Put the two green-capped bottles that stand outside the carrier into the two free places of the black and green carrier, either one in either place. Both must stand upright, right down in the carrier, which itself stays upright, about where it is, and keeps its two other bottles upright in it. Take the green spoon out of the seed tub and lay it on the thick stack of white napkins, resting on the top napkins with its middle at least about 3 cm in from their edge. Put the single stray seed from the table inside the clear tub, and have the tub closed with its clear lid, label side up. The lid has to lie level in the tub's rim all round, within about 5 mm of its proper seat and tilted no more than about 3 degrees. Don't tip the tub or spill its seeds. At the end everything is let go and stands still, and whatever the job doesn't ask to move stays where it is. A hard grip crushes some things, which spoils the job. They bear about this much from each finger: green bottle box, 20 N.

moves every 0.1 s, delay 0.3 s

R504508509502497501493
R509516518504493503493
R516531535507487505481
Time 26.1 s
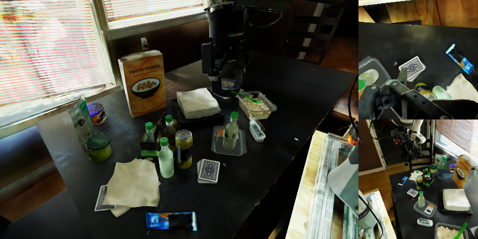C537 R528557346511594468427486433088e620451314

R523542548510482507487
R528550557512479508474
R530554559512477509484
R530554559512476509479
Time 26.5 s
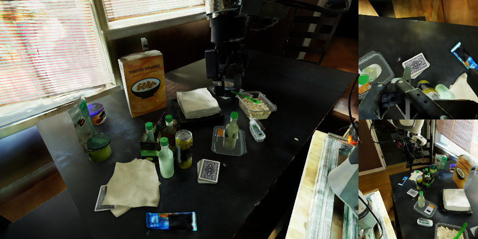C537 R531563353511596474433488427068e619451315

R529552558513476509488
R526547552512478508495
R522541547511480507500
R517532537508484506500
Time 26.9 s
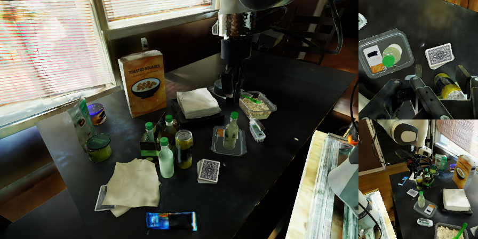C537 R541581372506599490454493412046e617451318

R512525530507487505500
R507515520505491503500
R503507512503494502500
R501502508502496501500
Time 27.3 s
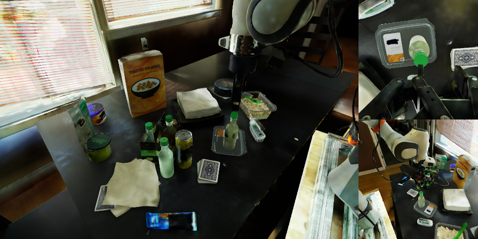C537 R546590382502600497466498406046e614451321

R500500506502496501500
R500499506502497501500
R500499506502497501500
R501500505
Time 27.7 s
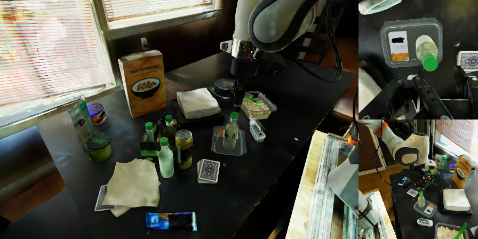C537 R547592383501600498469499405046e613451323

R501500504
R501501502
hold
hold
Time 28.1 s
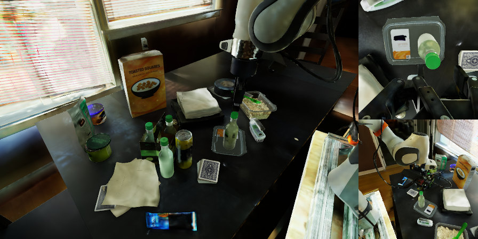C537 R546592385500600500471500404046e613451323

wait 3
R500511501
R499522502
R499528501
R500531501
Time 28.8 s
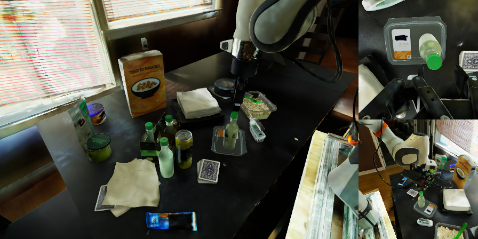C537 R547592385500600500472500404046e612451324

R499526501
R499521501
R498513501
R498506501
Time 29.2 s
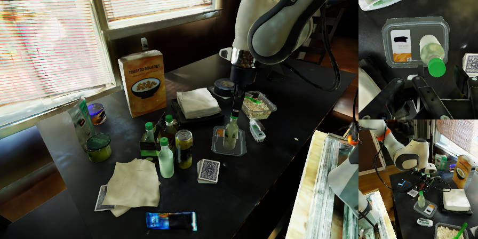C537 R547601385500600501472501404046e606452329

R497502501
R497499501
R497498501499501501460
R497499501499501501460
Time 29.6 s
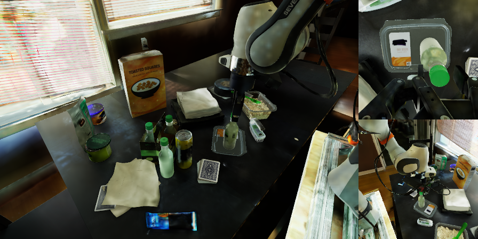C537 R547603385501600501472501404046e603452331

R497499501499501501460
R497499500499501500467
R497499500500501500475
R498499499500500500475
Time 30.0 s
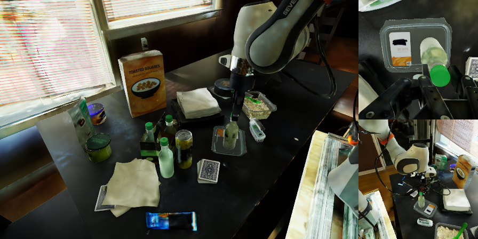C537 R547603385500600500472500404025e603452331

R498499499500500500475
R498499499
R498499499
R498499499
hold
R500486499
R500472499
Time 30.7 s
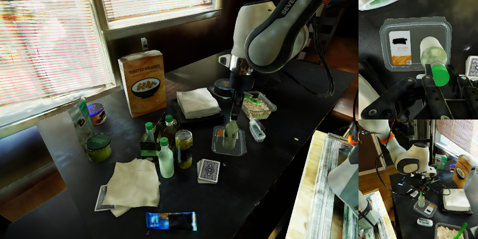C537 R547603385500600500472500404025e603452331

R500448499
R499426498
R486416498
R474414496
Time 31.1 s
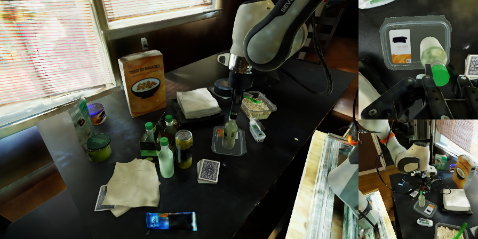C537 R546600386501600499472500404025e606452329

R456428495
R442444495
R432457497
R427466499499502498490
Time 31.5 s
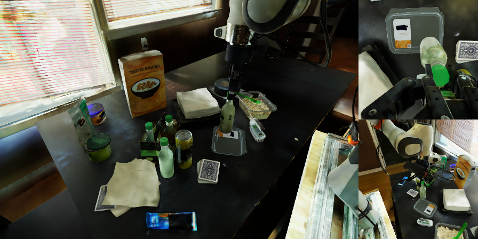C537 R538577386499600500473500404025e615451321

R423470502499502497490
R421472505499503497490
R420471506499503497490
R420470507499503497490
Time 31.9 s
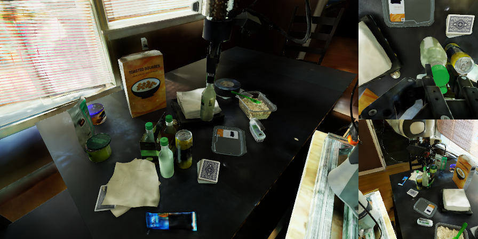C537 R514563384497600501474500404025e609451323

R420470507499503497490
R420469508499503497490
R431486509500502497490
R441503510500502497490
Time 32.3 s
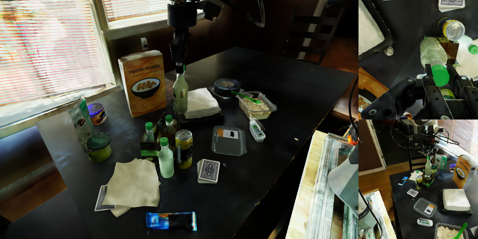C537 R494555383498600500473500404025e597454329

R463520511501502497490
R480528511501503496490
R493520511502503497490
R498508511503503498490
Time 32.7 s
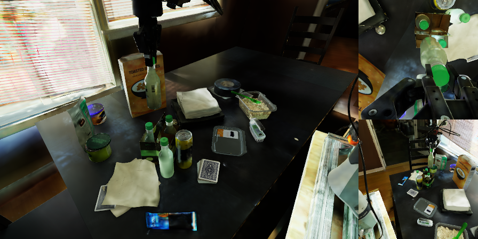C537 R475553383497600498473498404025e585458335

R499498511504502499490
R500493511504502500490
R501493510504502500490
R502494510504502499490
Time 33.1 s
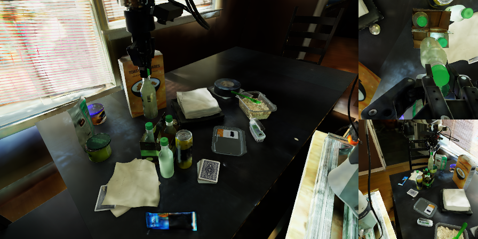C537 R473560383500600496473496404025e579461337

R503496508503502499490
R503497505
R503498502
R502499501
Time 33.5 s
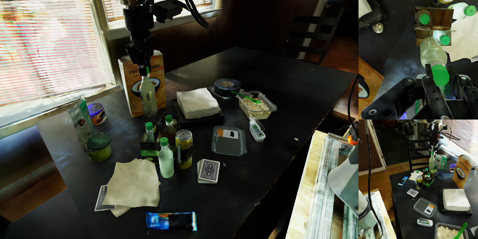C537 R472558385500600499472499404025e579462337

R502499499
R501499499
R501499498
R502499499
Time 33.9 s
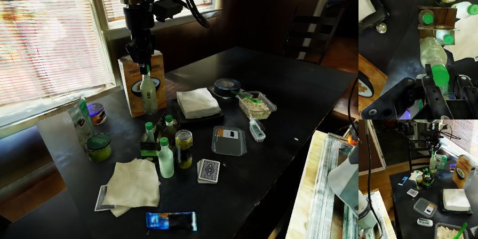C537 R473558386500600500471500404025e579462338

R502499499
R502499499
R502499499
hold
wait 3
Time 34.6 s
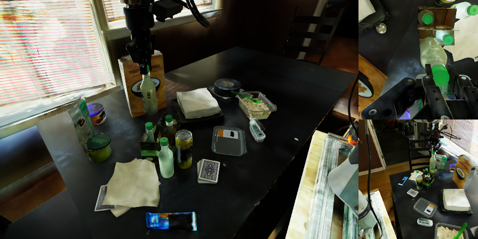C537 R473558385500600500471500404025e579461338

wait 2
R503516500
R506531500
R507541500
R505545501
R502540502
R500534502
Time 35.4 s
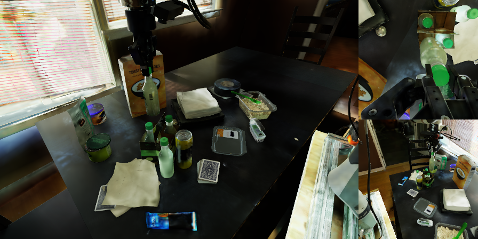C537 R475562385502600499471500404025e579462338

R499525502
R498519503
R498514503
R498511503
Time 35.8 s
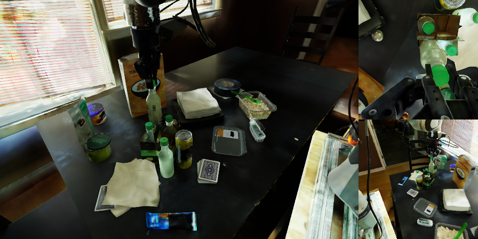C537 R476571384502600499470499404025e578462339

R497510503
R497509503
R497509503
R498508503
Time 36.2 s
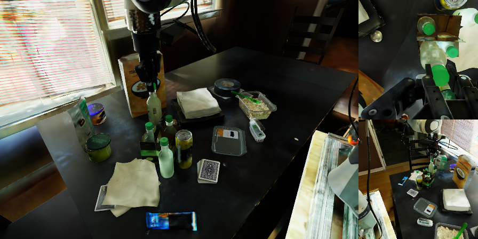C537 R476572384502600499471499404025e577463339

R498508503
R498508503
R498510502
R499512502
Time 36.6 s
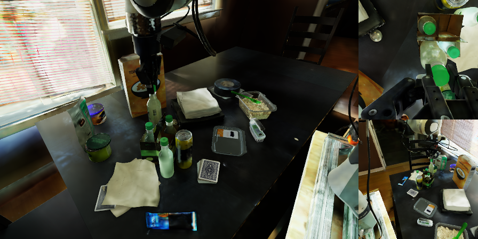C537 R476575385501600499471500404025e577463339

R499524501
R499535501
R499548500
R498557500
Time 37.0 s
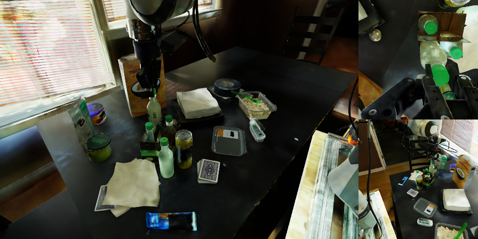C537 R476580385500600500471500404025e575465341

R498553500
R498545500
R497532501
R497521501
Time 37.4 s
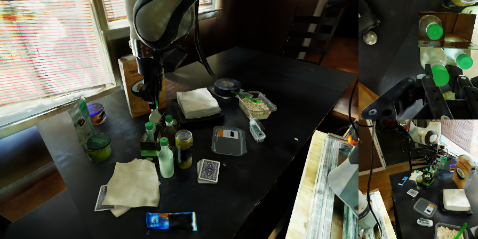C537 R476594385501600500471500404025e571468343

R497510501
R497502501
R498500501
R498500501
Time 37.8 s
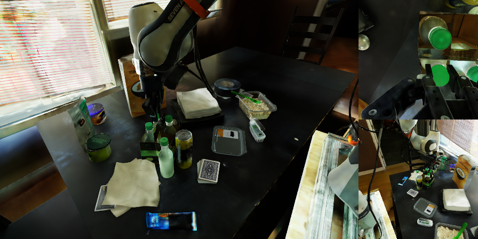C537 R476603385500600499472499404025e567472345

R498500501
R498500501
R498500501
R498500501
R498500501
R498500501
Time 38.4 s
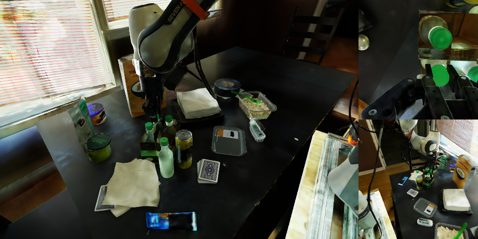C537 R476603385500600499471499404025e567472345

R498500501
hold
hold
hold
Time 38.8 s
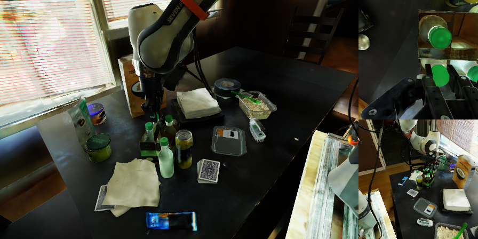C537 R476603385501600500471500404025e566472345

hold
hold
hold
R501500500500499500517
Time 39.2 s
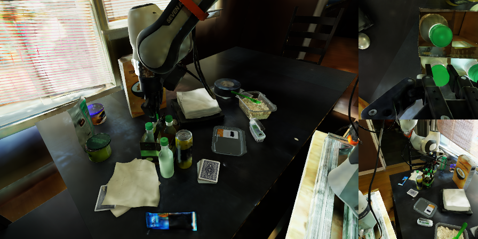C537 R475603385500600500471500404025e566473345

R501500500500499500517
R501500500500499500517
R501500499500500500511
R502501498
R503501498
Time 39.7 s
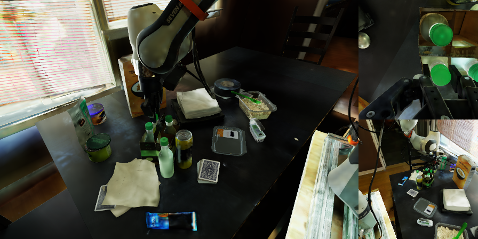C537 R475603385500600500471500404040e566473345

R503501498
R503501498
R503501498
R502501498
R502501499
hold
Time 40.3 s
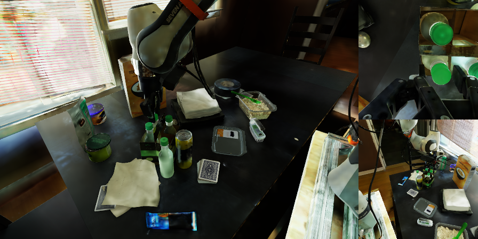C537 R475603385500600500471500404042e566473345

R500485500
R500470500
R504452486
R510439471
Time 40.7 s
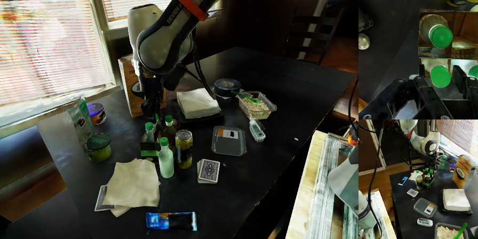C537 R476603385501600500471500404042e567472345

R520455447
R529476428
R533497423
R533509427
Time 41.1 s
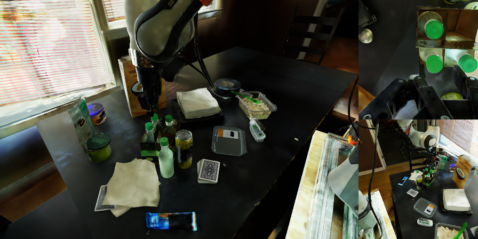C537 R475591381499600501472501404042e571467341

R526510445
R520507460
R513501478
R508497490
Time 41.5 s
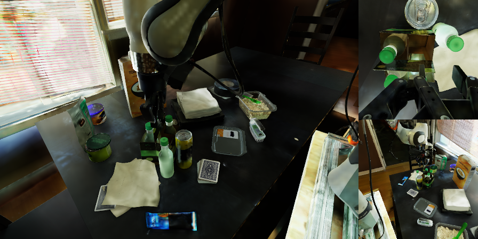C537 R482592359501600500472501404042e577461333

R504495497
R502495500
R501495500
R500496500
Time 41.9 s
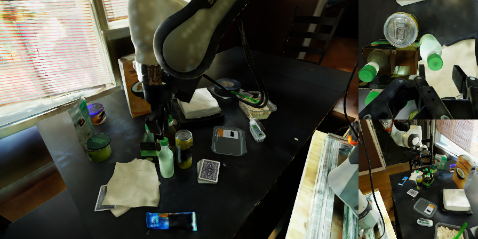C537 R485594353501600500472501404042e579460331

R500496500
R501497500
R501499499
hold
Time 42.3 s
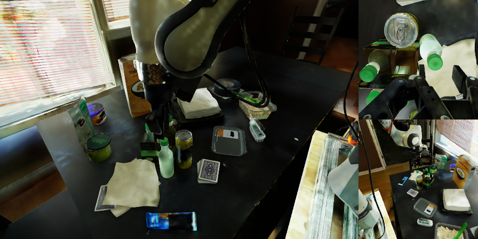C537 R485593353501600501471501404042e580460331

hold
hold
hold
hold
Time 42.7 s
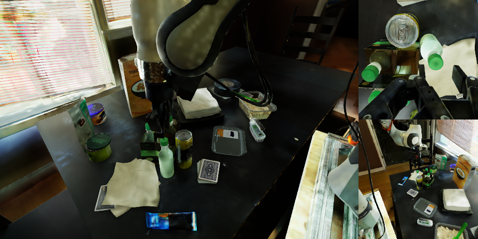C537 R486592354500600501471501404042e580459331

hold
hold
R499511501
R498522501500501500500
R498528501
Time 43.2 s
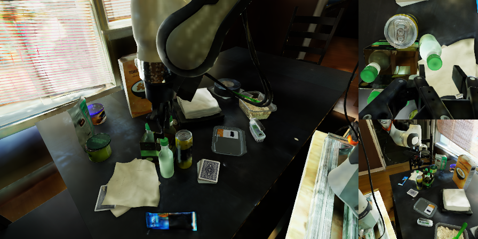C537 R486592353500600500471500404042e580459331

R498532501
R497529502
R497524503
R497517504
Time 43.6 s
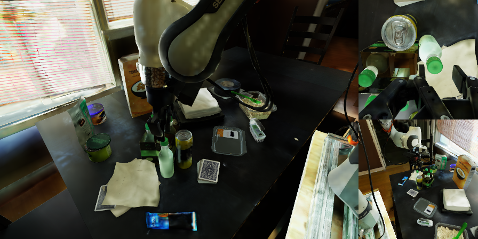C537 R486597353500600500470499405042e578460331

R497510505
R497506506
R497505506
R497504506501499499460
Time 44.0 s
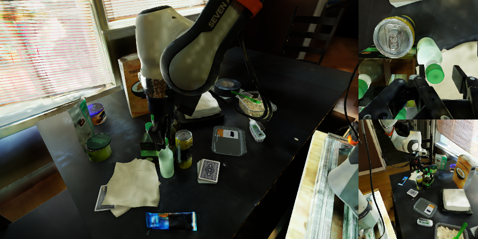C537 R486602352500600499469499405042e576462333

R497505506501499499460
R497504505501499499461
R497504504501499499470
R498504502501499499475
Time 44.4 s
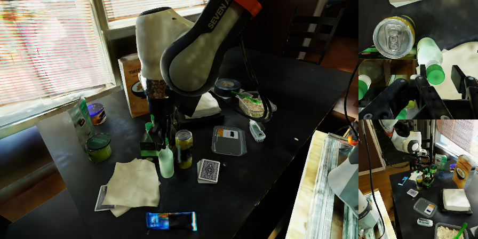C537 R486602352500600499469499405030e575462333

R499504501501500499475
R500504500500500499475
R501504500
R502504500
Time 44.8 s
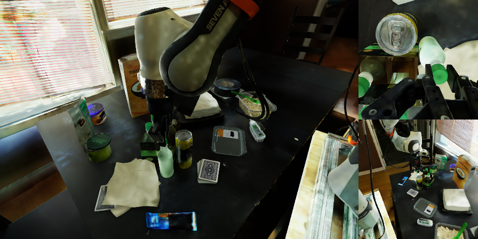C537 R485602353499600500470500405025e575463333

R502504500
R502504500
R502491499
R502478497
R502454497
R502430496
R502409495
R505397493
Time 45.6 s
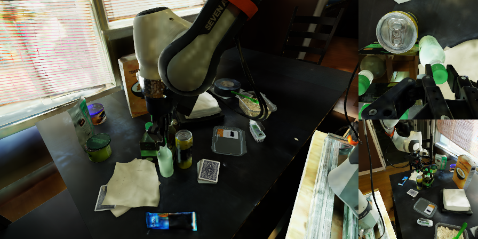C537 R484601354500600500470500405025e576462333

R508396498
R510400504
R511422518
R511442531
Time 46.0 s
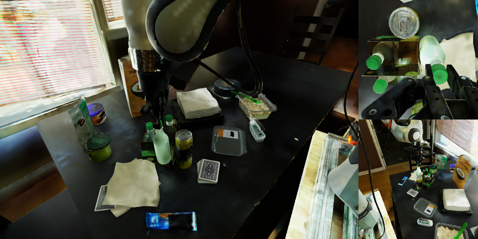C537 R483579355501600502469502405025e584458329

R511465533497498501490
R509479528497498500490
R506486513496498500490
R503488500496497500490
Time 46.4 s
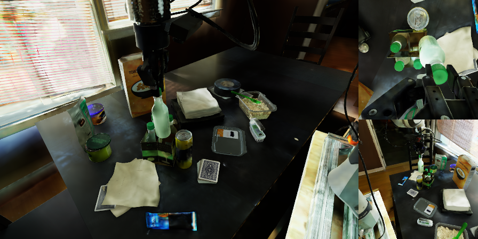C537 R484561364501600503468503405025e591455327

R500489493496497501490
R500488490496497501490
R500488490496498501490
R500487490497498501490
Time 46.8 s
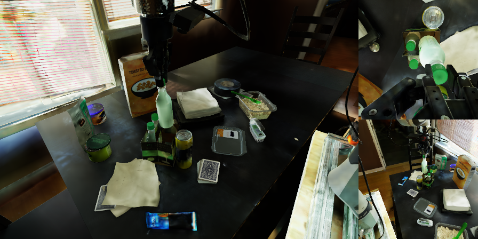C537 R486561370501600503468503405025e592455328

R501488492497498501490
R502490494
R504493496
R504496499
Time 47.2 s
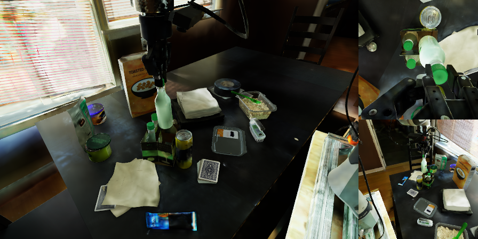C537 R485560368501600501469501405025e592455328

R504499500
R503502500
R503503500
R502503500
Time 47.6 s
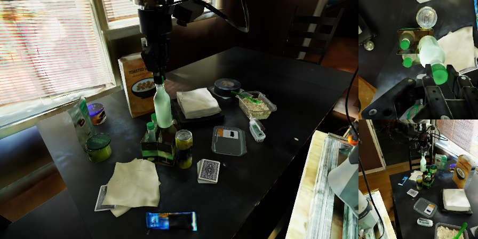C537 R485557368500600500470500405025e593454328

R501502500
hold
hold
hold
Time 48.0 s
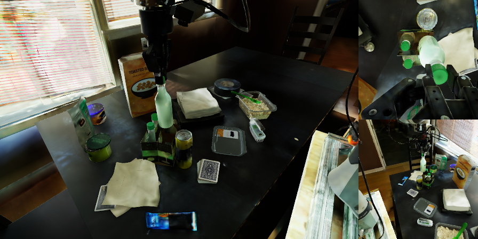C537 R486558367501600499470500405025e593454328

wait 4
R498513501
R498526502
R496535502
R494540503
R493536503
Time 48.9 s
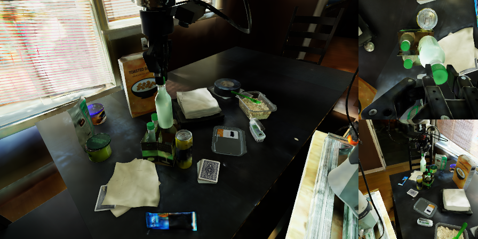C537 R486559367500600500470500405025e593454328

R492531504
R493522504
R494516504
R496511503
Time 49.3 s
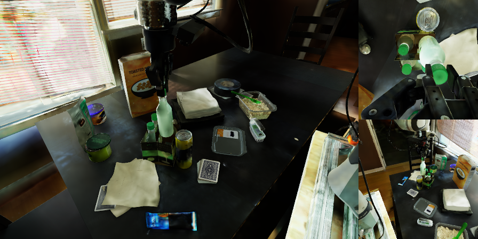C537 R486569367500600499470499405025e590455329

R496508503
R497506503
R497505503
R496505503
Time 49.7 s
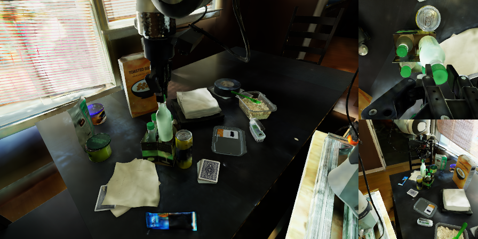C537 R485572367499600499470499405025e588456330

R497505503
R497508503
R497509503
R497512503
R498514503
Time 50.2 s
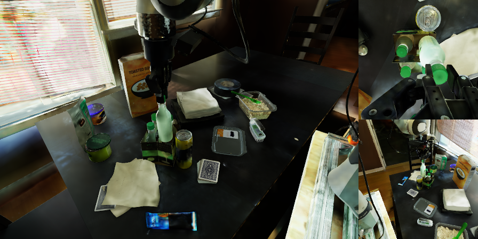C537 R485573367499600499470499405025e587456331

R499526502
R500537502
R501550501
R501558501
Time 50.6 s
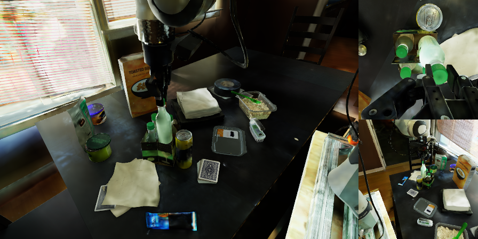C537 R485577368499600499470499405025e585458332

R500555501
R500549500
R499536500
R499525500
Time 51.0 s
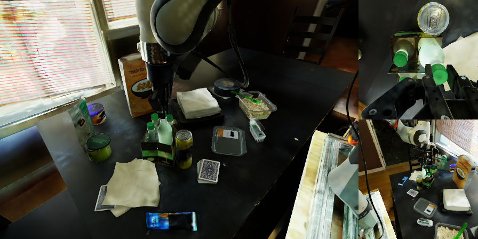C537 R485592368499600499471499404025e579461335

R499513500
R499506500
hold
hold
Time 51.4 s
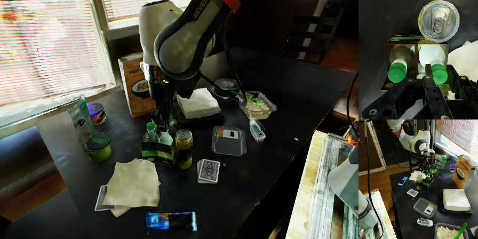C537 R485601368500600499471499404025e574464338

R499501500502501499518
R499501500502501499518
R499501499501501499518
R500501500501501499511
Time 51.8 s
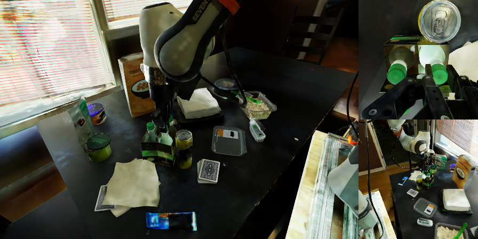C537 R485602368500600499471499404025e574464338

R501502501
R502502502
R502502501
R501502500
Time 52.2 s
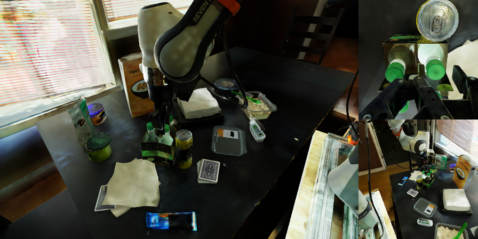C537 R485601368500600500470500405043e574464337

hold
hold
hold
hold
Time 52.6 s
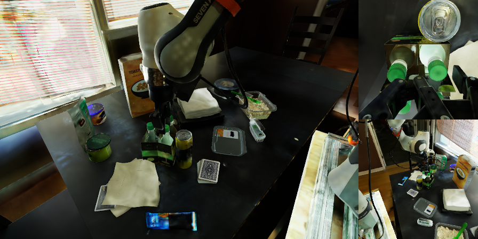C537 R485602368500600500470500405042e574465337

R500486501
R501472501
R515461513
R531452525499501500500
R549466539
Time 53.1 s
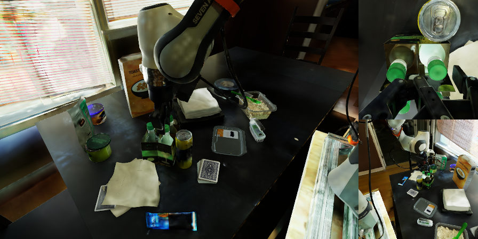C537 R484601369500600501470501405042e575464337

R563483548498501500500
R571500549498501500495
R572510547497501500495
R567513545497501501494
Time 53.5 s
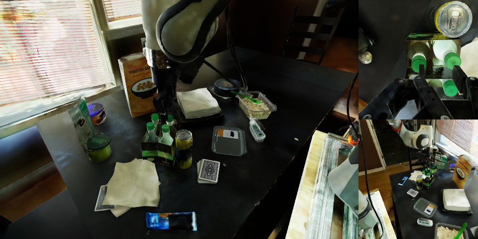C537 R492591380500600502468502405042e580461337

R563513545498500503500
R561512546498500503500
R560512547499500504500
R559512547499501504500
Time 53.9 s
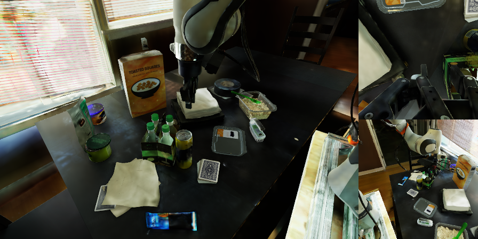C537 R512596398503600501465502406035e586459341

R558513548499501504500
R557516549499500503495
R556518550499500503495
R555519551499500503500
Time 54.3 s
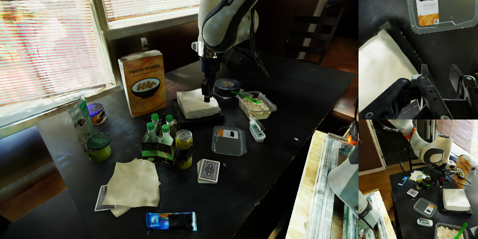C537 R531599414503600501463502407035e590460346

R553519554499501503500
R552519556500501503500
R551519558500501503500
R550520557500500503500
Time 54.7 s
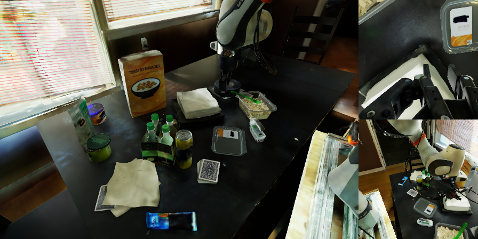C537 R550604429503600500461501408030e592462352

R548520556500500503500
R541518550500500503500
R535516544500500503500
R524512533500500503500
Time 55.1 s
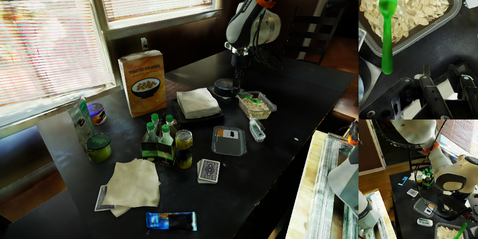C537 R567608446503600500458501409030e594466361

R516509525499499503500
R506506514499499503500
R500503507499499503500
R497501501498499503500
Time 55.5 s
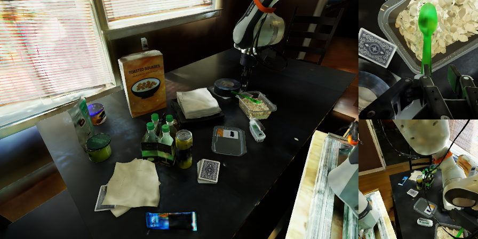C537 R578612457503600501457502410030e595471368

R497500499498499503500
R497500498498499504500
R497500498498499504500
R498500498498499503500
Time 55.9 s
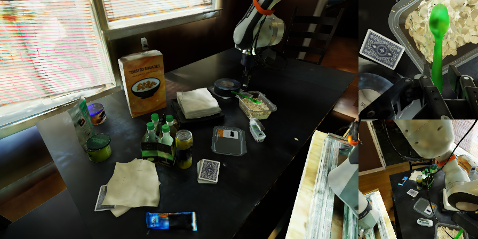C537 R579613459503600502457503410030e596472370

hold
hold
hold
hold
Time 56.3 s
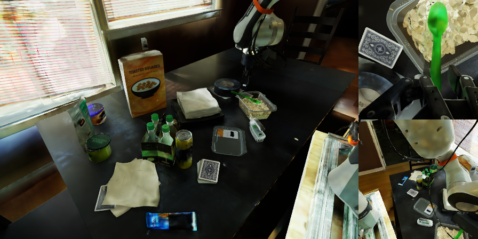C537 R579613459501600500458500409030e596472370

hold
hold
R506500497
R511500494500499500500
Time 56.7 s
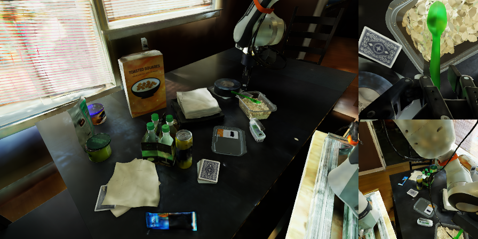C537 R578613459500600499458499409030e596472371

R515501491
R517501489
R512499490
R507497492
R502496494
R501495495
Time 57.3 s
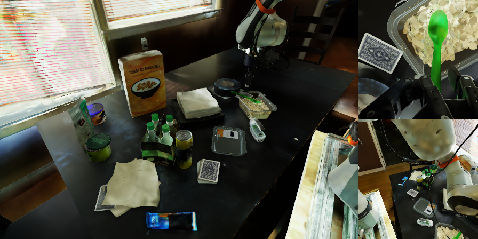C537 R583615458500600498459498409030e597472371

R500495495
R500495496
R500496497
R500497498
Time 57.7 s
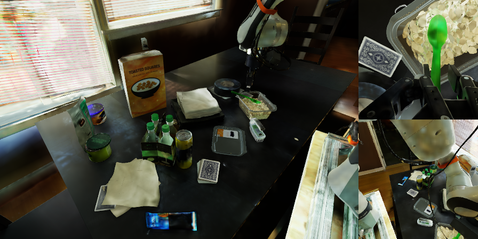C537 R583615457500600498459498409030e598472371

hold
hold
hold
R500502502
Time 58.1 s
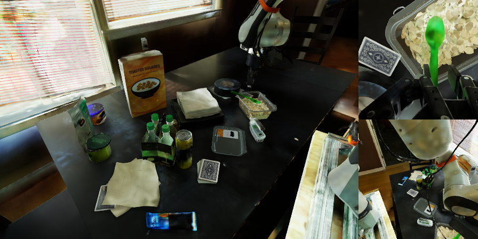C537 R583613456500600499459499409030e598471369

R500501502
R501501502
R501501502
R501501502
R501501502
R501501502
R501511502
R500520502
R500530502
R499537502
R498534503
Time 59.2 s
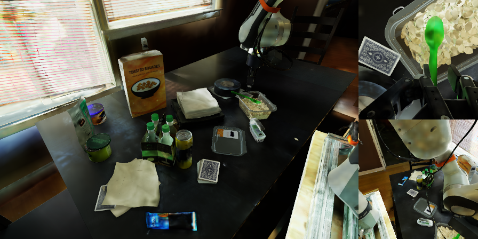C537 R583614456500600500459500409030e598471370

R497529504
R496522505
R496517506
R496512505
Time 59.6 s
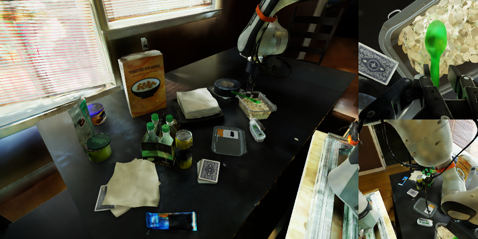C537 R584623455501600500459500409030e597475373

R496508505
R497505504
R497504504
R497504503500499501470
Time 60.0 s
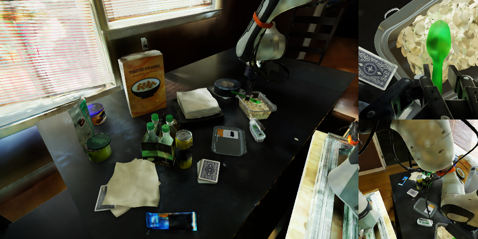C537 R584626455501600500459500409030e596477376

R497504503500499501470
R498504503500499501472
R499503502500500501482
R499503501500500500485
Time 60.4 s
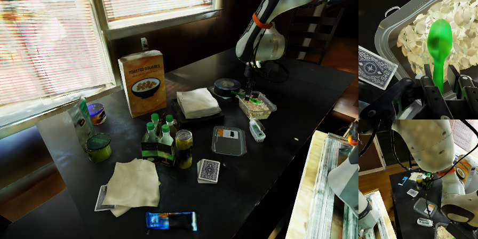C537 R583626456501600500459500409018e596478376

R499502501500500500485
R499502500500500500485
R500502500
R500502500
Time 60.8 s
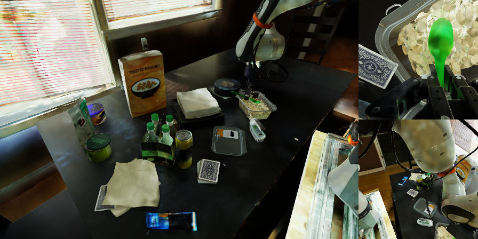C537 R583627456500600500459500409015e596478376

R500502500
hold
R500489500
R499475500
R488456498
R477437493499500499490
R456439485497500497490
R441447478497501494490
R431463474496502493490
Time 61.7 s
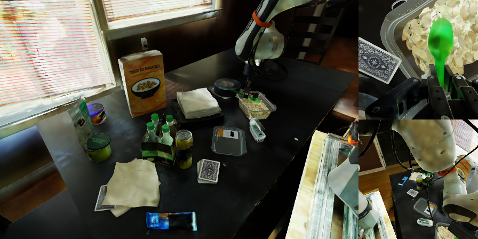C537 R580622459499600501460501408015e595476374

R429477474496502492490
R431484477496502491490
R434487482497502491490
R435489486497502490490
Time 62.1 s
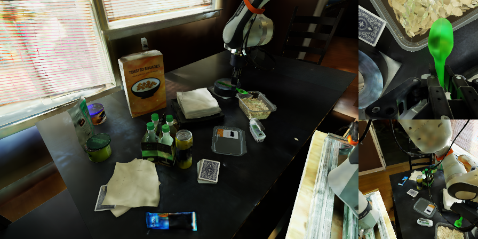C537 R558611454500600499461499408015e590473368

R434490488497503490490
R442498491498503491490
R450506493498503491490
R472515498499502492490
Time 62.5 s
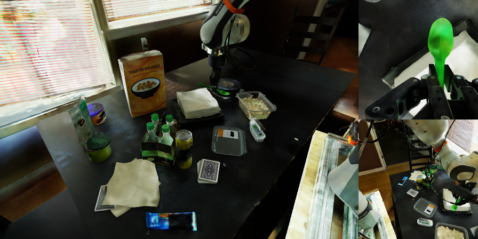C537 R534610447505600496461498408015e580476366

R489520502499502493490
R502519504500502494490
R507514505500502494490
R507503505501502495490
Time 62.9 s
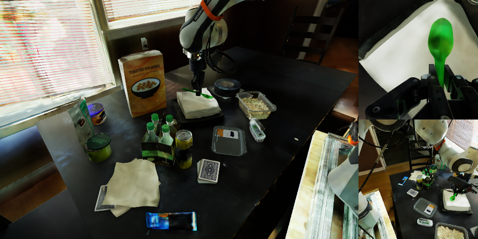C537 R519615444508600494461498408015e573483367

R507496505501502496490
R508494504502502496490
R508494504501502496490
R508494504501502496490
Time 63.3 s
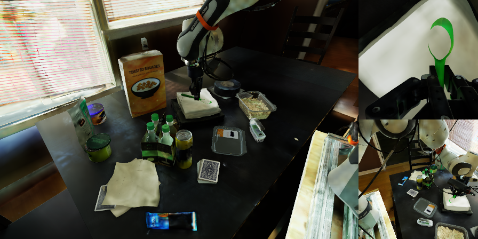C537 R519620445509599493461497408015e570487369

R508495503501502496490
R508495503501502496490
R507496501501501497490
R506497500
R504497499
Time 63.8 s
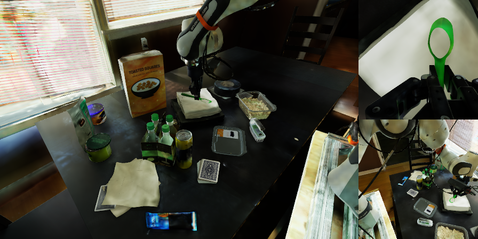C537 R519619446511599494460499408015e570487369

R502497498
R501497498
R500497497
R499497497
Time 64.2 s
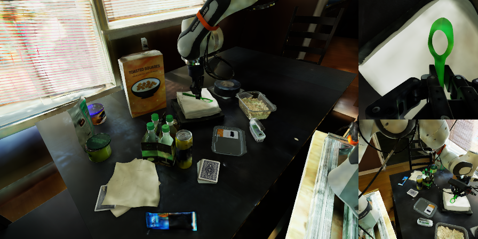C537 R521619446513599495459500409015e570487369

R499497498
R499497498
R499497498
R500497498
R500498498
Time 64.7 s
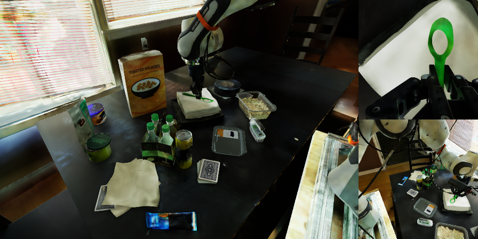C537 R521619446513599495460500409015e570487369

R501498499
hold
hold
hold
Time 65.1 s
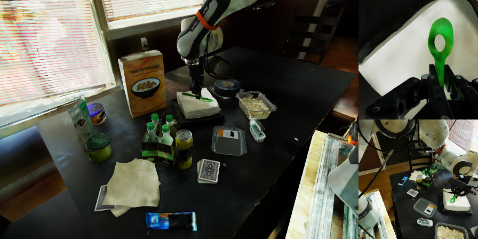C537 R521619446513599495460501408015e570486369

hold
hold
hold
hold
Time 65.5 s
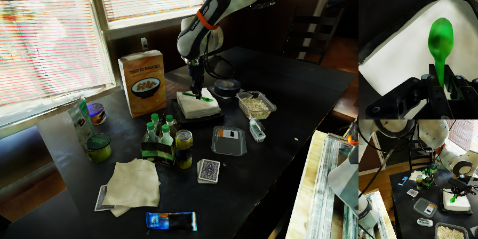C537 R521618446513599495460500409015e570486369

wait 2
R499501500500500500517
R499501500500500500517
R499501500500500500518
R499501500500500500510
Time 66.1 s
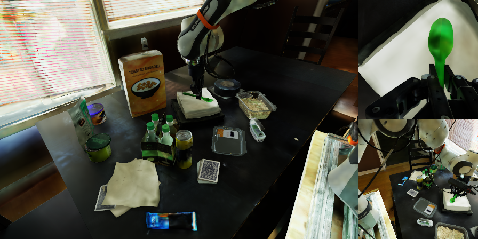C537 R521618445513599495460500409015e571486369

hold
hold
hold
hold
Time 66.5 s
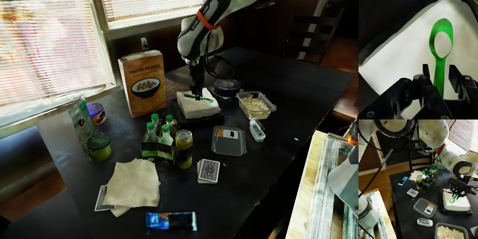C537 R521618445513599495460500409032e571485369

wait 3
R500487500
R502474499
R522469490500504501500
R543468480501508502500
R565480469501511502500
R576491462502513504500
R580501457503513505500
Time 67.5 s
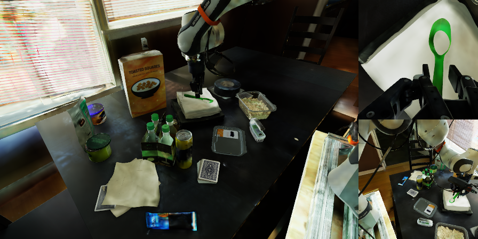C537 R526612444513599495456501410032e575480366

R580505455503514506500
R578505454503514506500
R576504455503514506500
R575503457504514506500
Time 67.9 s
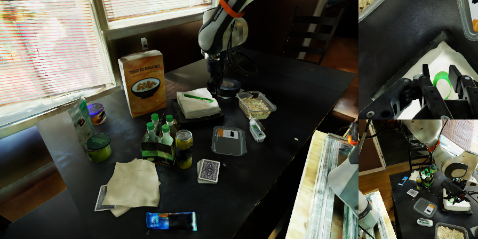C537 R546613436511599495446502416032e583471361

R574502458504514506500
R574503459505514506500
R574503460505513506500
R569506463505511506500
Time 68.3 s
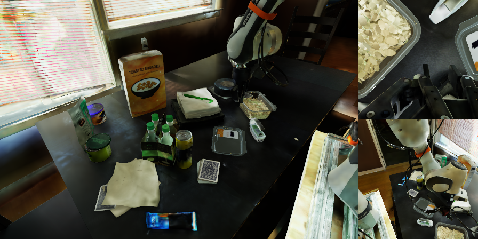C537 R570617424507600495434501425032e592464356

R565508465504510506500
R557511469504507504500
R551515471503504503500
R546519473503502502500
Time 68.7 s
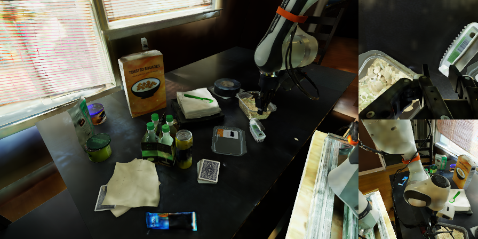C537 R594621410502600497423500437032e601460354

R544523474503502501500
R544527476503502500500
R543530477
R536527482501501500500
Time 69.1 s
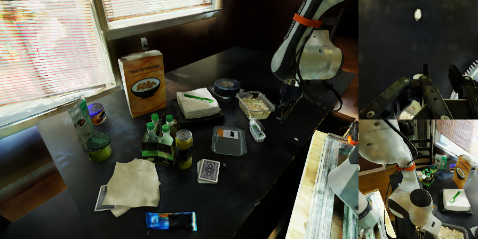C537 R606625402500600498420499441032e607461356

R529524486
R517516495
R508510501502498500500
R502506504502497500500
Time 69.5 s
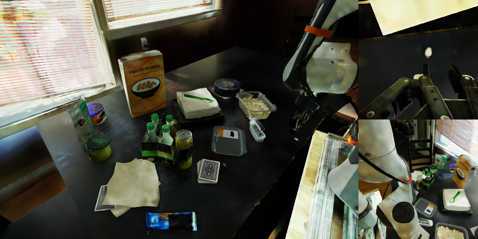C537 R618632393500600498417499444032e615464363

R500503506502497500500
R501502506502497500500
R502502506502497500500
R502502505502498500500
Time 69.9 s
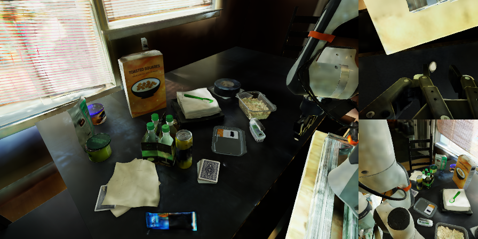C537 R619634392500600498417498444032e618466366

R502503504
R501502503
R500502502
hold
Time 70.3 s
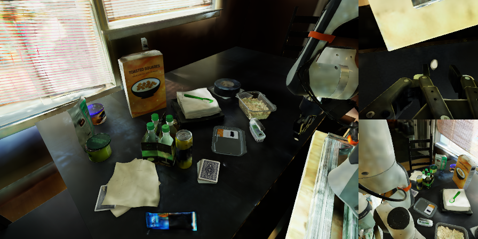C537 R620635393500600500418500443032e619467367

hold
hold
hold
hold
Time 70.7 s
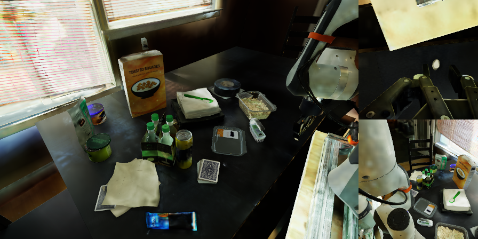C537 R620635394500600500418500442032e620467367

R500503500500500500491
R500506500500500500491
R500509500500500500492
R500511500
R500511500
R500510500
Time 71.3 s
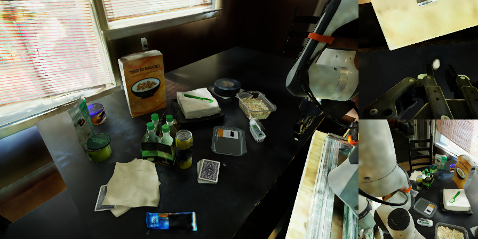C537 R620636394500600500418500442023e620468369

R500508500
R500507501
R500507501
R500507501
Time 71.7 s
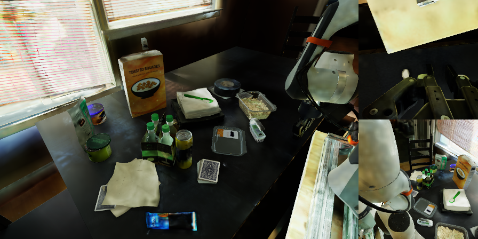C537 R620638394500600500418500442022e621470371

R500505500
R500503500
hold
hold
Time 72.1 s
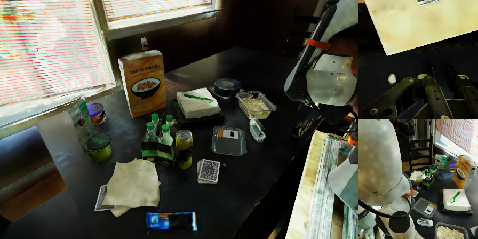C537 R620640394500600500418500442022e621472373

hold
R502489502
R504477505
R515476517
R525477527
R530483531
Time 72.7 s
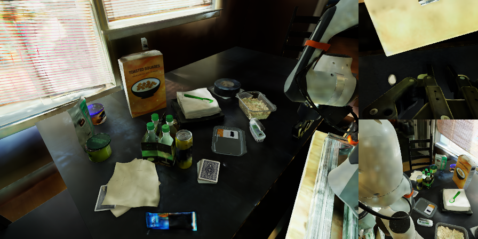C537 R620640395500600501418500442022e622472372

R529489531
R520497521
R511503513
R504508505
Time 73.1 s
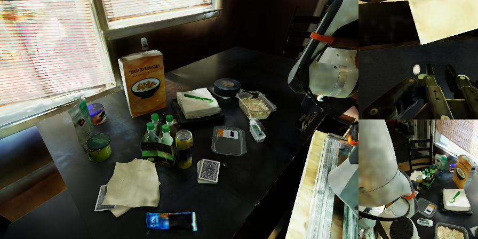C537 R629636404500600502418502443022e622469370

R501511500497499501500
R500511498
R501509498
R501507499
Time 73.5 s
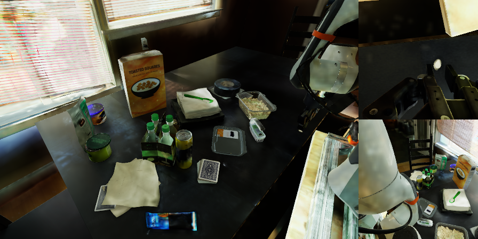C537 R631637407500600502418501443022e624470370

R500505500
R500505501
R499505501
R499503501
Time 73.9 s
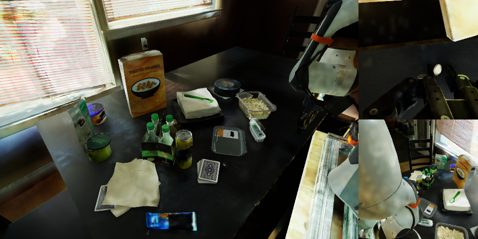C537 R631639406500600500418500443022e624472373

hold
hold
hold
hold
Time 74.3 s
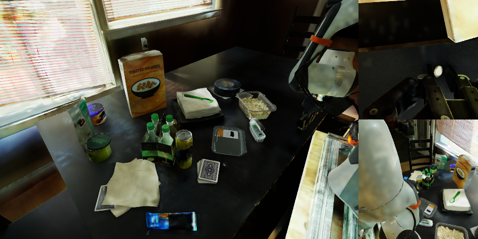C537 R631640406500600500418500442022e625473373

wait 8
R500499500
R500496500
R500496500500500500478
R500496500500500500478
R500496499500500500481
R500496498500500500490
R500496498500500500490
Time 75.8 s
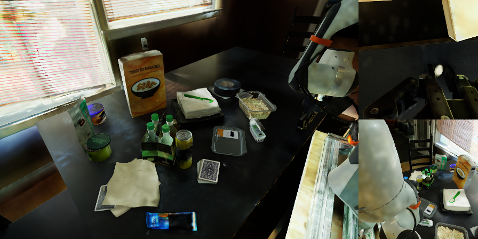C537 R631640407500600500418500442010e624473373

R500496498500500500490
R500496498
R500496498
R500496498
R500496498
R500492498
R500488498
R498477500
R497466501
R485452512
R473440521
R458436531
R447437538
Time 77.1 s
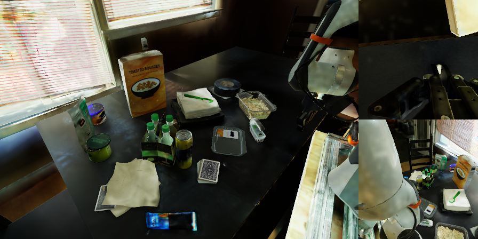C537 R631637409500600501419501441010e622470370

R442449541499503501490
R442462543498504501490
R444476545498504501490
R445486548498504500490
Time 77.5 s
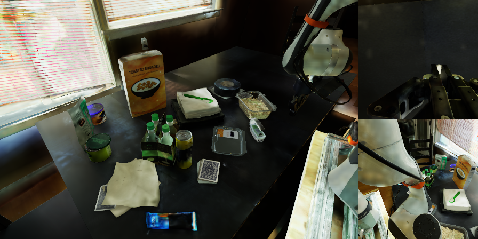C537 R618623422501600502420502440010e612464362

R448495547497503500490
R450503546497503499490
R462515535497503499490
R473525525497503499491
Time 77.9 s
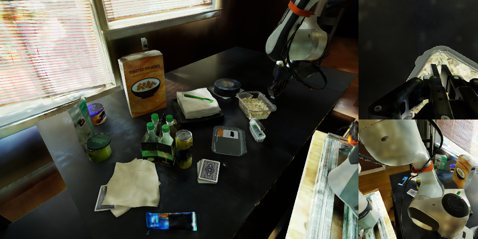C537 R601617436499600503420501440010e606464362

R486527512497503499490
R494525505497504499490
R496514503499504500490
R496503503500504501490
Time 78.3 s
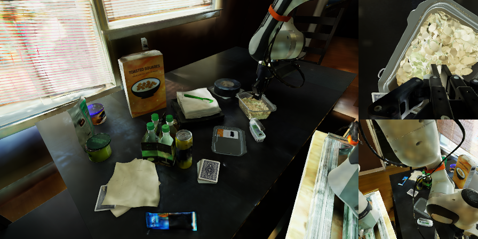C537 R592623445500600501420501439010e601470369

R495495502501504501490
R495491502501504501490
R495490501501504501490
R495490500501504501490
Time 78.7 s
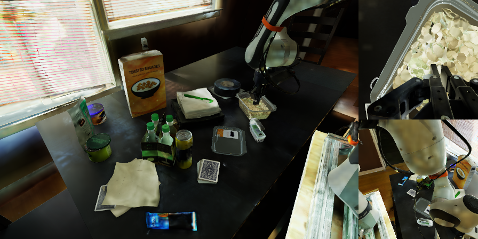C537 R592629446501600499420501439010e599475374

R495491499500503501490
R496491498
R497492497
R498495496
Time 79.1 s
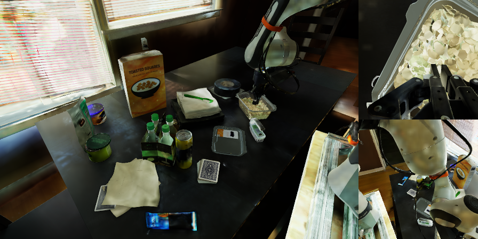C537 R591629447501600500419501441010e599475374

R500497494
R502499493
R502500495
R502500497
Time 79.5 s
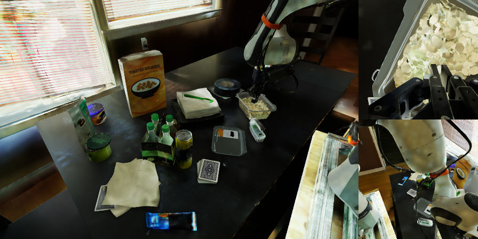C537 R590627447500600501418500442010e599474373

R502500499
hold
hold
hold
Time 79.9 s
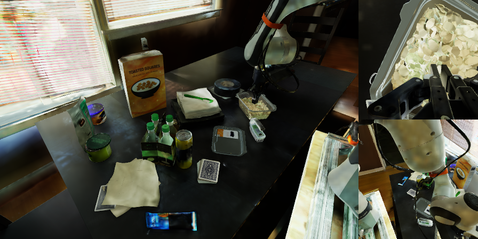C537 R590627446500600500418500442010e599473373

hold
hold
R500500501500500500522
R500500501500500500522
R500500501500500500521
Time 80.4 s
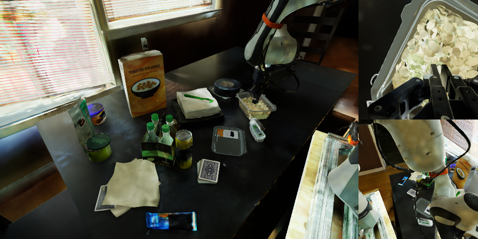C537 R591627446500600500418500442010e599473373

R500500501500500500512
hold
hold
hold
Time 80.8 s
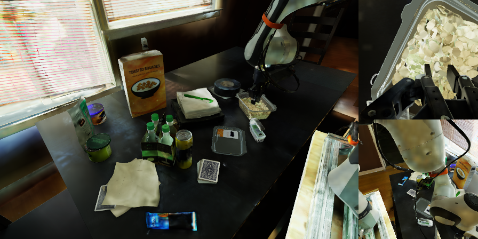C537 R591627446500600500418500442031e599473372

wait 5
R500487501
R500474500
R491457492501503500500
R481444483501506500500
R465462466501514500500
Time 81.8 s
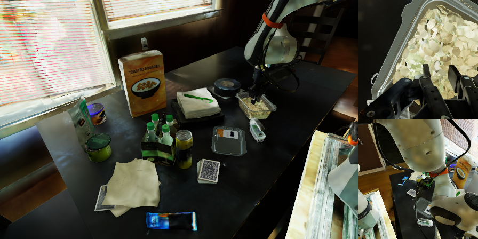C537 R591625446500600499418500442031e599471370

R453484451500520500500
R447508442500524499500
R446523440500525498500
R447529445502526498500
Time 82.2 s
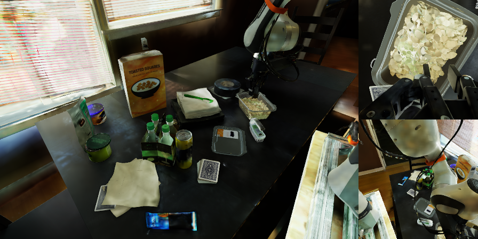C537 R581612442499600500412499452031e597466362

R447530449503527499500
R447531452503527500500
R447533454503527500500
R447533456503527499500
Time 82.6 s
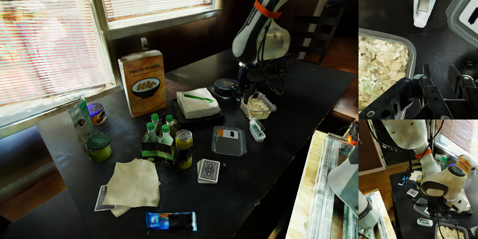C537 R561619421500600497402499478031e589465356

R447534456503526499500
R452532462503523500500
R458529468503521500500
R468525478503517500500
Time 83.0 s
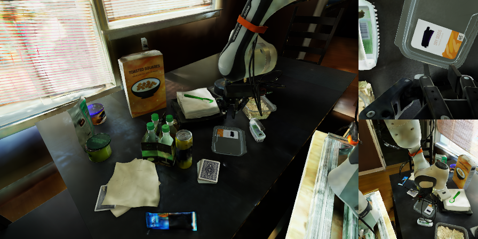C537 R546625407500600497400500501031e580467352

R475520487503514500500
R484515496503509500500
R492512502503506500500
R497510506503503501500
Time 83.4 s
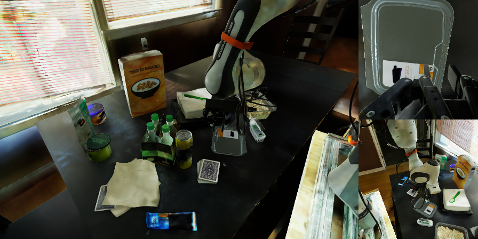C537 R534631396501600498402501519031e571470349

R499508507503502501500
R500508507502502501500
R500508506
R500507505
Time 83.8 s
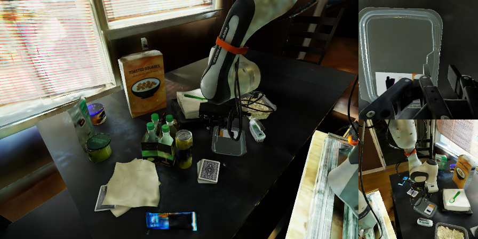C537 R533632396500600498402501521031e569472348

R499506503
R498504501
R498501499
R498499499
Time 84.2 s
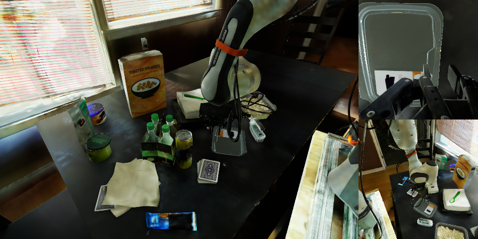C537 R533633397500600500403500523031e569472349

R499498499
R500498499
R501498499
R501498499
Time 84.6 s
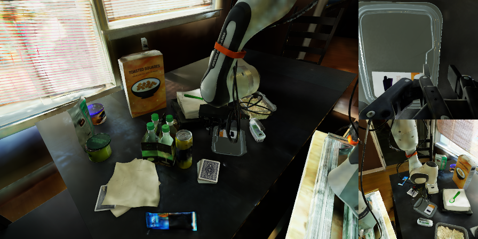C537 R533634397500600500403500523031e568473350

R501498499
R501498499
R501498499
R501498499
R501502499
R501505499500499500500
R500508499500499500494
R501511499500498499494
R501513500
R501514501
R500514502
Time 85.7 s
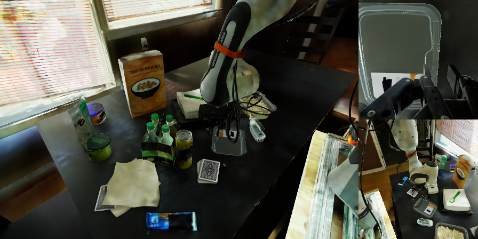C537 R532634397500600499403500523025e568474350

R499513503
R498513504
R498512504
R498512504
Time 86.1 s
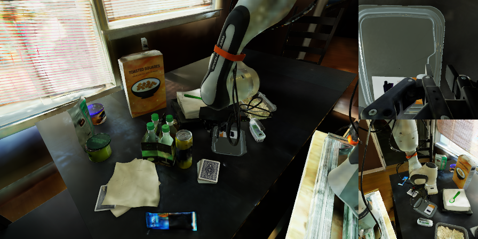C537 R533637396500600499403501523025e567475351

R499512504
R499510504
R499509504
R498507504
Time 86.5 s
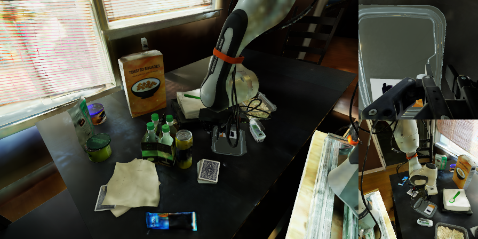C537 R533638396500600499403501523025e566476352

R498506503
R498506503
R499506503
R499506503
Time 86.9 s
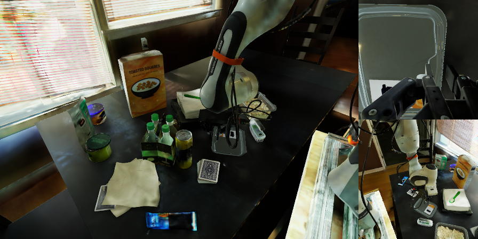C537 R533639396500600499403501523025e566477352

R500505502
R500503501
R500502501
R500502501
R500502501
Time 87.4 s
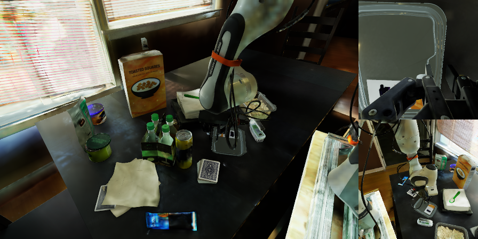C537 R533640397500600499402501522025e565477353

R500502501
R500502501
R500502501
R500502501
R500502501
R500502501
R500499501
R501496501
R501496500500500500475
R501496500500500500475
R501496500500500500478
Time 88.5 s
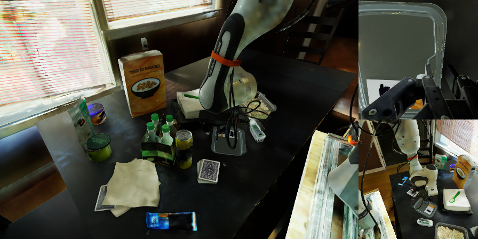C537 R532640397500600500402500521025e565477353

R502497499500500500488
R502497498500500500492
R502497498500500500492
R502497498500500500492
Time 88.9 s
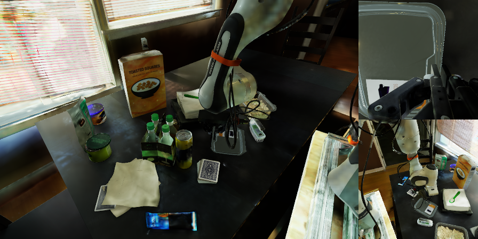C537 R532640397500600500402500521008e565477353

R502497498
R502497498
R502497498
R502497498
R502492498
R502488499
R501475500
R499462500
R499442498
R499425495
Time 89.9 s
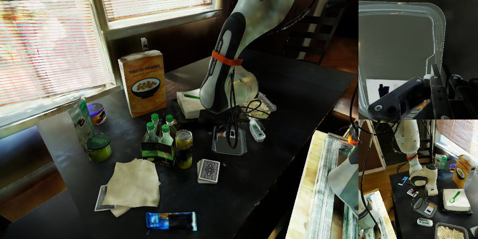C537 R533638398500600500402500521008e567475351

R505415498
R511412502
R529435518498496499492
R545460533498492499492
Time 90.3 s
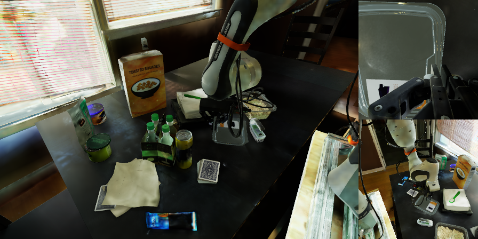C537 R532622400500600502402499519008e575467345

R556486546498489498492
R561504554498487498492
R560512558499486497492
R555515561499486498492
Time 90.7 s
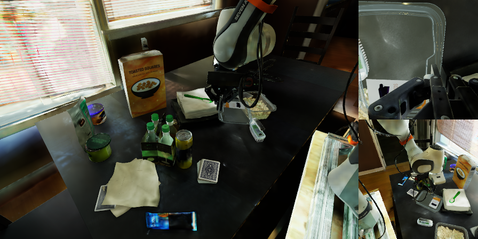C537 R541606408498600501401498514008e588459341

R550517564499486498492
R547519566499485498492
R540519560498487498492
R535519555498488498492
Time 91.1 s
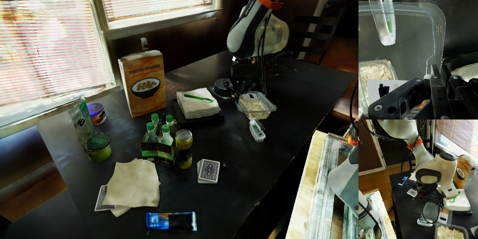C537 R561608424499600501400498500008e591460348

R522521541498491499492
R511524529498494499492
R501519518497496499492
R495514511498498500492
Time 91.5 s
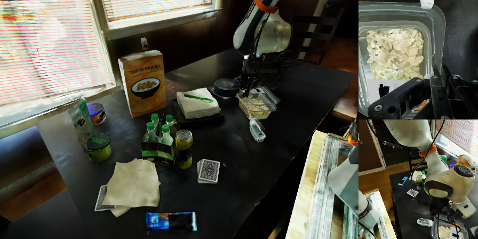C537 R575612439500600502401500488008e590465357

R493508509
R494504508
R496502508
R497502508
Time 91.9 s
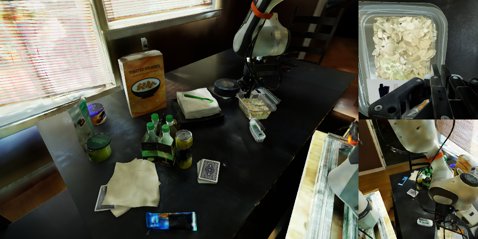C537 R577617442500600501401500486008e589468361

R497502506
R498503503
R499502501
hold
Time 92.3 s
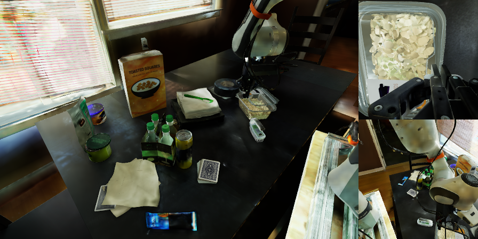C537 R576617444500600501401500485008e589469362

hold
hold
hold
hold
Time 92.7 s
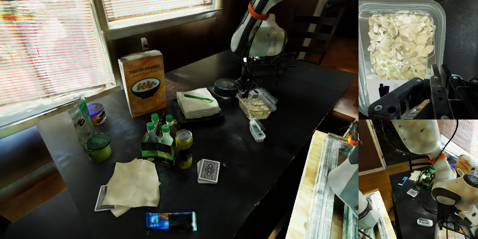C537 R576618444500600500401500485008e588470363

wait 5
R500502500
R501504501
R501507501
R501509501
R500511501
R500513502
R500513503
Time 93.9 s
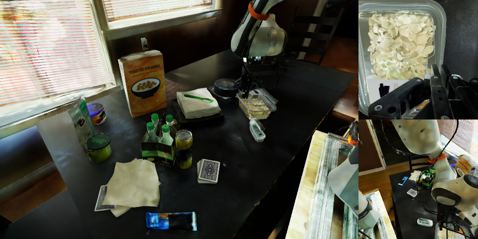C537 R576618444499600500401499486008e588470364

R500513504
R500511506
R499509507
R499507507
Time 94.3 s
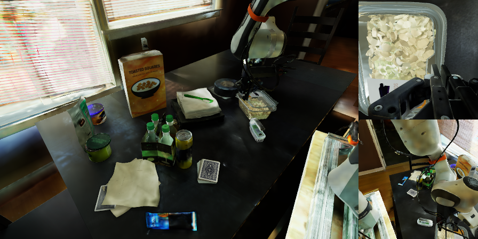C537 R576620443499600498401499486008e588471365

R499506507
R500505507
R500505507
R500505506
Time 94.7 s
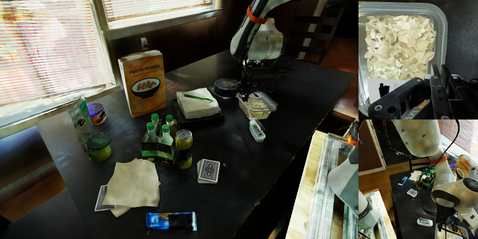C537 R576621443499600498401499486008e587471365

R500504504
R500502503
hold
hold
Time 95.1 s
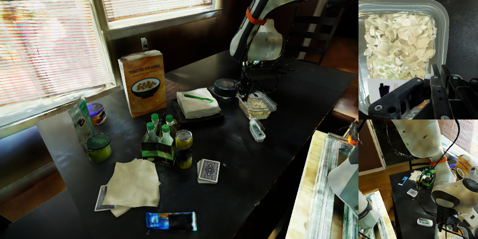C537 R576622444500600500401500485008e587472366

hold
R500500501500500499514
R500500501500500499512
R500500500500500499512
hold
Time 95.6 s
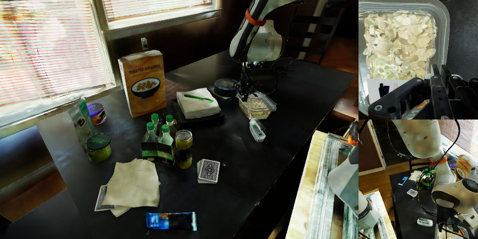C537 R576622444500600500401500485008e587472366

R501499498
R501499498
R501499498
R501499498
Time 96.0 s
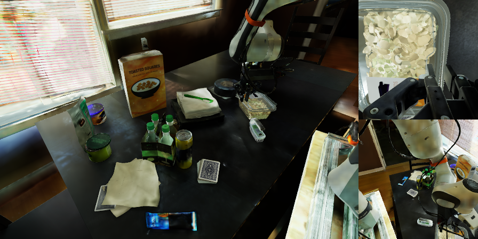C537 R575623445500600500401500485020e587473366

R501499498
R501499498
R501499498
R502491498
R501483498
R501470497499500500516
R499457496499500501516
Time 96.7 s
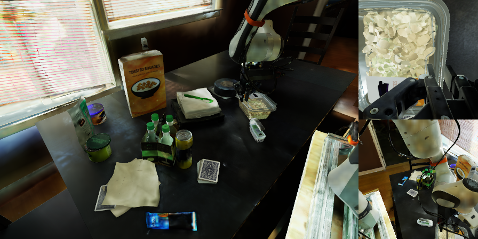C537 R576623445501600501401501485020e586472366

R498449493498500502523
R498445491498501502513
R499451489498501502509
R500459488498501502500
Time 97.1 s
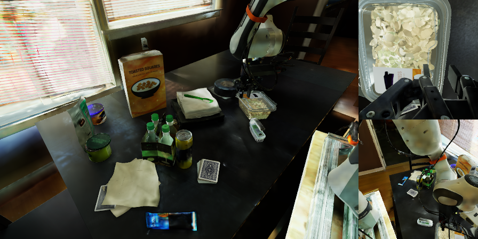C537 R576615447502600502401502485036e588469362

R500474487497500502500
R500485488
R500492489
R500495491
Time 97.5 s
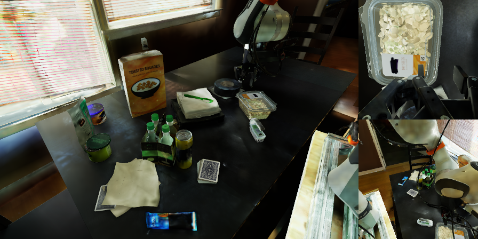C537 R576603447501600502401501485045e592464357

R500496492
R500495493
R500495494
R500495496
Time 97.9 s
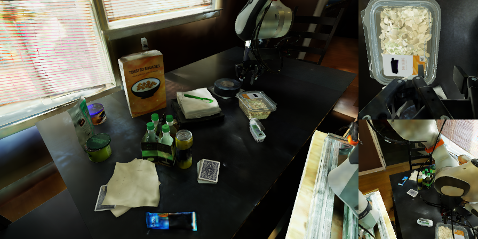C537 R576602446501600501401501485045e593463355

R500497497
R501499499
R501500500
hold
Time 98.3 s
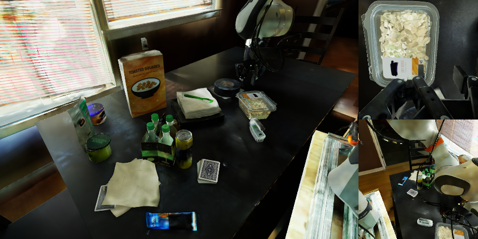C537 R576601444500600499401500485045e594462355

hold
hold
hold
hold
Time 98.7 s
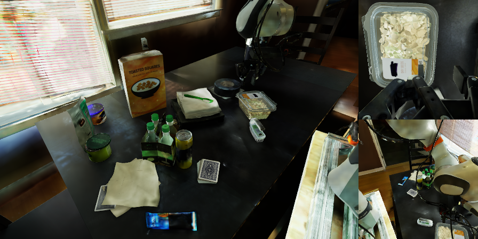C537 R576601444500600499401500485045e594462354

hold
hold
hold
hold
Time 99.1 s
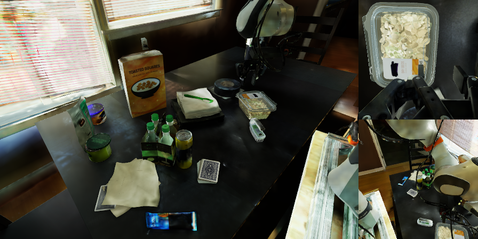C537 R576601444500600499401500485045e594462354

hold
hold
hold
hold
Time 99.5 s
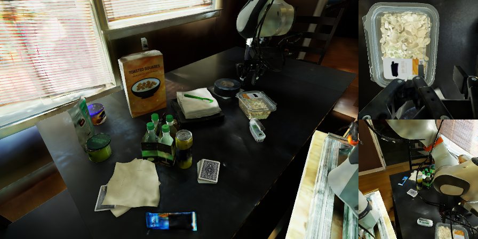C537 R576601444500600499401500485045e594462354

hold
hold
hold
hold
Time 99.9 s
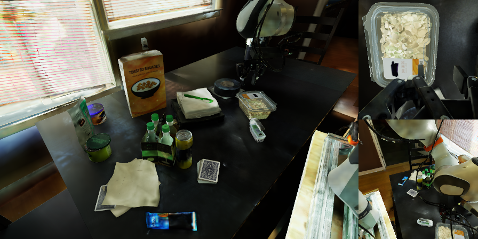C537 R576601444500600499401500485045e594462354

done
